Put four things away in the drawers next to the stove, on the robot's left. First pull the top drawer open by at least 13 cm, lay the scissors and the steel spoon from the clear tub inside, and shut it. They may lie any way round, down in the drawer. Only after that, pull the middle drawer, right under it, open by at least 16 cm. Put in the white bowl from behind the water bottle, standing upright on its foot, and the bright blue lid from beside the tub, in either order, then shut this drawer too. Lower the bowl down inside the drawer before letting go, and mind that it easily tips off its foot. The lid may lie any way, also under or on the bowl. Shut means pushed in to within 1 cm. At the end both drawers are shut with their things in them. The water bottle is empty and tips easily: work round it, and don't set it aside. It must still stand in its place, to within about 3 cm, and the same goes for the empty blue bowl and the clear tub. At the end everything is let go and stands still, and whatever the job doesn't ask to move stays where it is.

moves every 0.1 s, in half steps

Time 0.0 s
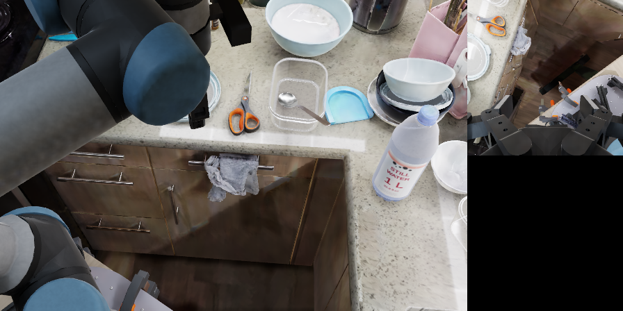C556 R483635366500600501531501405085

R496512502501502505460
R491524504501504510460
R480556509504512521460
R471580513506516529465
R458616519509524543480
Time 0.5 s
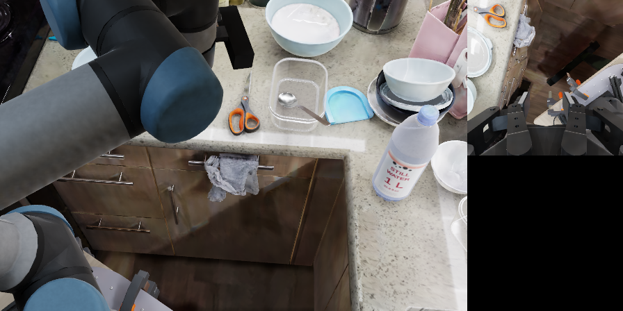C556 R481643367490599503525506403043

R450634524509526550490
R444650527509530557500
R444652527511530558500
R442654526513532559500
R444654527513532559500
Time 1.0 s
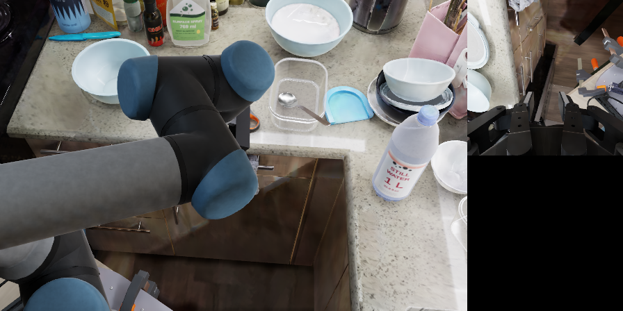C556 R468677374449584521494521402033

R441648532510530560500
R440642536511528558500
R439632542509526557500
R439626547511526556500
R437616553511522556500
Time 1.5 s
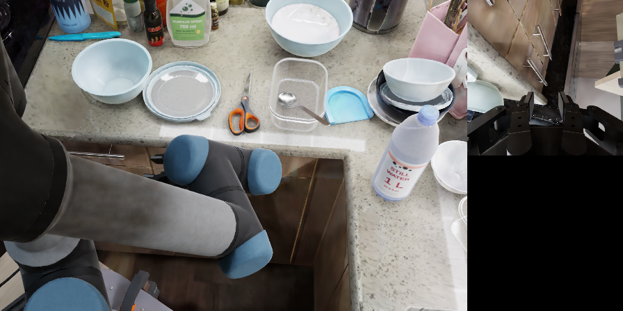C556 R457705382427556538467520408033

R436610555512522554500
R437600560511520551500
R437594560509518550500
R443582559508516545500
R448574555508514540500
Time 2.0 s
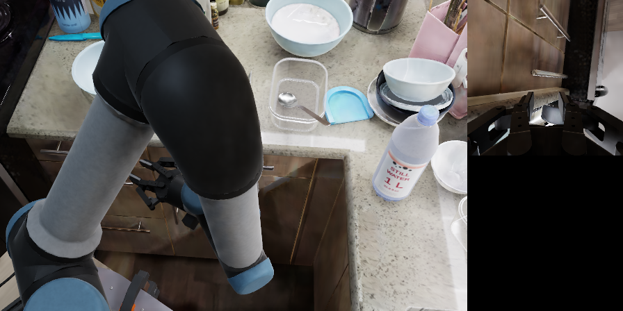C556 R443729397418519555446509416033

R461550542506510529500
R471536529504506521500
R485514512501502510500
R491508504
R497500498
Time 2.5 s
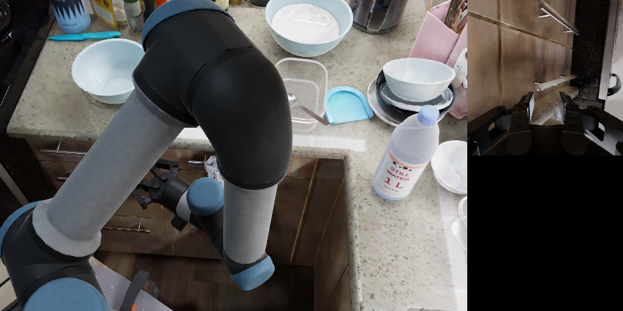C556 R439735402419508558442505419033

R497500498
R497498498
R497498498
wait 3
R491502511
R482502522
R472504539
R468506544
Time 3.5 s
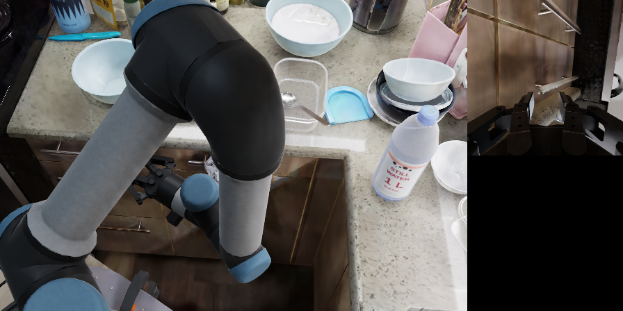C556 R436735405419507558442505419033

R463506541
R464506532
R468504518
R472506511
R487502494
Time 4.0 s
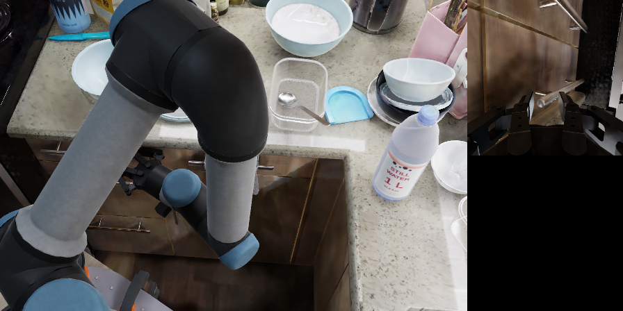C556 R428736411419508558442505419033

R499502486
R507500476
R503500476498498499500
R499500467499494497500
R497500456498490496500
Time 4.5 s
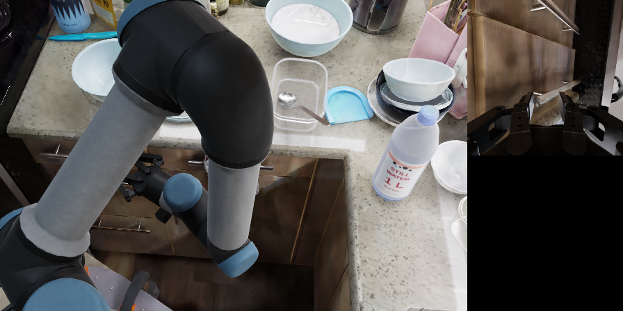C556 R429736406418509556444505417033

R495500439499488495500
R494500426497486493500
R494500417497488493500
R494500414497488493500
R494498414498490496500
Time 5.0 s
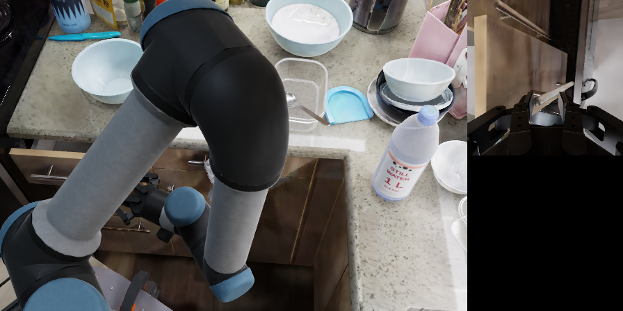C556 R428737389414514548452506413033

R493500416498490496500
R494500417499492497500
R493500419499492497500
R494498429499494497500
R494500440
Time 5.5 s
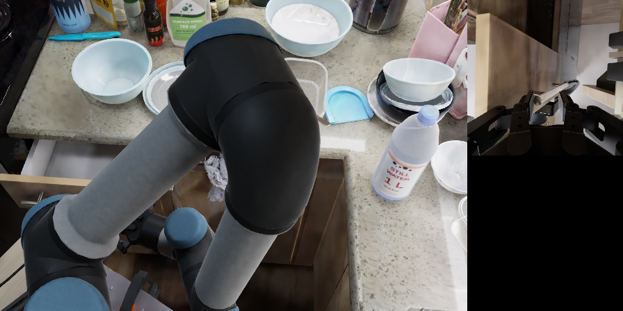C556 R427736372411516543457506410033

R494500459498498499500
R495500469
R497500486
R498500492
hold
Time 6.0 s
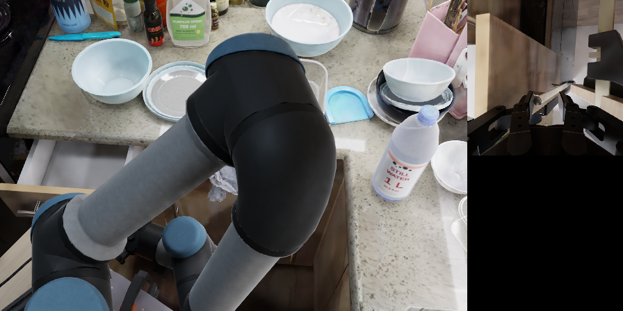C556 R426736367411517542458506409033

hold
hold
hold
R507490500
R517480499
R540460496
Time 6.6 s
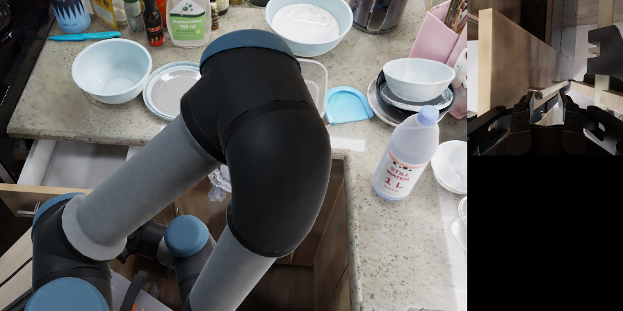C556 R428734367411516542458506409033

R553448495
R568432497495496492500
R570426501492494486500
R580412514478490463500
R585404526468488445500
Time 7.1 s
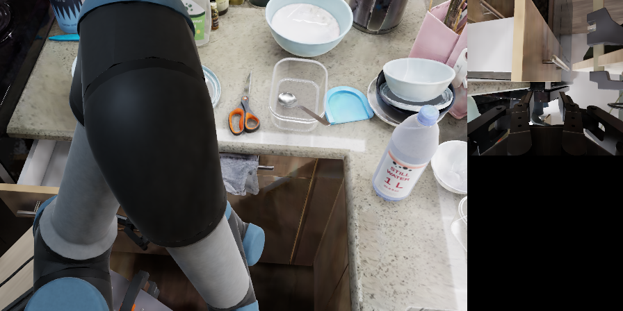C556 R441720366411525538461504408033

R595404551454498437500
R602412567450510439500
R605434592449532450500
R606450607450546455500
R602470621455560466500
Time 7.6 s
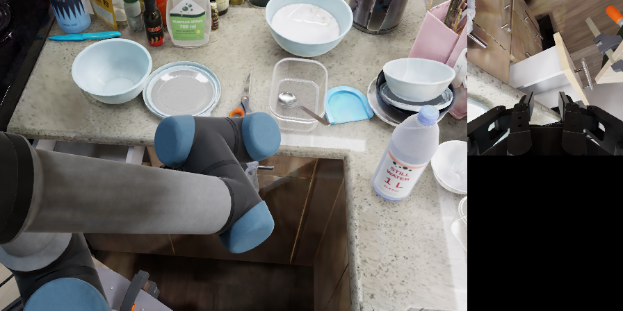C556 R465702385439575527445486417033

R600476624456566468500
R598482628458570472500
R598482628458572469500
R596482627459570471500
R596482627459570471500
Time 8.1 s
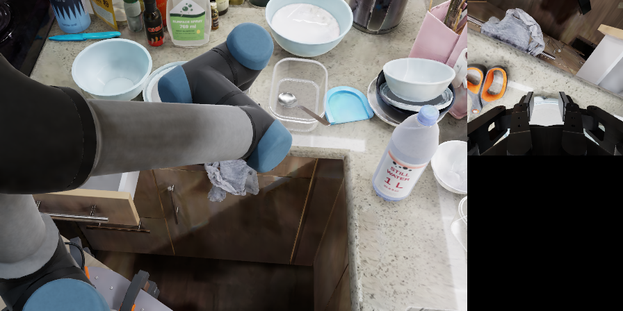C556 R487698413474594522408483464033

R591484619460566473500
R587484614463564473500
R572486593469552478500
R560488579475544483500
R539492552484528488500
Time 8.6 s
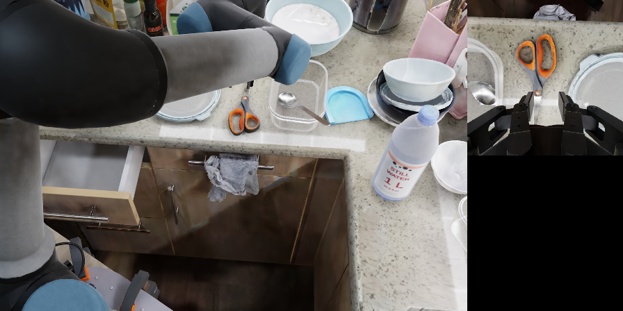C556 R504696434497600503400497507033

R526496537489520491500
R511498516495510497500
R506498509
hold
hold
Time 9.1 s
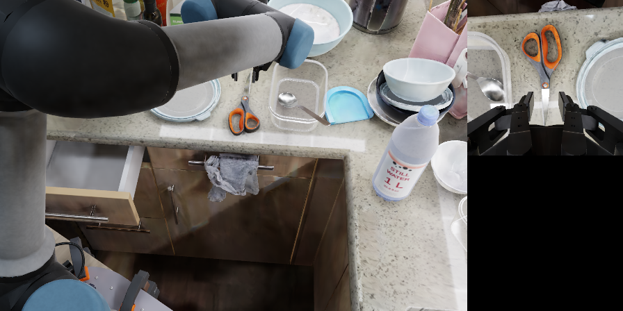C556 R506695438499600500401499514033

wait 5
R500516500
R500530500
R500562500
R500582500
R498582499
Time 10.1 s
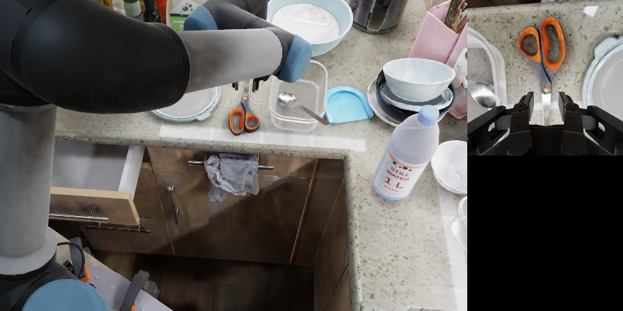C556 R506706438499600500401499514033

R498566499
R498542499
R497532498
R497516498
R498508496
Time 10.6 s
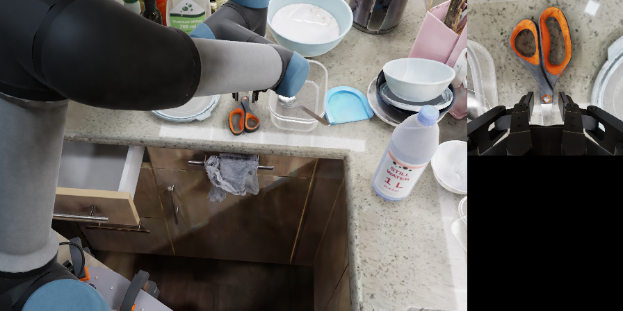C556 R506713438499600500401499514033

R497504498500500500467
R497502498500500500467
R497502498500498500469
R497502498498498499480
R498502499500500500480
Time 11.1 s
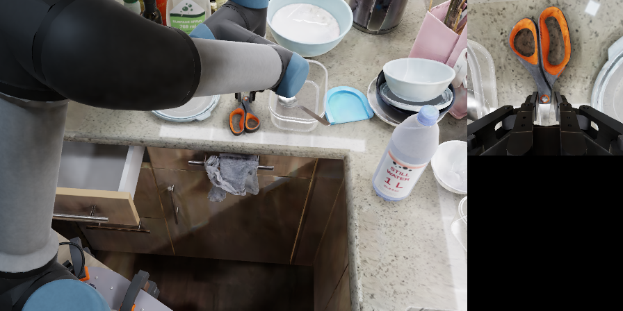C556 R506713438500600500401500514020

R498502499500500500480
hold
hold
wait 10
R499486495
R498470492
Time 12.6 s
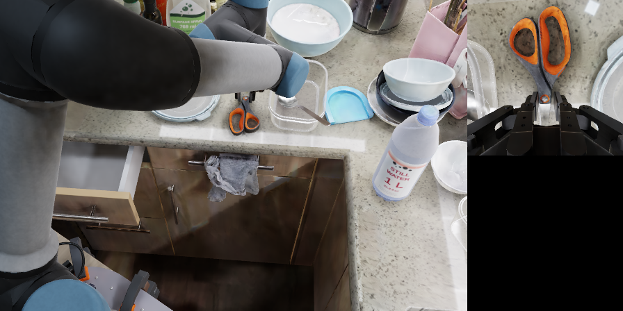C556 R506712438499600500401499514020

R493436484
R490412478498496499490
R475412457501484498490
R461430441501470498490
R435460411501452498490
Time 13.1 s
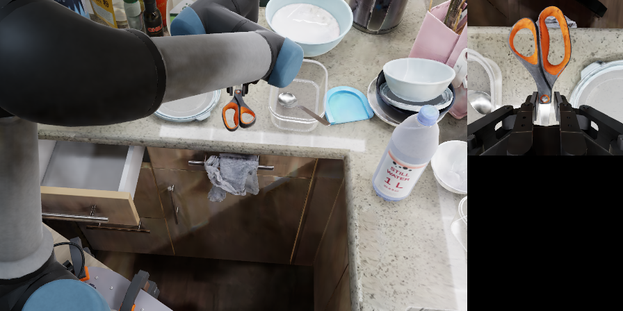C556 R500698429499600499400499503020

R418474393501440498490
R403486375501430498490
R399484373503428499490
R395486373501428498490
R394488374503428499490
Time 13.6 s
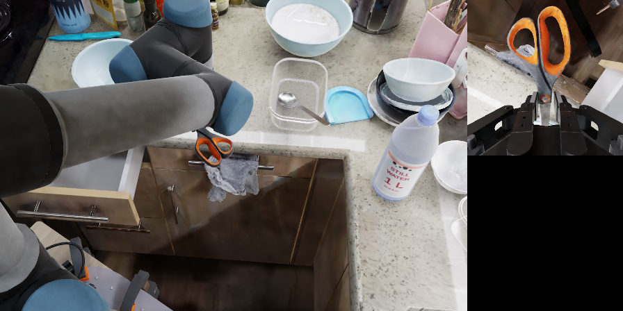C556 R481696404499600499410499457020

R381498392505430496490
R370506409508432495490
R356520445510442492490
R353526469512448491490
R350536504515460491490
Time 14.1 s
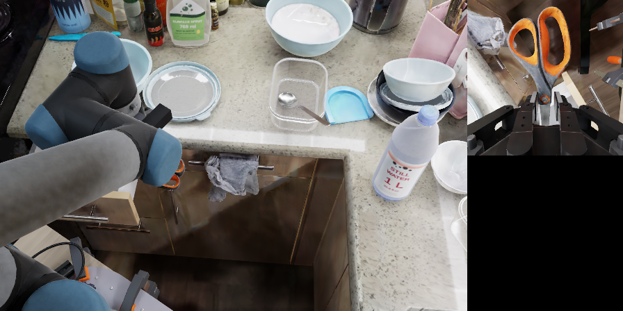C556 R448699386503600506443507418020

R352540520518466490490
R354546535518472490490
R356546536518472490490
R371542534515476491490
R385538528514480492490
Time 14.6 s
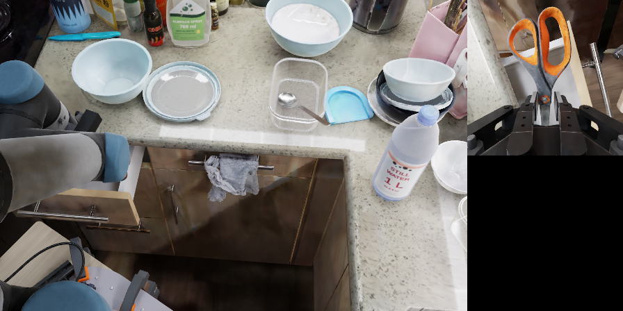C556 R416709393507598520464521409020

R420526519509486494490
R443516517508490495490
R478504510504496498490
R489500507
R500496504
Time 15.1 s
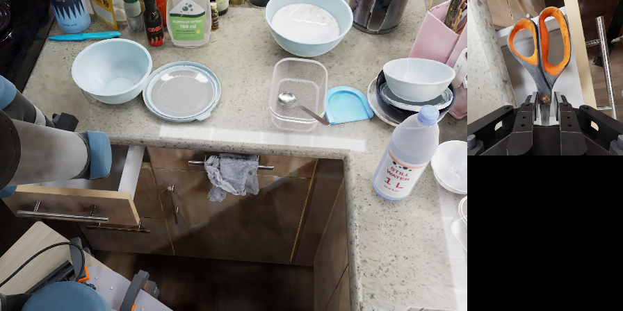C556 R407713395508597524469525408020

R500496504
R501496503
R501496503
R501496503
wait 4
R501512503504500500490
R499524506506500501490
R499542506510500504490
R497548505509502505490
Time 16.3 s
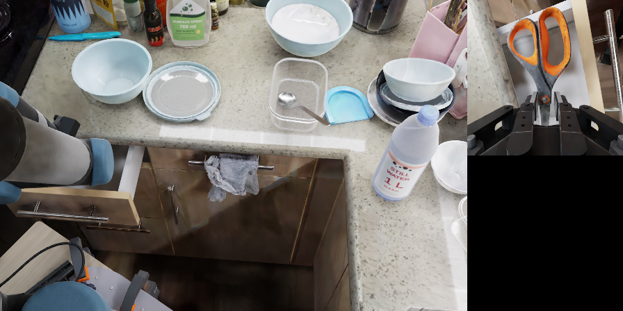C556 R407716396507595529469530410020

R497554505510504506490
R496554507510506506490
R498552508510510506490
R498550508510512506490
R498536511509520508490
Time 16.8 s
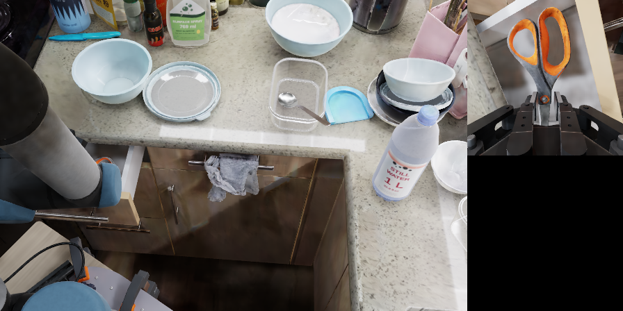C556 R406727399505593537461536415020

R497526512509526508490
R497514512506532509490
R497512512506532506490
R497512512504534505490
R499514513502534504490
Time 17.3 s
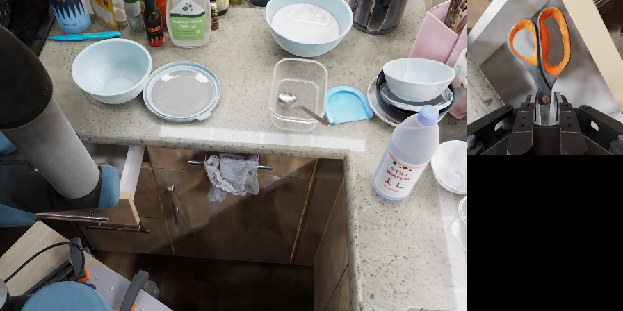C556 R406730403510591540440538429020

R500522512502532504490
R499528509501530503490
R499534506502524501490
R499534506500522500490
R500534504500518500490
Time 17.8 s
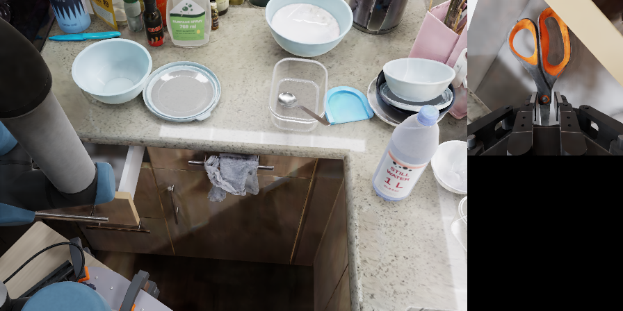C556 R406735405516591539427538443020

R500532504499516502490
R501528503499512502490
R501526503499510502490
R499516502500506500514
R500508500500504500508
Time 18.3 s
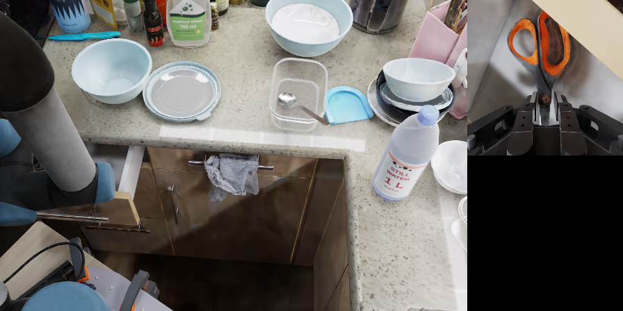C556 R406740406519591537422537450020

R499502497500500500508
hold
hold
hold
hold
R497488493
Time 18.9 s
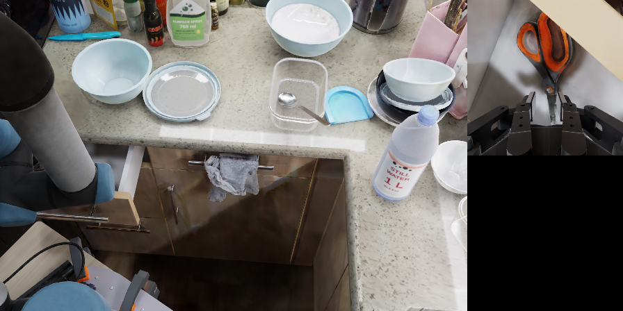C556 R406740406519591537422537450028

R495474490
R491442480
R488424474497500501500
R508398460488504509500
R528390454478506517500
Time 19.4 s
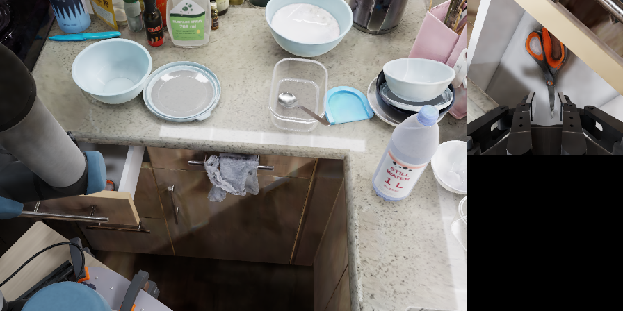C556 R405726400517593532420532449028

R560380448470508526500
R573382446466508529500
R599386453467510527530
R612392463470510522530
R635408482477508511528
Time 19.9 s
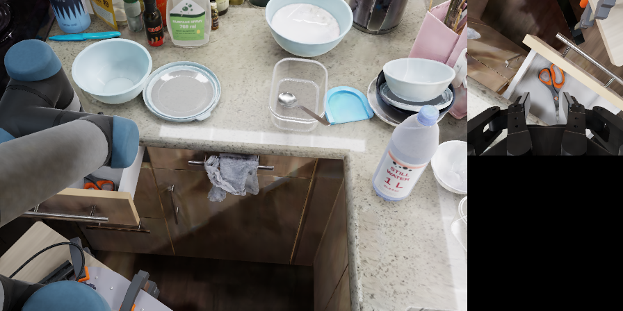C556 R425701389500600507413504451048

R649420495482506506516
R662432507488506497500
R664436511490506496500
R667444515490506494500
R669448519491504495500
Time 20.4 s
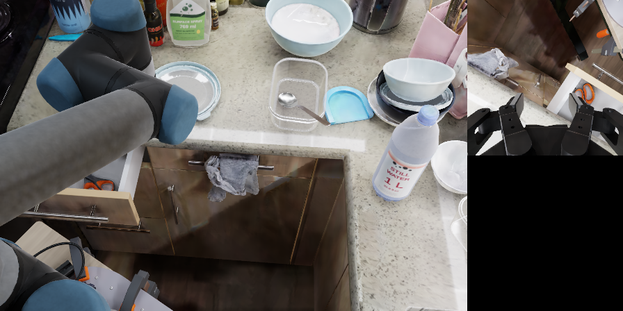C556 R457687390501600498411500455058

R670456524490504494500
R671460527491504495500
R670468533489506495500
R670472536490506496500
R669480542490506496500
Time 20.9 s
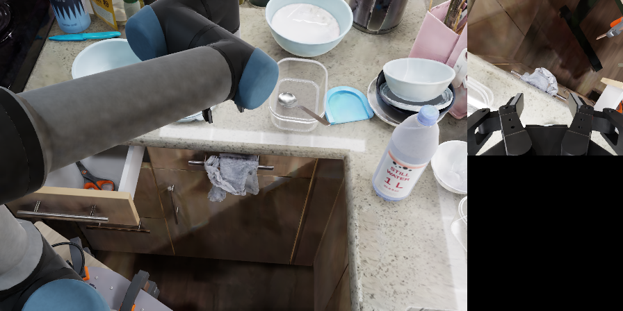C556 R495679397504599490409500459058

R669484545490504496500
R666486547490504496500
R666486547490504496500
R644488541492504498500
R625492534492502498500
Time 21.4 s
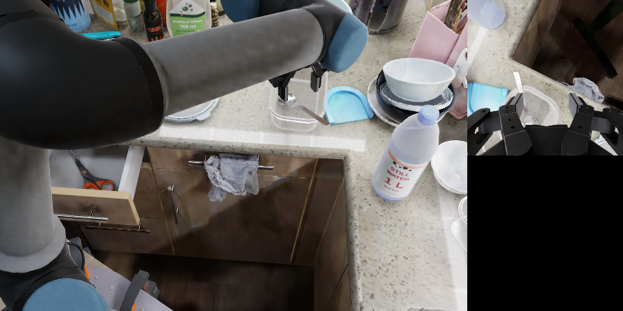C556 R535675408507598483407500463058

R582494522494502499500
R559496515
R526498507
R513500501
hold
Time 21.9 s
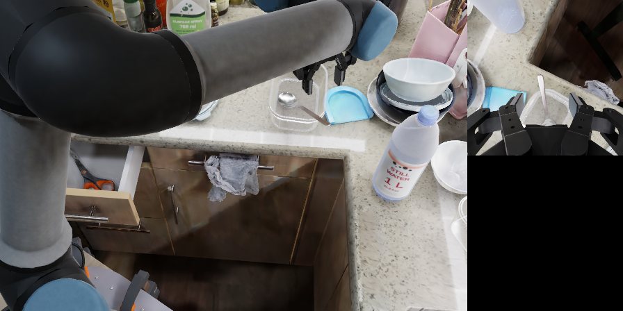C556 R544675411507598481407500464058

hold
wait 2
R501512498498498499476
R504522498500496500476
R508550495500490500477
R513568494500484500492
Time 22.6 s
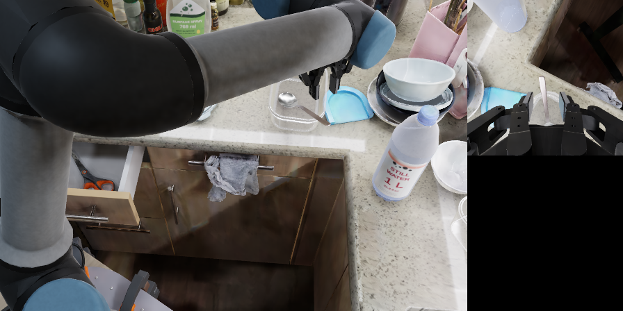C556 R545680410508598481408500460034

R514586492500482500500
R514586492500484500500
R508574491500490500500
R505560491499494502500
R502542492
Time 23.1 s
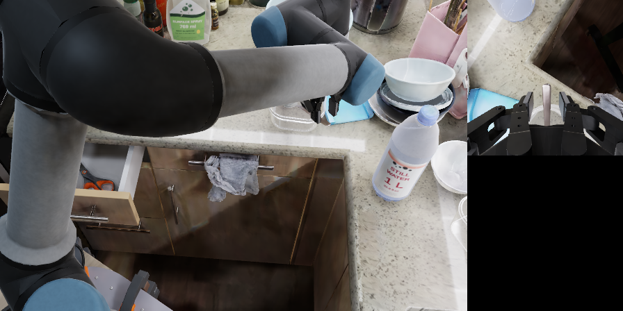C556 R548695409510598482412500452034

R502534492
R500520496500500500466
R499510497500500500466
R498504499500500500468
R498504499500500500483
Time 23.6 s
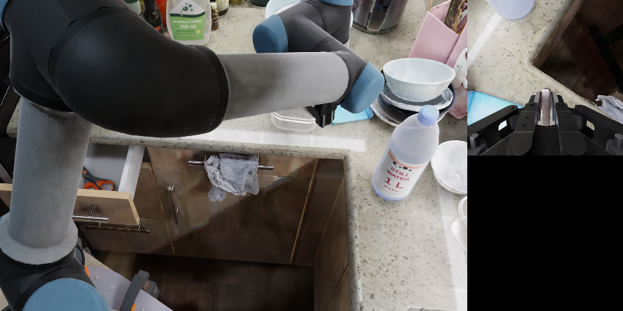C556 R548698408510598482412500452012

R498504499500500500488
R498502499500500500488
R498502499500500500488
R498502499
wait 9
R498486499
R499470497
R502432497
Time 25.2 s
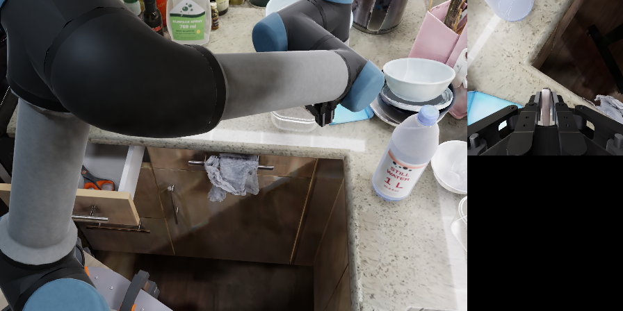C556 R548696408510598481412500452012

R505404496
R501384494
R496386491
R474416482501496498490
R454446472501492498490
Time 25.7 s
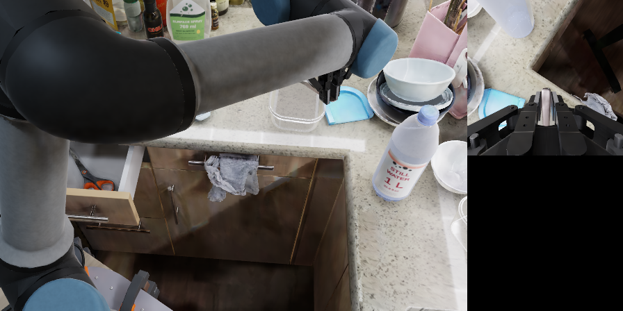C556 R547677406510598481413499451012

R413484454500488500490
R390502442500486500490
R366516432501482498490
R362518430501480498490
R355518430501480498490
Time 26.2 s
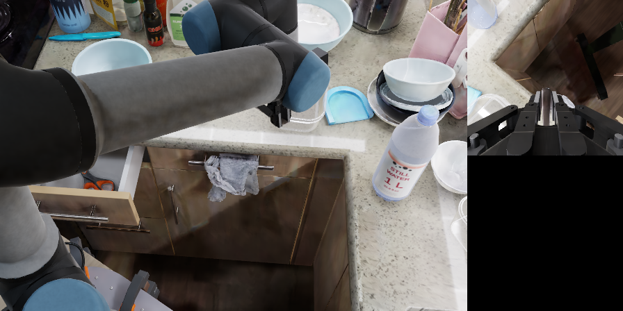C556 R519678391512598483420499440012

R356520433501482498490
R351524442501482498490
R351526449501482498490
R349530459500484500490
R350532465503486499490
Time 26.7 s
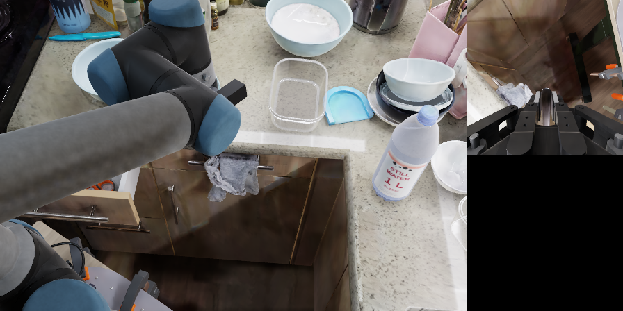C556 R489684379514598484428499431012

R350536476503488499490
R350536485503488499490
R349538497500488500490
R351540503500488500490
R351542510500490500490
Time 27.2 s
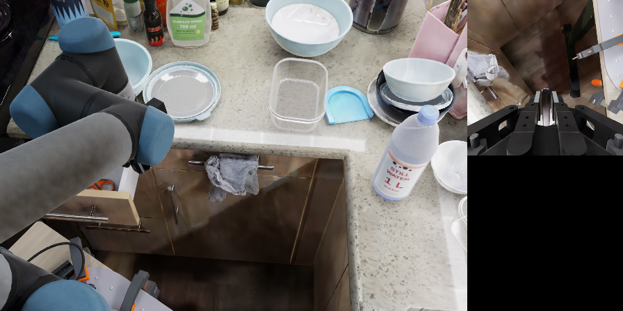C556 R456693376516598486435499424012

R353544511501492498490
R366540512500492500490
R382538510502492501490
R416526507
R439518507
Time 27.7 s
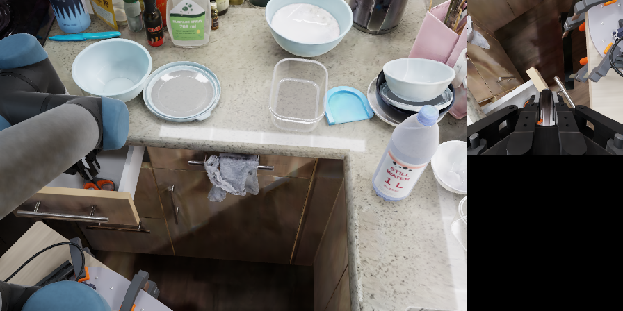C556 R426702378517598487440500420012

R472506504
R488502504
R500498504
R500498504
R498498503
R498496503
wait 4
R493506503496506495490
R486514503494514491490
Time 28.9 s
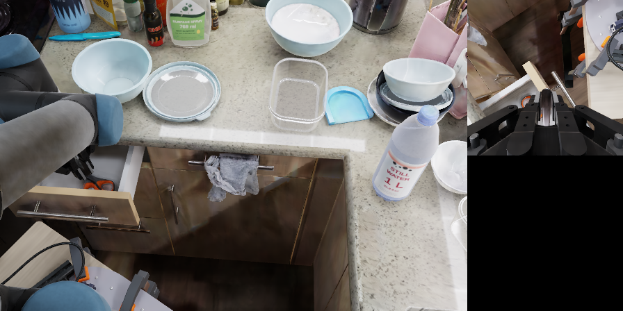C556 R423703379517597486438500421012

R473528509489528487490
R465538511488540488490
R461546518489548491490
R461550518493550493490
R464550520497550498490
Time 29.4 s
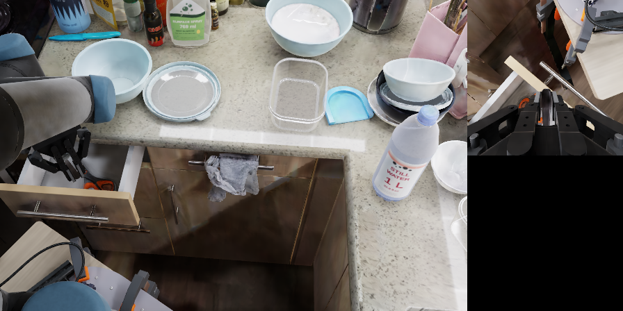C556 R415712382518595474417500445012

R466550521500550500490
R471544524507550504490
R474542527513548506490
R479540527520546505490
R482542526523544505490
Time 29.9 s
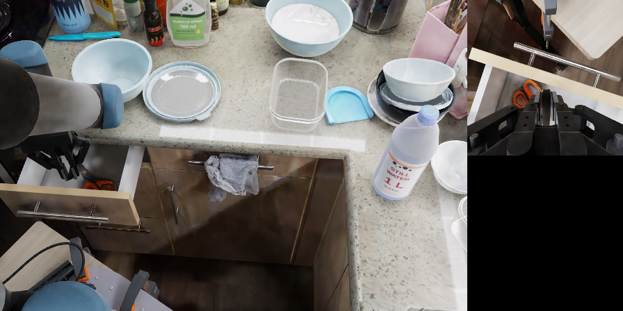C556 R410720388506597476403500476012

R482544526524542503490
R481546528524540503490
R479550527525532501490
R478550524523526500490
R479550520520518498490
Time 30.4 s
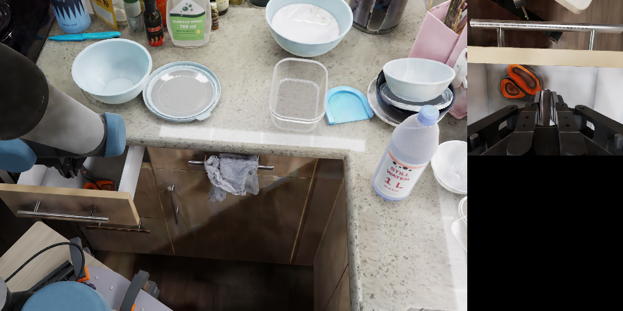C556 R405729395500600496400500504012

R481548519517516499490
R483548516515514498490
R486546515515512498490
R485544512515508498490
R485542512515506498490
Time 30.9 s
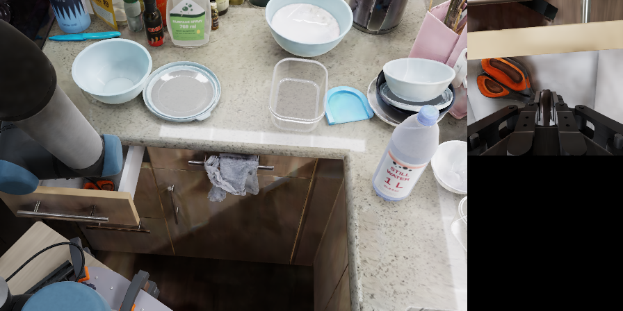C556 R401739400502599510401500515012

R488538509511504497490
R491534506508502498490
R497520501504500498514
R498510499503500499512
R500502496498500499512
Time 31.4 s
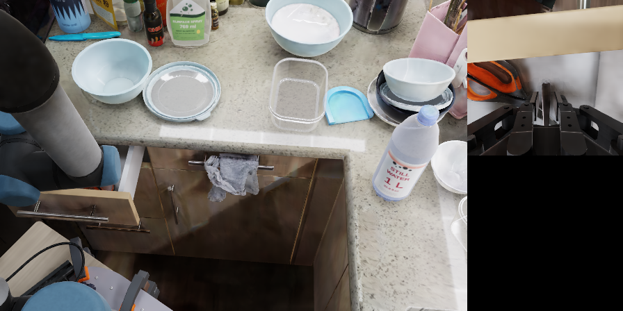C556 R399744403503598517401500516023

R500502496
R503504495
R502502497
hold
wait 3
R503486495
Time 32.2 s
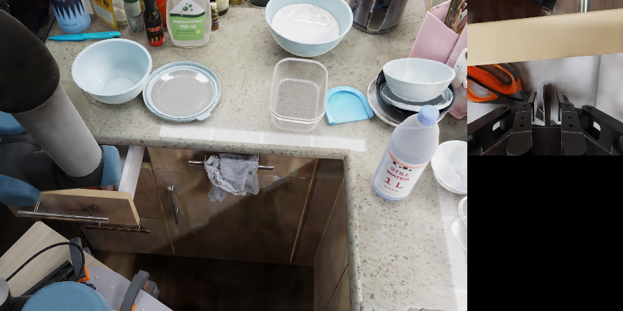C556 R399745402503599516401500516024

R505472491
R511440486
R514418481
R531402468501486510482
R547404458500474519482
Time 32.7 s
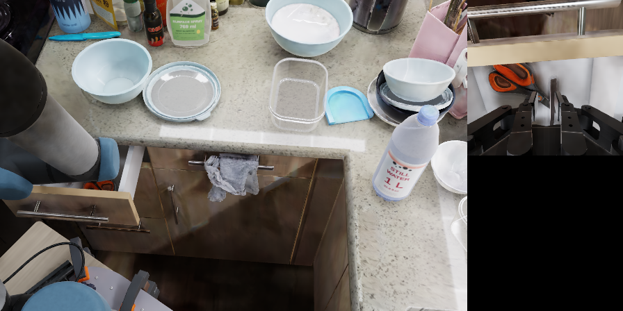C556 R403730397500599516401498512016

R569418448499452537483
R581432444496440545500
R593452432500442558500
R598462424498456564500
R593484416497488571500
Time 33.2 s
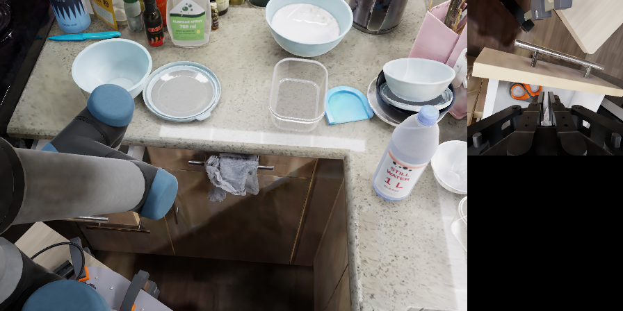C556 R422717382456589506412458476006

R587500419493508569500
R574520425490528566500
R568528431489532564500
R547552454489532557500
R532568475489528552500
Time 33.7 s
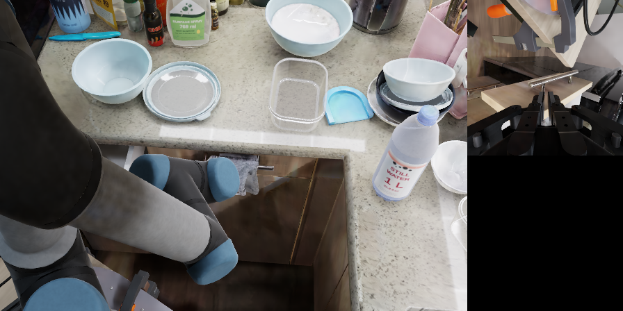C556 R437723367420558513441420496006

R509584501492520544500
R503586514495516539500
R498568522498510522500
R500548526500506512500
R503520523
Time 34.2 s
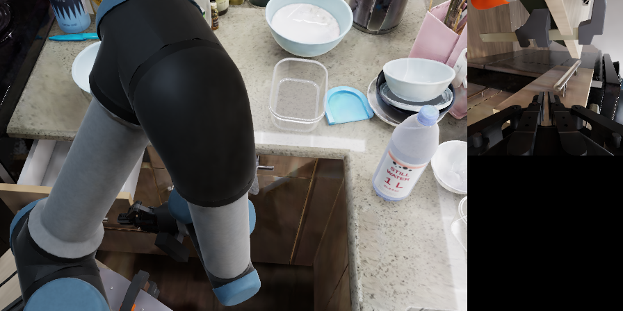C556 R437737369411541519459409503006

R503510518
R503500514500504500500
R503500514
R503502514
R503502514502502501500
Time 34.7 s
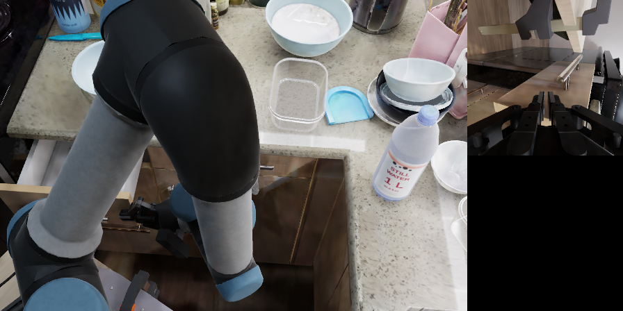C556 R437739373411540521460409503006

R502502515502504501500
R503500518
R504502521502506501500
R503502523503506502500
R504502528503508502500
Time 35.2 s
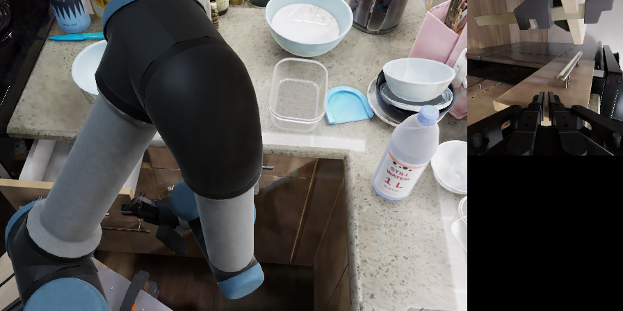C556 R437739376411539524461408503006

R504500533503508502500
R505500538503510502500
R504502540504510500500
R505502545506512501500
R504502547505512503500
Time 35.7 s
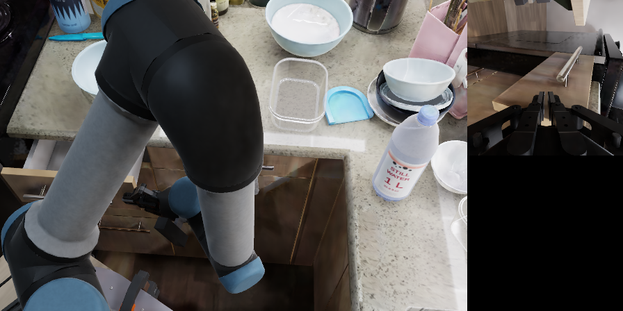C556 R438739384413537532462407503006

R505502553507516504500
R504502554505516503500
R505502557507518504500
R505502557507518504500
R505502557507518504500
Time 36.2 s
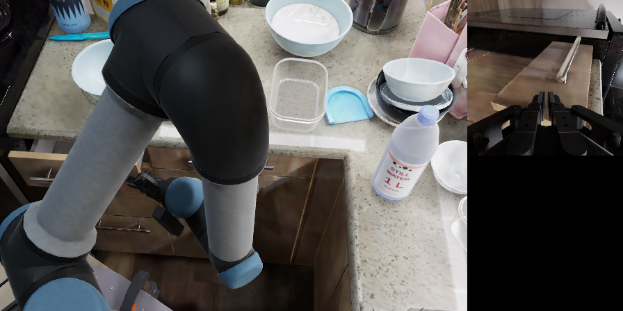C556 R438739395416532543465406503006

R505502557507520504500
R504502551517516499500
R503504549526514492500
R503506542539508479500
R503506537544504473500
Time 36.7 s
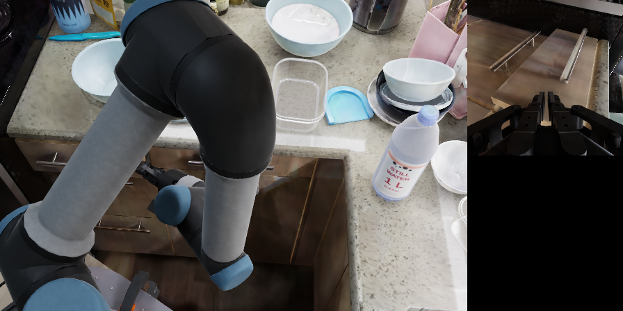C556 R439740407423527558459409489006

R505506531547500470500
R504504528542500469500
R503504523536500473500
R502502520532500475500
R503502514522500483500
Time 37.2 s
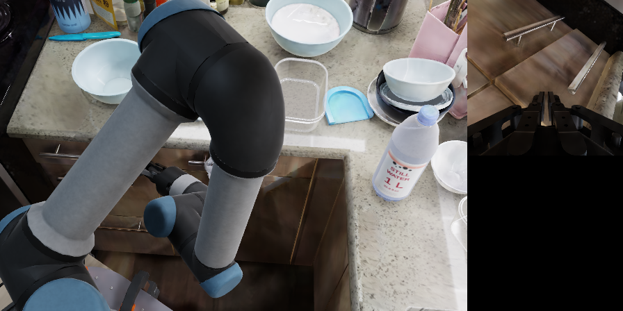C556 R440741412429525566442427465006

R503502511517500487500
R501500505509500494500
hold
hold
hold
R500504496507498493500
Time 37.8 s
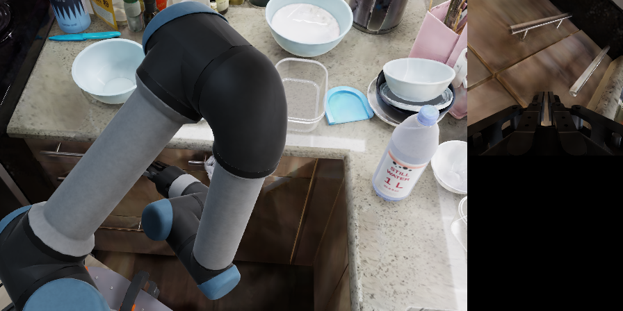C556 R440741413430525567438432461006

R502508489513494487500
R503522476527486472500
R504530467537480462500
R501548468549474450527
R500562474554470446527
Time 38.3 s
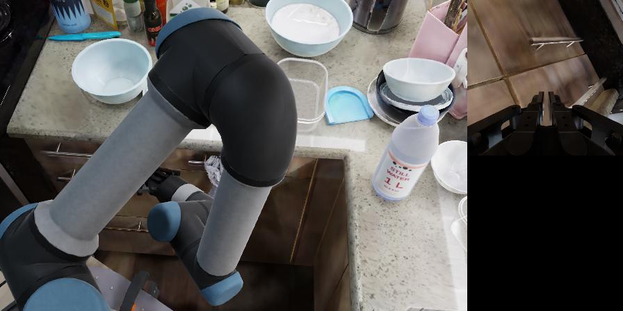C556 R440746408428526565432457441007

R495580485555466445525
R491586492555464445513
R482584503548468452500
R476578509543472456500
R467558520526484473500
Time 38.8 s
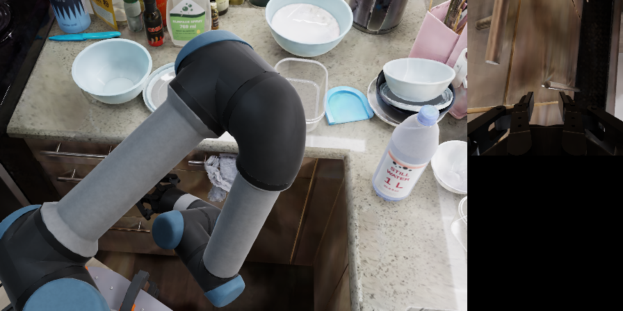C556 R437765407424532557445516418033

R460540527514490485500
R459522524
R463518518
R475512506
R481510500
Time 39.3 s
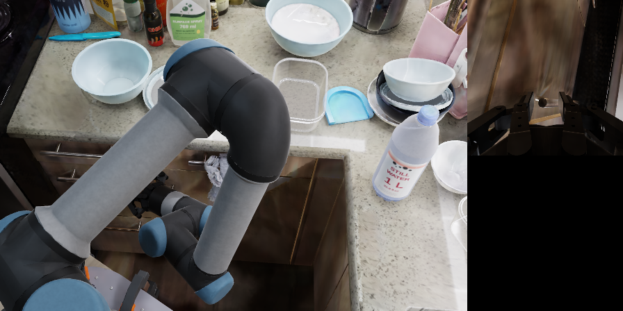C556 R429769411424533556448521417033

R495504490
R500500484
R505498477497496501500
R501498475497494501500
R500500462497486498500
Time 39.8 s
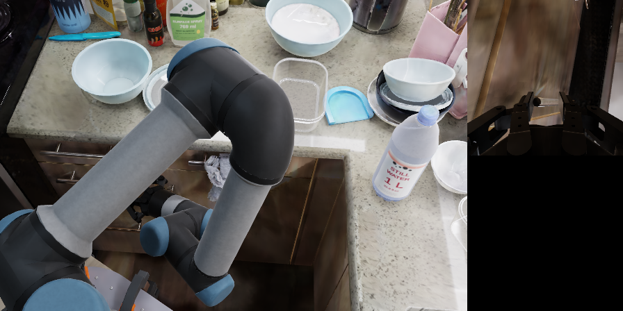C556 R429770407422533554450520416033

R498500450497482498500
R498500431493474493500
R498498423491472492500
R497498428493476493500
R496498441497484498500
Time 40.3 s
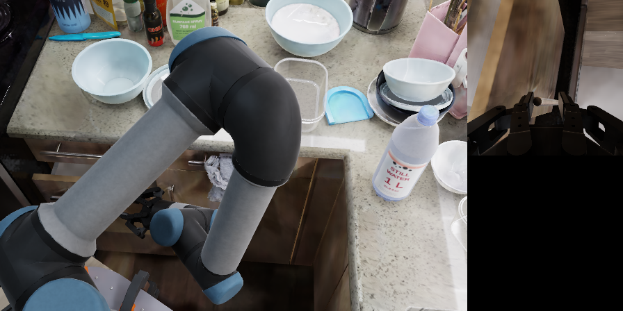C556 R429770393416539538467518407033

R497500458499492502500
R499500471
R511492486
R521484492
R544468497500502496500
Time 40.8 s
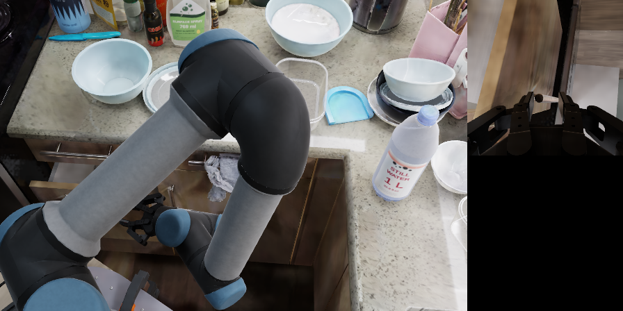C556 R431768388415538536469517407033

R559460499499504490500
R574448501497510477500
R577444500495514469500
R566450515494514471500
R553464528496510476500
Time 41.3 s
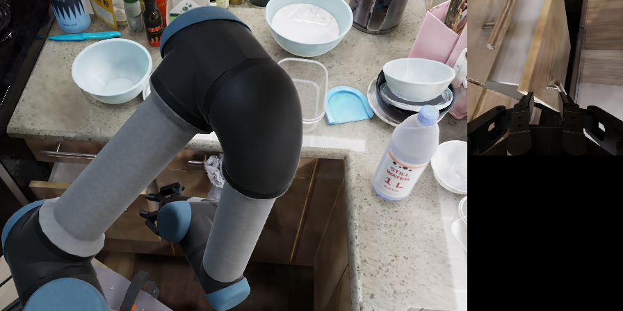C556 R446757390426553541465521409033

R522488556497506489513
R504502570499502495513
R476520563500500500512
R462530540
R458532514
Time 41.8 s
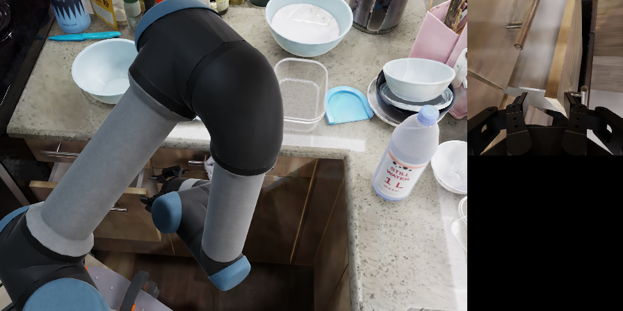C556 R443760401429556542464522409046

R465528507
R480516497
R490508494
R497500486
R499500483
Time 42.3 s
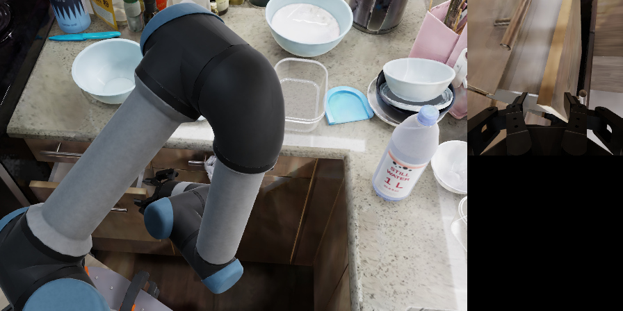C556 R440762401428556542464522409046

R498500473497498498500
R500500465495496497500
R499500443487488490500
R500498427483480485500
R499498413475474475500
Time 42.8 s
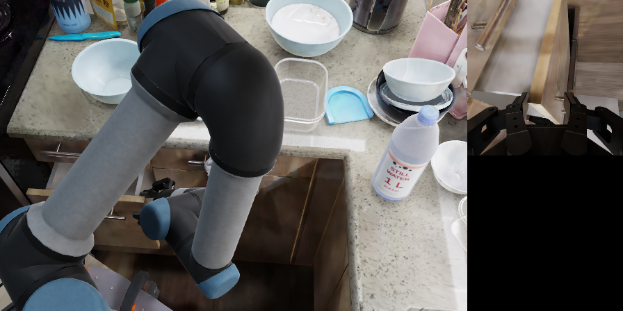C556 R440762390430564531473517405046

R499498406473474472500
R497498405470476468500
R497496405470478468500
R497496421476484471500
R497496435480488476500
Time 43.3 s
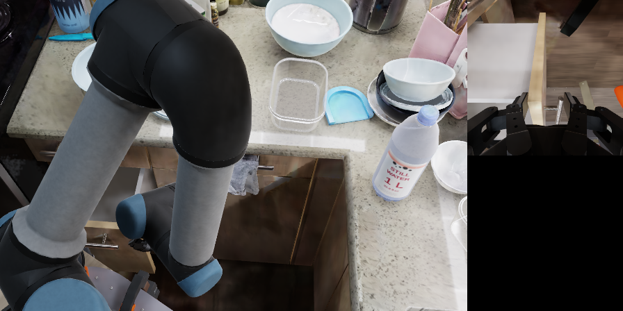C556 R439761370444582505492501400046

R497498458487494483500
R499498471491496488500
R499500486494498494500
R500500493
hold
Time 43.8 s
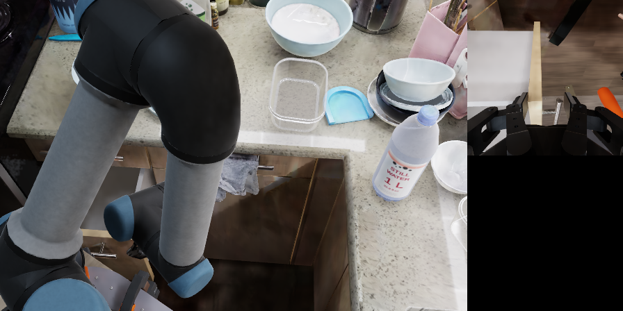C556 R439761366449586499495496400046

hold
hold
R508486498
R516474500
R529440506502498497492
R536418510502496492492
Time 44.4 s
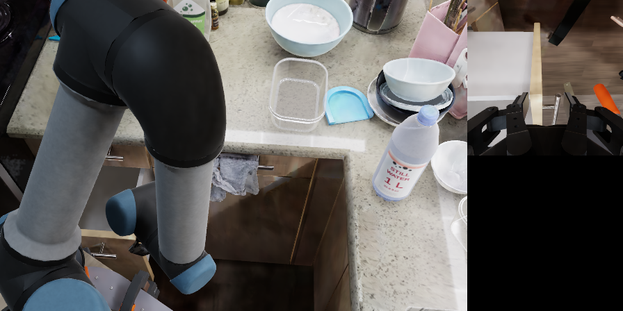C556 R442755366450587499495496400042

R539384524507488481493
R533370534509482470500
R532356543512476465500
R534356544512476465500
R553360547510476469500
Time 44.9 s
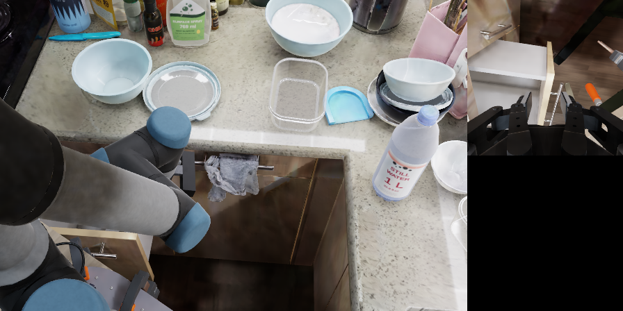C556 R450725373471596499509502400038

R570364550509478470500
R600378552505480477500
R617390550504480482500
R639408549500482488500
R646416549499484490500
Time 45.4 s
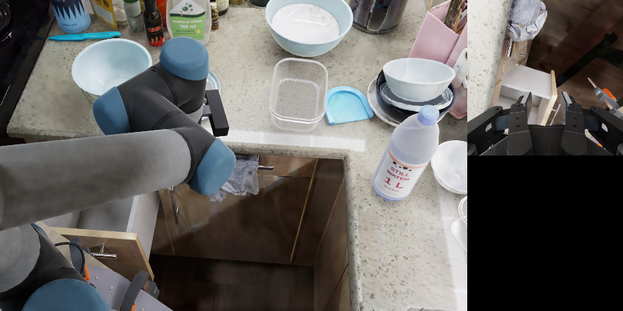C556 R474700384486599499525502403038

R653424549497486493500
R653424549499486495500
R654426547499486495500
R654426547499486495500
R652428546497484493500
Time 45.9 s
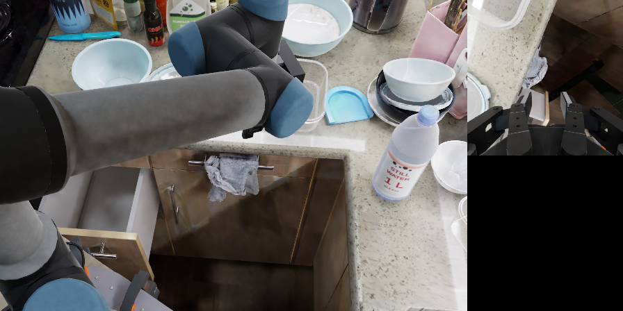C556 R508683395491600496535500406038

R654426547497484493500
R652426546497484493500
R655426546497486493500
R654430543496486495500
R657434542497486493500
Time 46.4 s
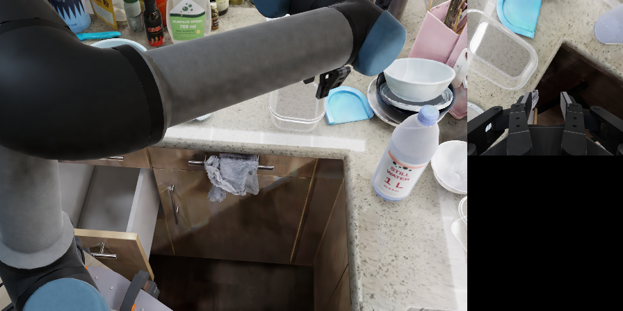C556 R542666405497600493545495411038

R660450530497484493500
R663464520497484493500
R664492497496484495500
R663510482498486496500
R651540461499486495500
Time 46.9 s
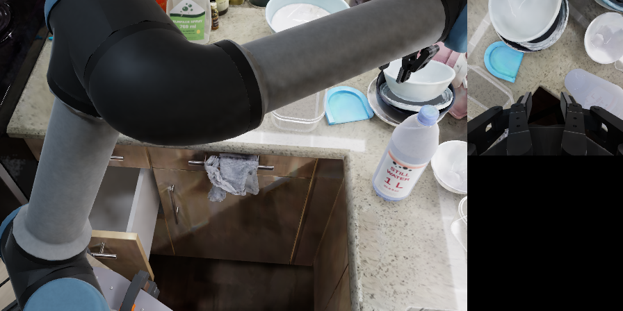C556 R578661407503600491555491417038

R642554451499488495500
R615564446498490496500
R600560448498492496500
R566546461498494499500
R550534472
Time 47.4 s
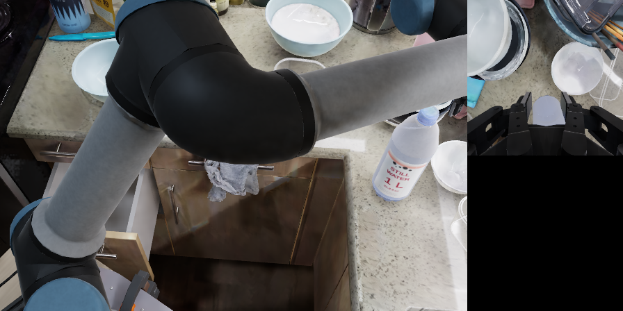C556 R600673396507599491560488421038

R523518489
R512510496
R503504499
R503504499
R503504499
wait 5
R503516499501498498500
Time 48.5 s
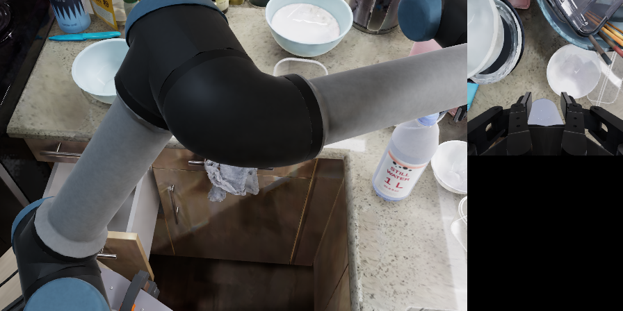C556 R603675395507599491560488421038

R505530499
R514566497500496500500
R520590494499496502500
R521608492499494502500
R517604492
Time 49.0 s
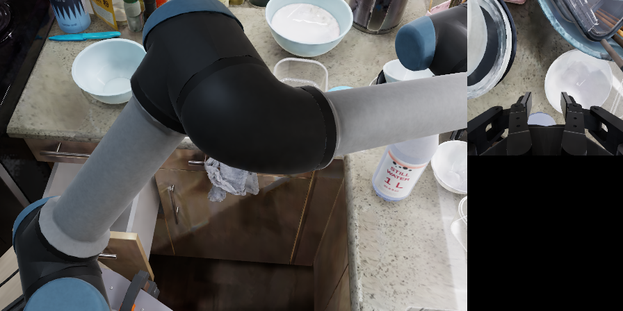C556 R606691394507599491563488423038

R511582493
R506562494
R500542496
R500538496
R499524497500498500462
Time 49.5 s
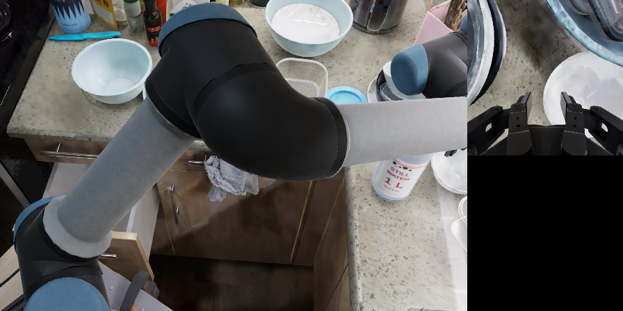C556 R608702394507599491563488423038

R499514497500498500462
R497506498500500500463
R498502499500500500479
R497502501500500500490
R497502501500500500490
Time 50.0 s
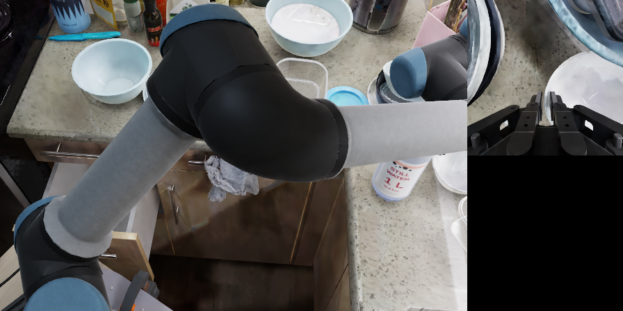C556 R608703393508599491564488424010

R497502501500502500490
hold
R496502500
R496502500
R496502500
R496502500
R496502500
R496502500
R496502500
R496502500
R496502500
R496502500
R496502500
R492494502498494503490
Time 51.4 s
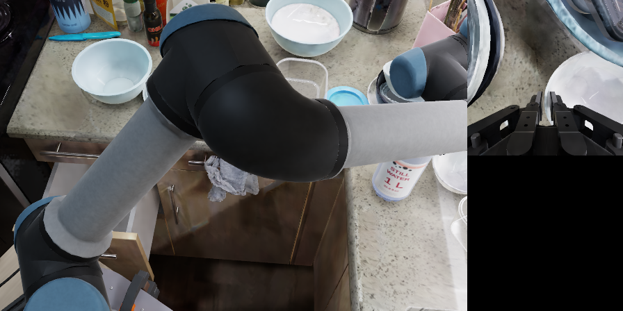C556 R608703393508599491563488423010

R485486505499490506490
R478474510496484510490
R474466515496482510491
R471454520494476510491
R470448522494474510493
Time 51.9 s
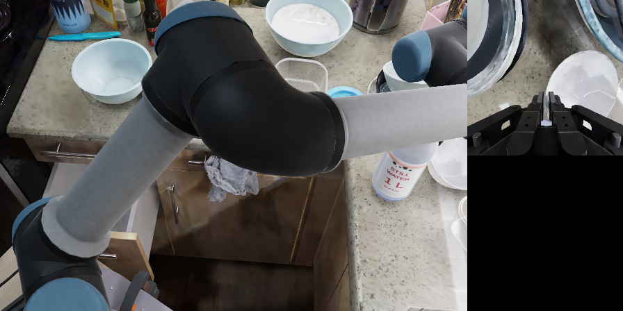C556 R604698395502599489572491432006

R468438525491470511494
R466432529489468510495
R463420534484466507495
R460414534480466502495
R452402541478466489495
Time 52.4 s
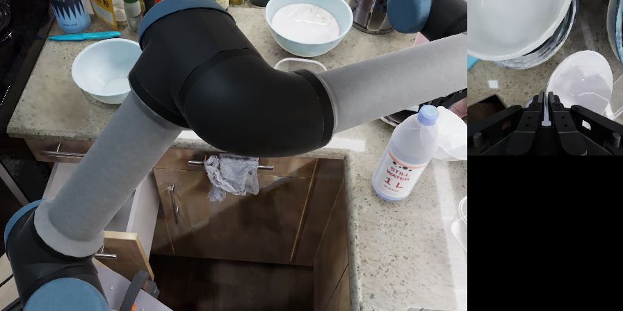C556 R596684401498598479587491452005

R444396546478468479495
R430408549485470470495
R422426546490474466495
R394448539502478466495
R373452535507480465495
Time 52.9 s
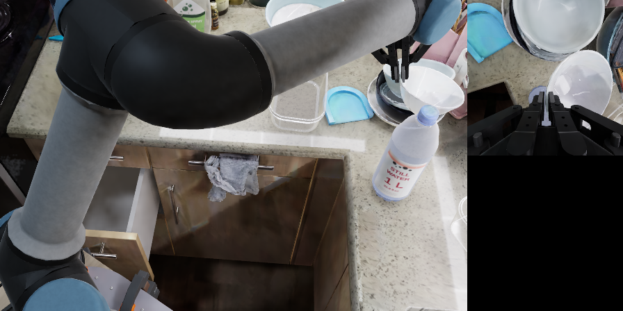C556 R581668411524592470591468474005

R353464522515484472495
R348468515520486475495
R347480505522486483495
R345484504521484485495
R347494486513464494495
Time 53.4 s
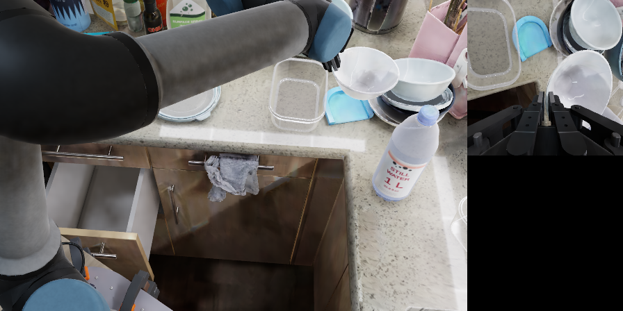C556 R544663415543590489588456482005

R345498471505444499495
R354506448499424502495
R362510439499420502495
R368514429499418502495
R368514429498420503495
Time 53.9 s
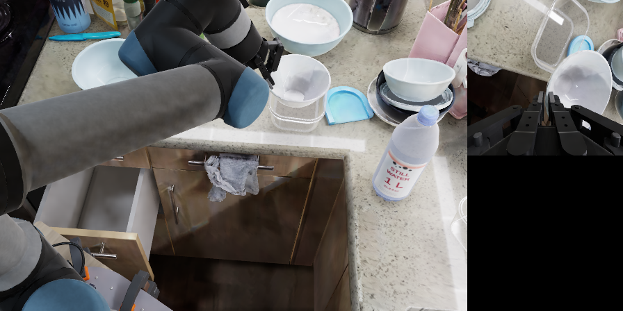C556 R515666404541590511586457527005

R364514431498420503495
R364516435498418503495
R359520440499418502495
R358524441497418501495
R353528445497420501495
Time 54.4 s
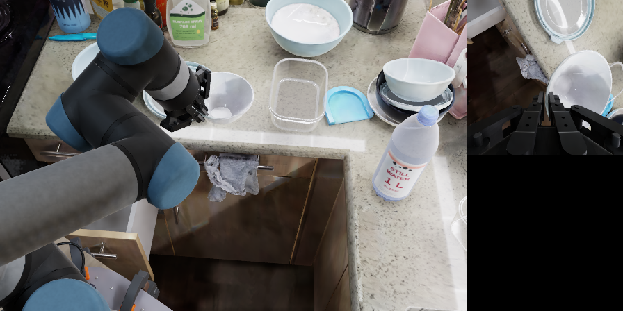C556 R484670390525592531554460574005

R352530447497418501495
R350534453497420501495
R350536458497420501495
R349538464496424500495
R348538465496424500495
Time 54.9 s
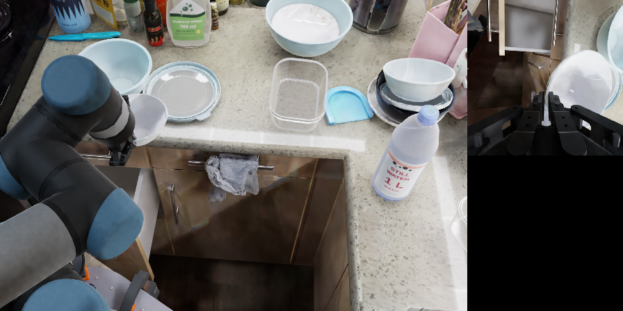C556 R448678379500593537495463593005

R351544468496426500495
R354550470496428500495
R372570476498436499495
R386584480498442499495
R415604486498454499495
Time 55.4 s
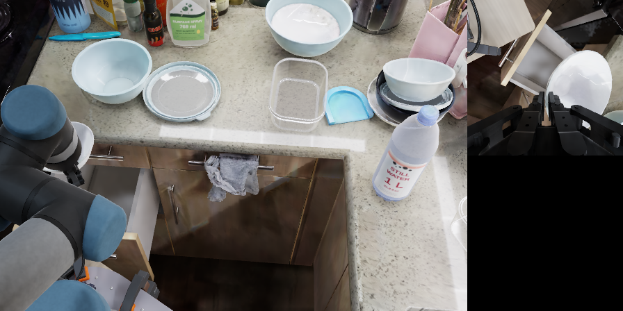C556 R421690374484594531452465581005

R432612492497462501495
R455616496500472500495
R465610500500478500495
R479582499500486500495
R485560498497490501495
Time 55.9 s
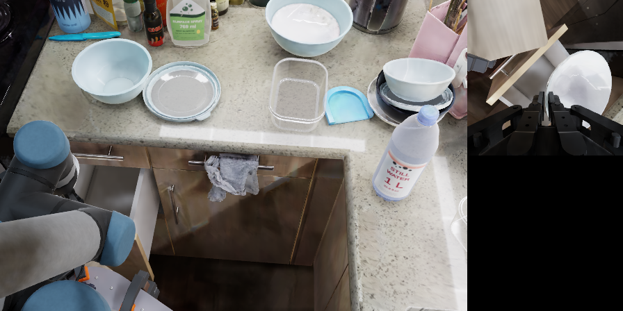C556 R410715374478594526435466568005

R492526498
R495512497
hold
hold
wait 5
R500516504
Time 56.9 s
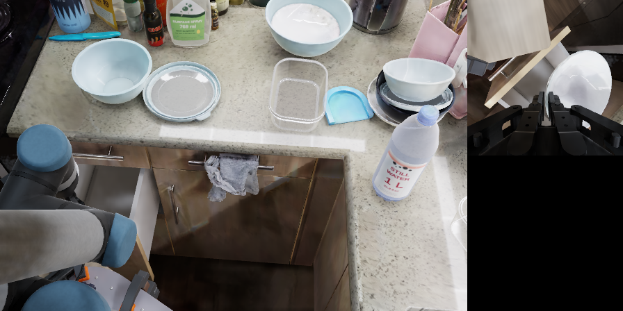C556 R410717374477594525434467567005

R499530509
R501560522
R501576529496500502495
R502590534
R504586535495500504495
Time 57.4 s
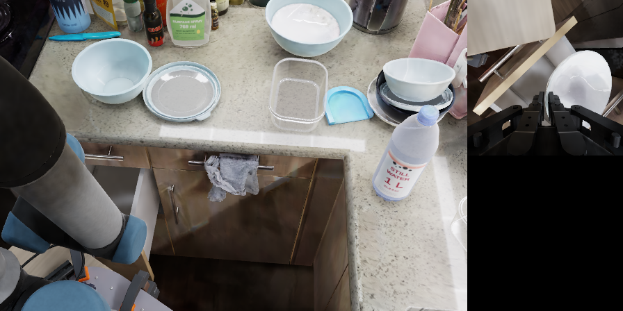C556 R410732379476594523434467567005

R503584537
R505580538495500504495
R505578538
R505574538495500504495
R503572537495500504495
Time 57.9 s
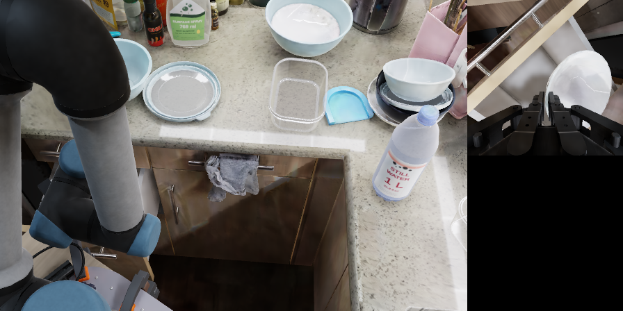C556 R411747386474594521434467568005

R503568537494500506495
R503566537496500507495
R503564537496500507495
R501562536496500507495
R502560534494498506495
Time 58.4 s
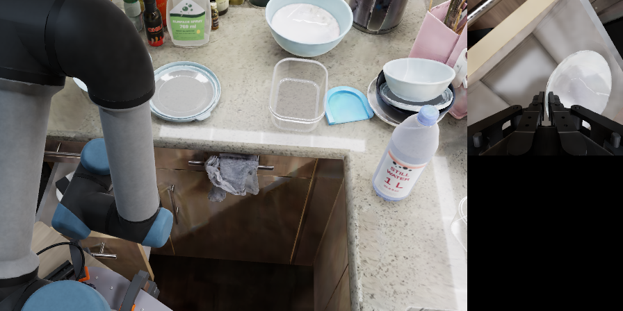C556 R411762394470594517436467569005

R501560529493498507495
R502558524493498507495
R500558519493500507495
R500558516492500505495
R499558509493500503495
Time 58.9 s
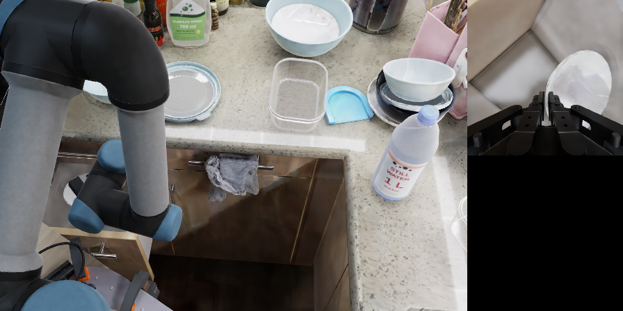C556 R411776400465593512437467570005

R500556504495500501495
R500554500495500501495
R500554500493500500495
R500552496492500498495
R500550493493500496495
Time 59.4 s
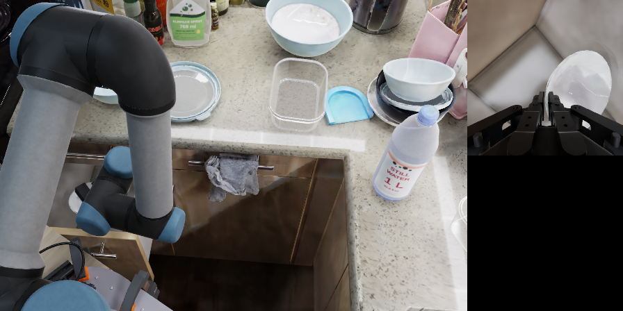C556 R411787400465593508437471572005

R499546490494500494495
R498546492494500494495
R500544493495500492495
R500544496495500492495
R501542498497500493495
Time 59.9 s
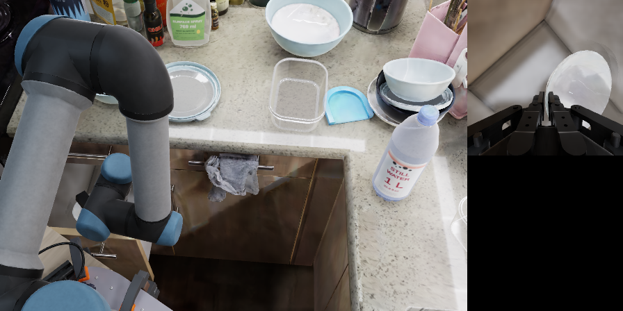C556 R411796399470595504435477572005

R499540502497500493495
R499538506
R498536508500500496495
R498532511503500495495
R498528508503500495495
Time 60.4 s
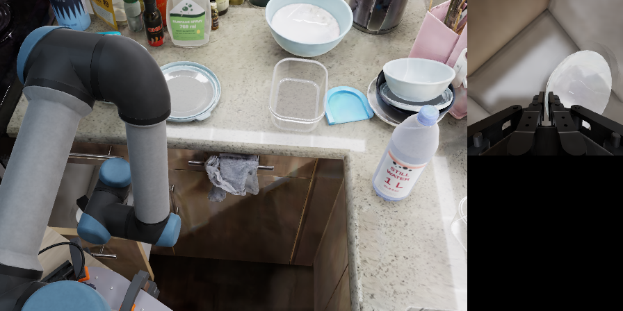C556 R411804400474596504434479572005

R499518506500500496525
R499510502499500497525
R500502500500500500525
R500502500500500500513
hold
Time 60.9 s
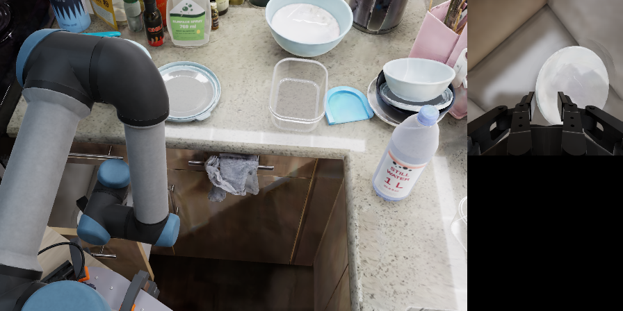C556 R411805401475597505433479571030

hold
hold
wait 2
R501488494498502503500
R504476490497502505500
R505456489498502508500
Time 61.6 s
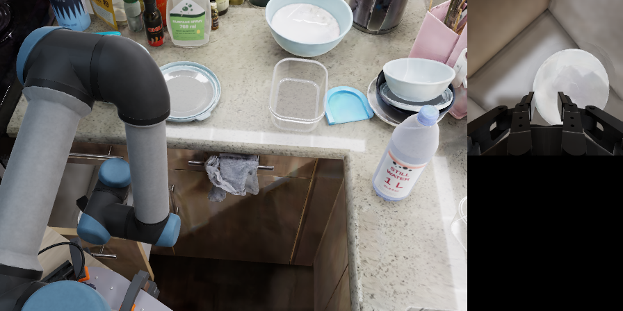C556 R411803399473596503434479573030

R504446490499500509500
R501434498503502511500
R501428505507502511500
R502420513510500511500
R502416513511498509500
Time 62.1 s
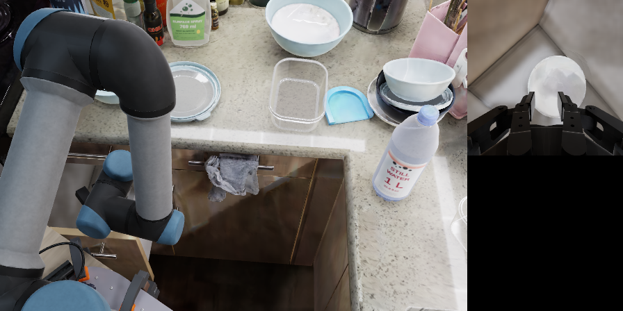C556 R411790399466594506437473573030

R502408508512498503500
R503402499513500498500
R503394480513500494500
R501390468512500491500
R499396455512502488500
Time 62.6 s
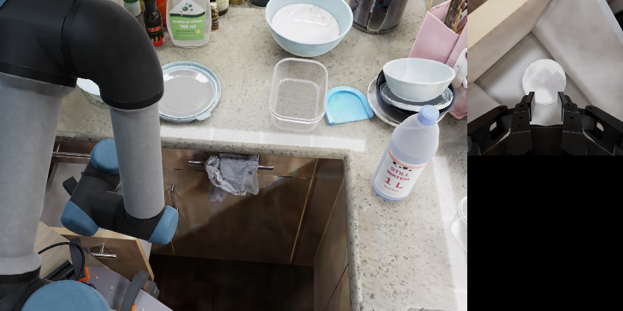C556 R411769397467593514437467570030

R499404455509502489500
R501412461505500491500
R503414472504498493500
R507394474502496492500
R507374469502494492500
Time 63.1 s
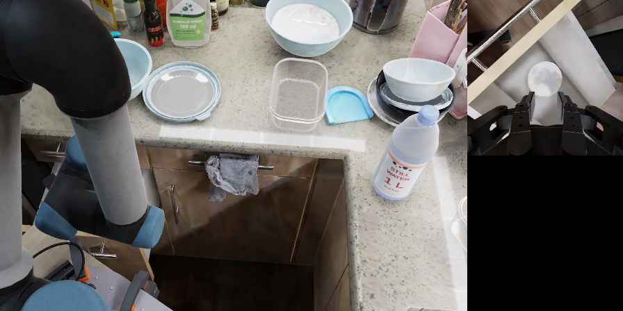C556 R412745388474595518434469568030

R516352470502488489500
R524348472501482487500
R544346485501466479500
R560348494501452475500
R589358512502438473500
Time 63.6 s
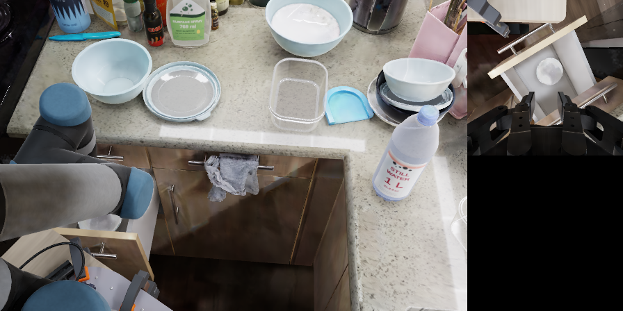C556 R420712384483598513416479550030

R604368521500434474500
R628394540497430477500
R637414551496430479500
R652440565496430484500
R655454569495432485500
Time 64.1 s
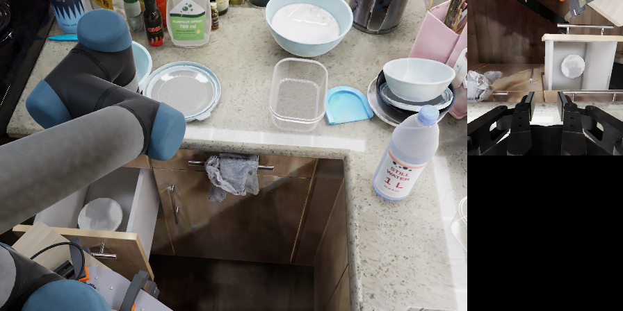C556 R450692394494600505400494500030

R659464574494432487500
R657466573494432487500
R659466574494432487500
R657466573493434489500
R657466573493434489500
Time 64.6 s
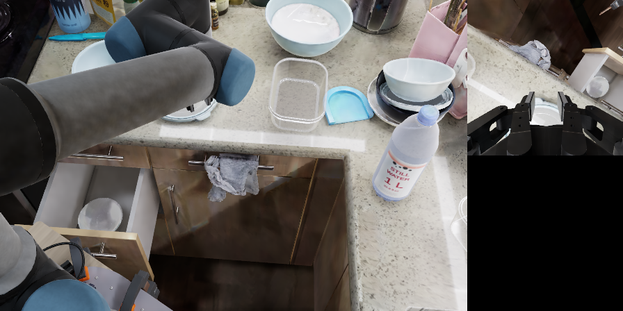C556 R485684411503600499413502450030

R657466573493434489500
R655474572494432487500
R657482570495432490500
R651496567494432494500
R651502567495434497500
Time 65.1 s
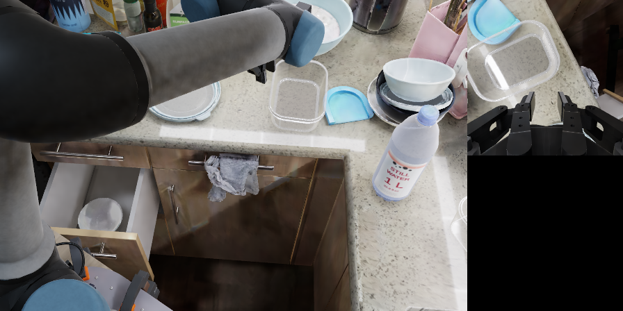C556 R517680425510599499446505416030

R645516563496434500500
R643522562497434501500
R636534557495436504500
R633540555497438505500
R613542546496446507500
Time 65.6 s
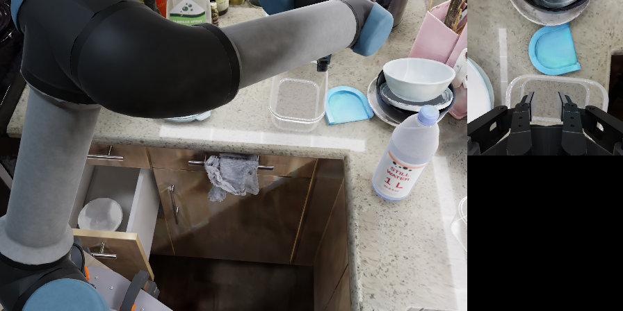C556 R551686440509600501497501400030

R596540538498454508500
R564530525497468505500
R546522516498478503500
R519510507499490502500
R510504504
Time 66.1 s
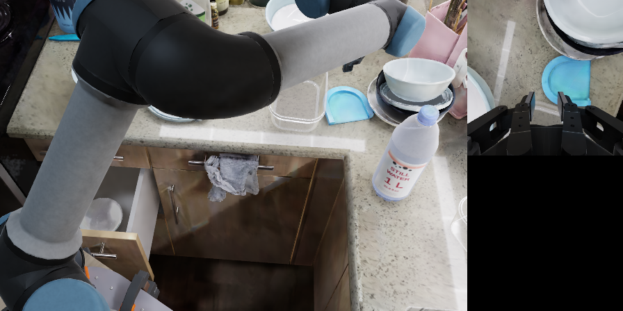C556 R563692445505600501517500401030

hold
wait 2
R503516499
R502534501
R503570502
R505594503
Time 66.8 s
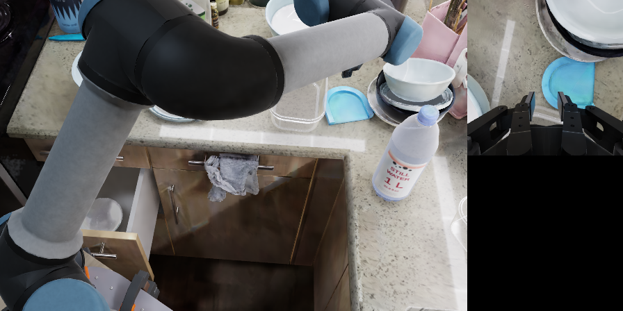C556 R563697445505600501517500401030

R505594503
R503576502
R500548500
R499536497
R499518497
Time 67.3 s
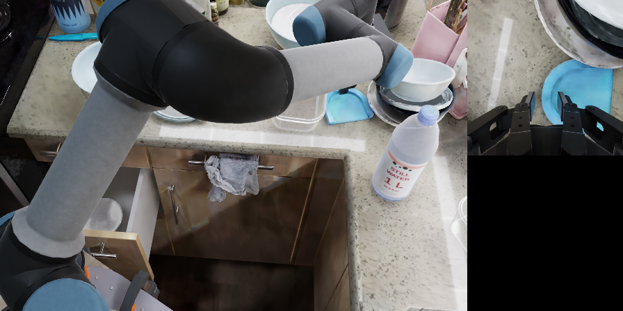C556 R565712446505600501517500401030

R498512499
R498504499500500500470
R498504499500500500470
R498502499500500500472
R498500499500500500487
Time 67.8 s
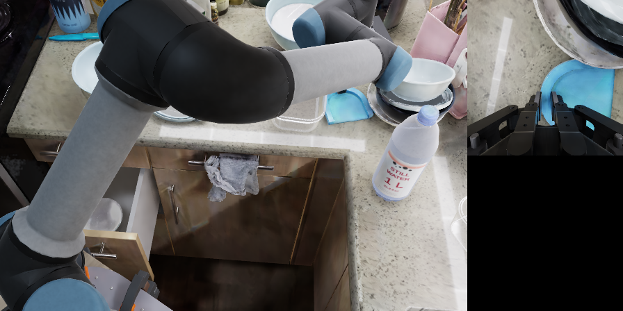C556 R564713446505600501517500401012

R498500499500500500488
R498500499500500500488
R498500499500500500488
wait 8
R498498492
R498496485
R499494471
R499492464
R499492448
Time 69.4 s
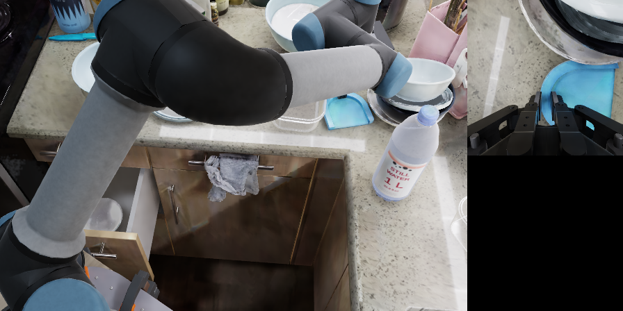C556 R564713440505600501517500401012

R499492436
R499492429
R501490430
R500482432
R500474432
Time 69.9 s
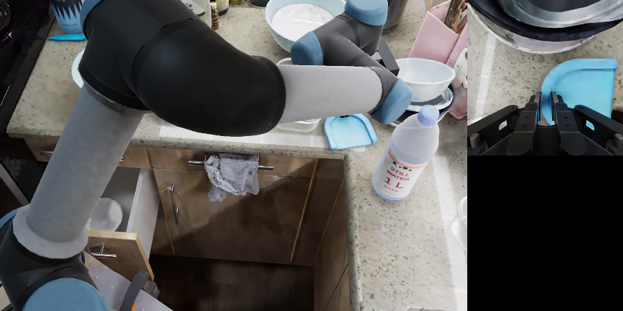C556 R563712425505600501517500401012

R500442451
R502416471
R494388487500504500490
R487380490500508500490
R458398484501524498490
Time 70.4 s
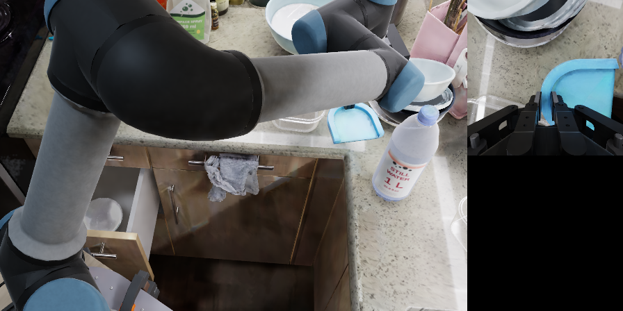C556 R561693419504600500514500401012

R433422475503536499490
R392456462503558499490
R372470457502568501490
R353482450502578501490
R349480448502580501490
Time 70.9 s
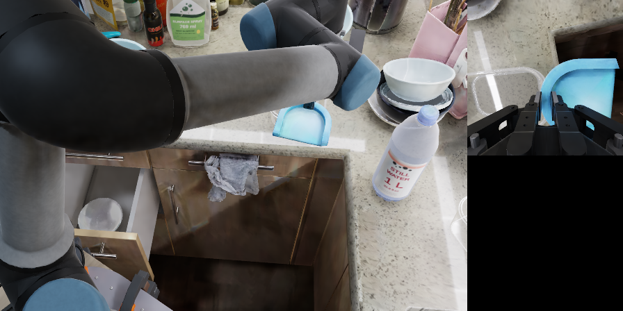C556 R536686409503600499467500406012

R347482447502582501490
R346484448502582501490
R348488449502580504490
R346490448502578504490
R348494449503574507490
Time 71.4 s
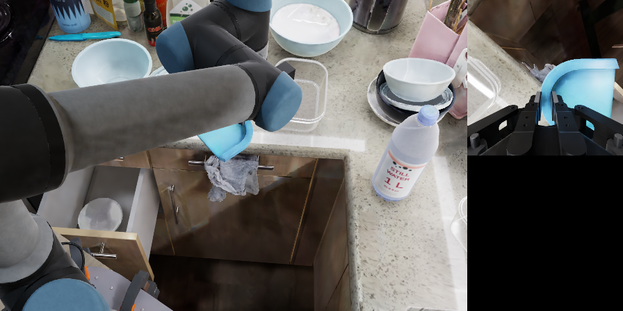C556 R501684398500600499418499443012

R346496448502572508490
R347502451502570513490
R347504451501568514490
R349510455502564515490
R350512453502562515490
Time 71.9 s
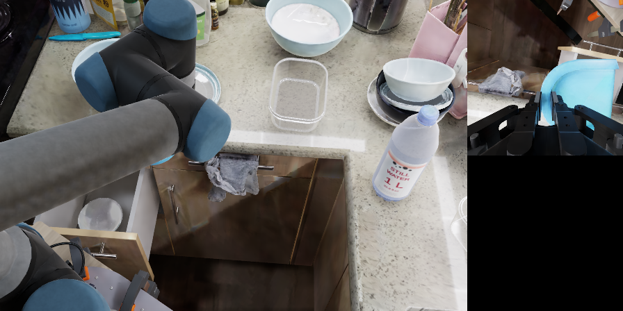C556 R467685387490599503401490492012

R351518456503558518490
R351520456504556521490
R355524458504554521490
R356526459504554521490
R366542463505554519490
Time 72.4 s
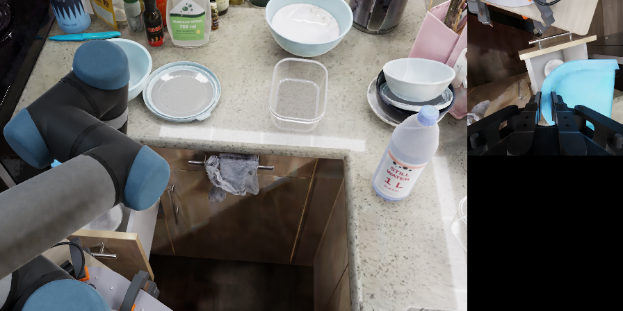C556 R438690378479597511408476530012

R374556468506552518490
R394578478504548512490
R407588483502544508490
R431596491500538504490
R446594493501532503490
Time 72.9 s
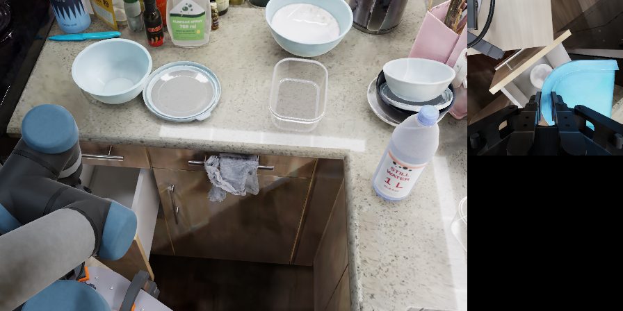C556 R413709373476594523428467561012

R469572497499522502490
R479552496499514502490
R491522499500508500490
R494510499
hold
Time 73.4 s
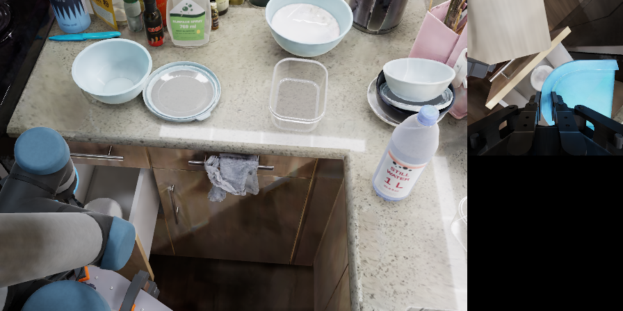C556 R409717373478594525434466567012

hold
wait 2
R501514503497500501490
R501528505
R502560515495500501490
R503578523
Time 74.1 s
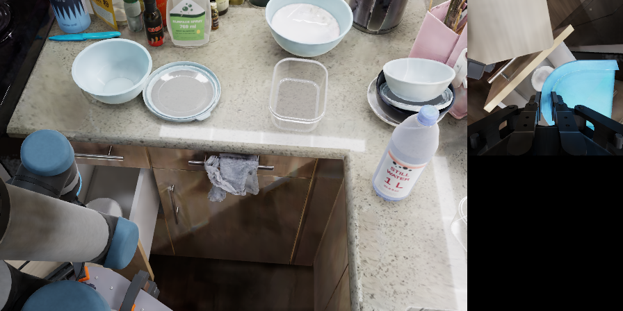C556 R410724374477595523434468568012

R502594527495500501490
R502592527495498501490
R504588533492498502490
R504584535493500503490
R505578538495500501490
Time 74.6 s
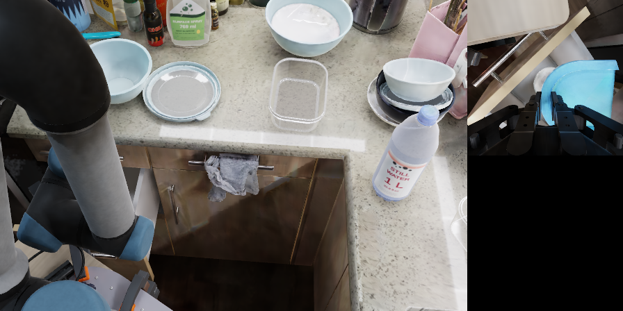C556 R410742380476595519434470569012

R504576535495500501490
R506572536492500502490
R504570535492502502490
R504566535492502502490
R502564534492504502490
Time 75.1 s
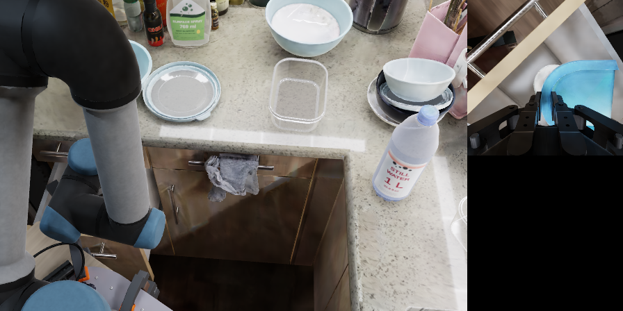C556 R411758388475596514435473571012

R505562534491504504490
R504562533491502504490
R502560527492500505490
R502560524492500505490
R501558517492500505490
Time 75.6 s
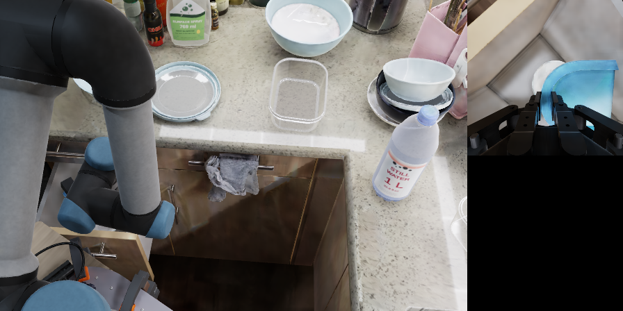C556 R412771395472596508437476574012

R501558514491500504490
R500556507491500504490
R498556503491500504490
R498552499493500503490
R498552499
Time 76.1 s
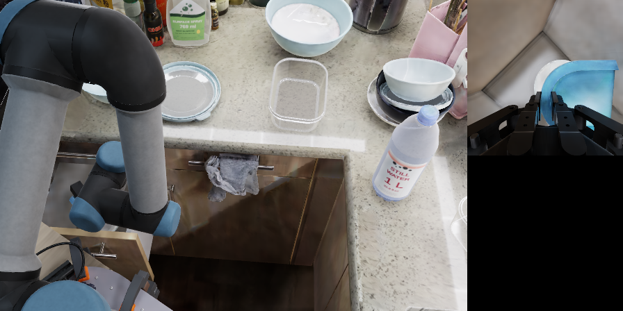C556 R412785396470595501438479576012

R499548497497500501490
R499548497
R498546499497502498490
R497546501
R498542503
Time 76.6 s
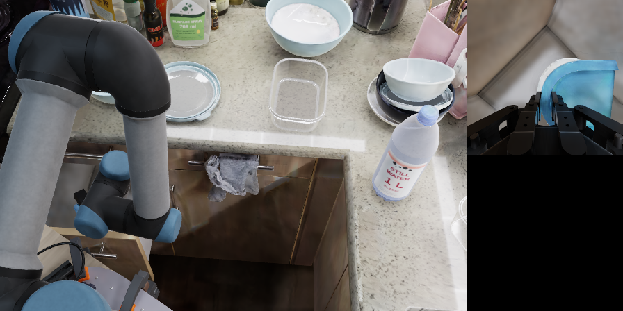C556 R412795396471596500438481576012

R500540504502498497490
R499538509503496495490
R500536512504496493490
R501530514505496496490
R501526514507496497490
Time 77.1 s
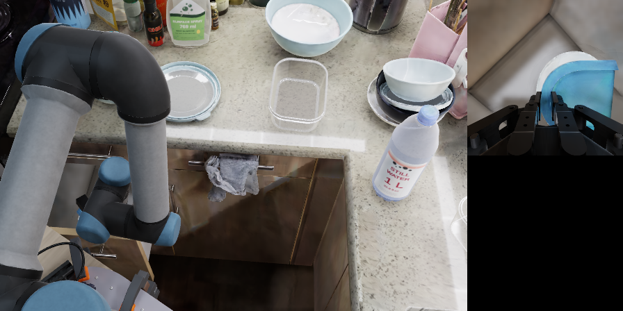C556 R412802398474597501436482575012

R498516511504496498515
R498508503501498498515
R499502502501500498515
R501500503500500500506
hold
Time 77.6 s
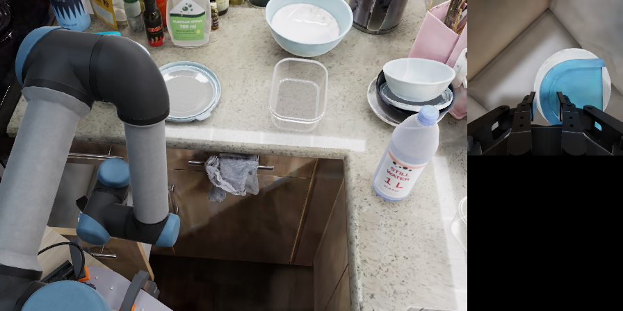C556 R411804399475597503435481574027

hold
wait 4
R501490494499502502500
R501480487495504504500
R502460482494506506500
R500450484493506507500
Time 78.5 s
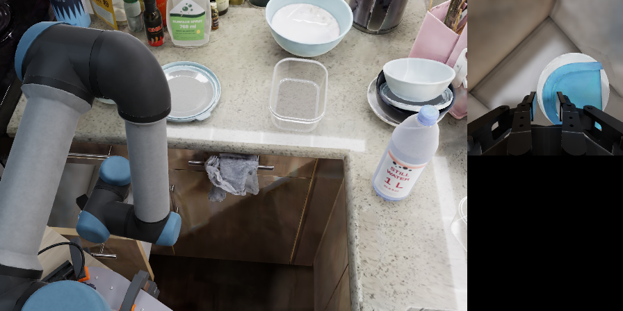C556 R412800397473596501437482575027

R501438491499504506500
R502434497500500507500
R502426501503498502500
R502420504503498502500
R500412500509500496500
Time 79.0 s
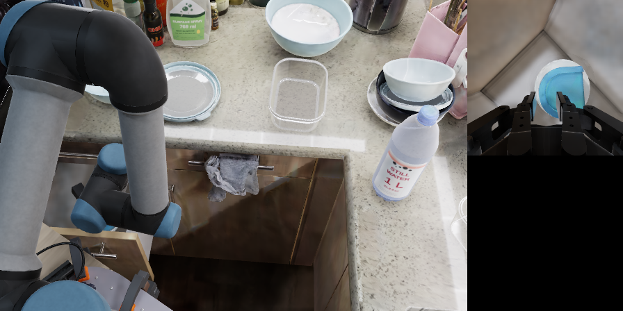C556 R412784397470595502438479575027

R500406496512500496500
R499400478516500493500
R498398466514500492500
R495402455513498494500
R495410455512496496500
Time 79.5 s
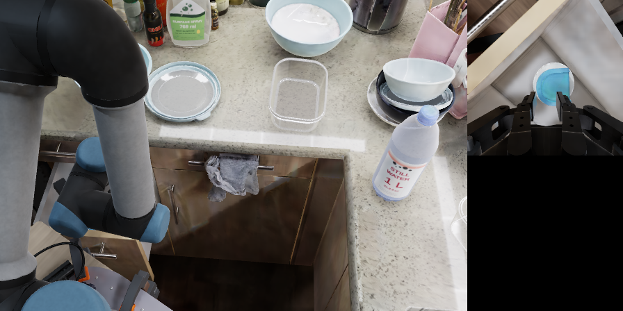C556 R411763390474596512436474573027

R504430463509494501479
R511446471504494505479
R534450471497488517481
R549444462493482526500
R578454449490474539500
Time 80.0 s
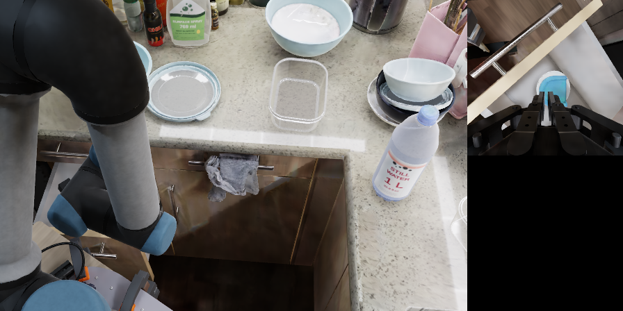C556 R418750382463592508433467567006

R591472443490472543500
R606494438488470547500
R609504440488470547500
R597516445500468547500
R581520449511468544500
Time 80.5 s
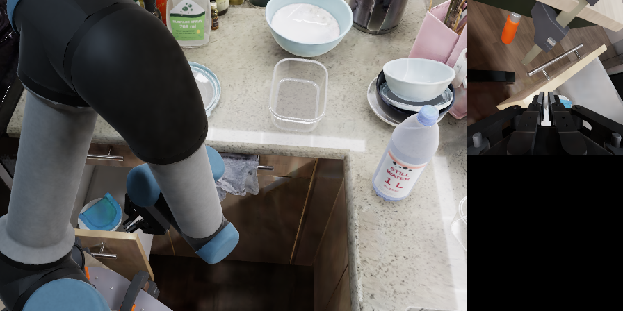C556 R438749370435575491434450556006

R544530459533468541500
R523534467547470538500
R502538473558472535500
R498536476559474534500
R482538484551492529500
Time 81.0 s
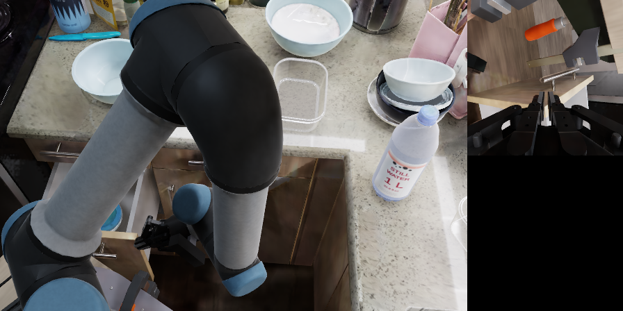C556 R444757362416554497446417513006

R469540490542508528500
R462532498522514518500
R464524501511506509500
R477510507
R489504510500502500500
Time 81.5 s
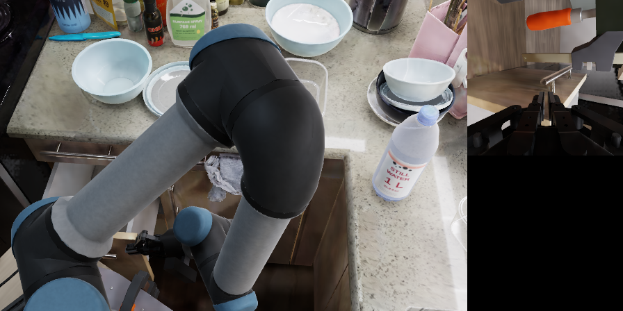C556 R438763362411545509455411503006

R498498511
R500500512501502498500
R499500513502502497500
R501500514
R500498516500502496500
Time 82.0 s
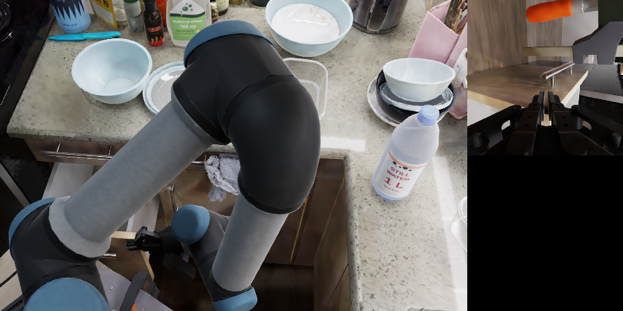C556 R437763365412546511454411503006

R501498517500502496500
R501498522500504493500
R502498524501506494500
R500498531504508490500
R501498533505508489500
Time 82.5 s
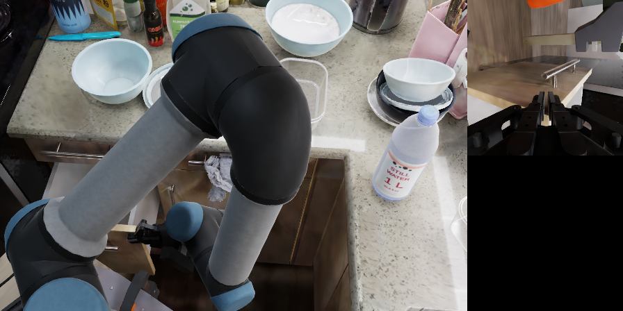C556 R438763370415551514449414504006

R502498539504510486500
R501498540504510486500
R502498546507512485500
R503498549508512484500
R503498553509514482500
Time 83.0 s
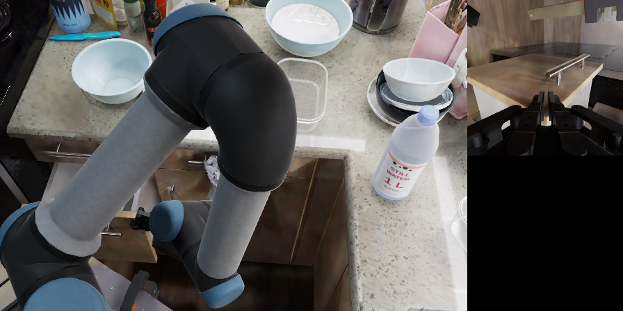C556 R438763379423559523440420505006

R502498558509514482500
R501498559510514483500
R501500559510514483500
R501500559510514483500
R501500559512512484500
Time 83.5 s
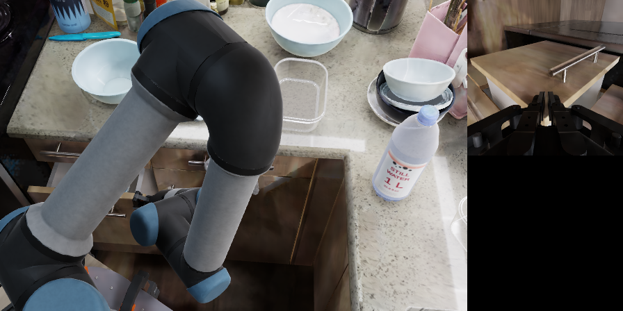C556 R439763392435567536430429506006

R500500558511512486500
R500500558512512488500
R502500555510512492500
R501502552510510492500
R502502546509508494500
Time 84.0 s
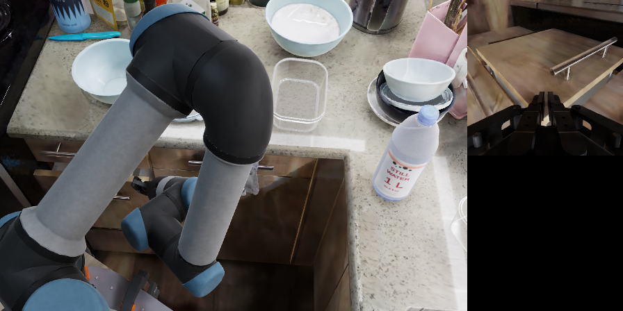C556 R440763405445569547424435506006

R500502542508506495500
R501500536507506497500
R499500532505504499500
R500500526505504499500
R499502521
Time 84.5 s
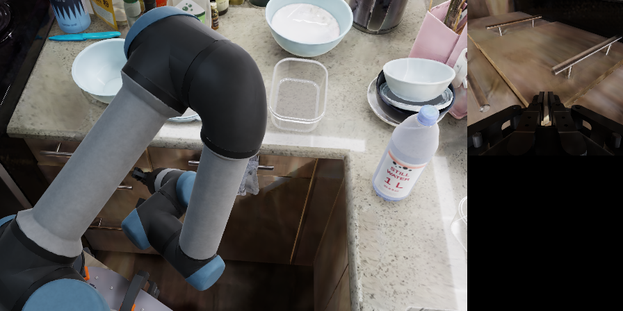C556 R440763412448568552423437506006

R501502514503504499500
R498500511
R499500506
R498500503
hold
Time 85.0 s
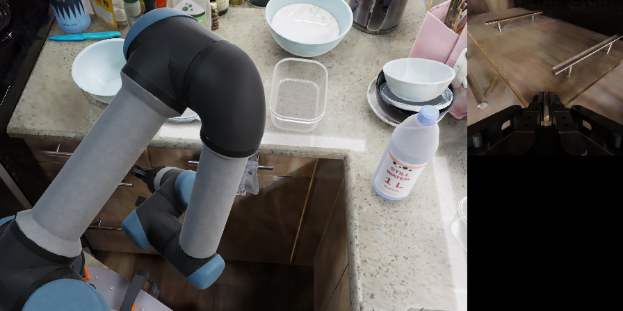C556 R440763414449568553423437507006

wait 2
R499496490501498503500
R501490479500498504500
R504472458500498512540
R507458446500498516540
R511432436501500522540
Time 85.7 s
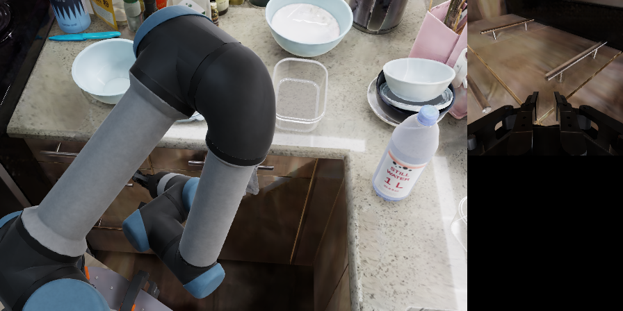C556 R441758406443564552428431506026

R513416437504502524540
R515410441504504524540
R513418445505502522540
R510440461505502515528
R506458471504502509515
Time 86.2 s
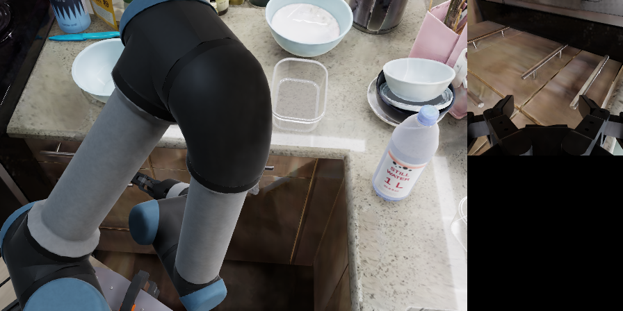C556 R443741395435552555440420505083

R503480488
R500490493
hold
hold
hold
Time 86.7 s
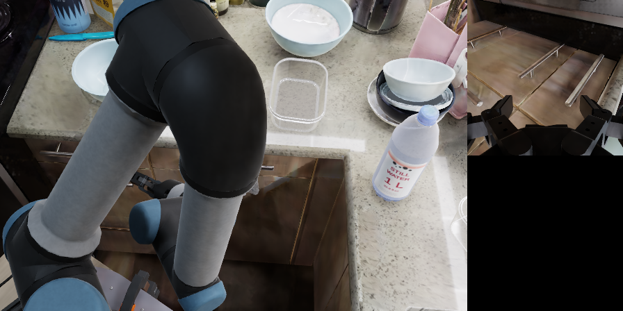C556 R444740394435551556441419505085

hold
hold
hold
hold
hold
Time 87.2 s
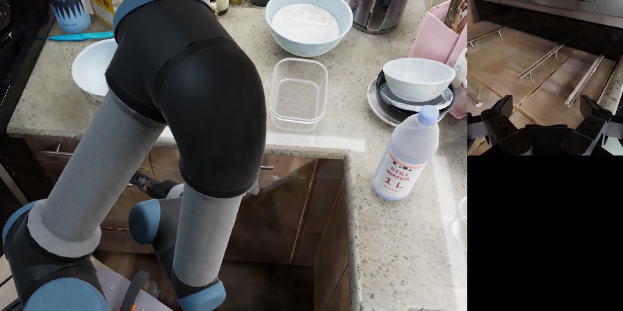C556 R443740394435551556441419505085

hold
hold
hold
hold
hold
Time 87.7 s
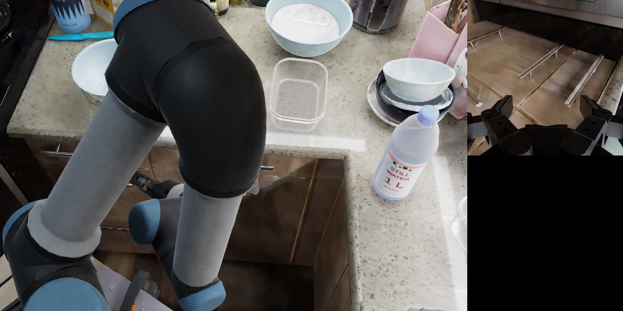C556 R443740394435551556441419505085

done
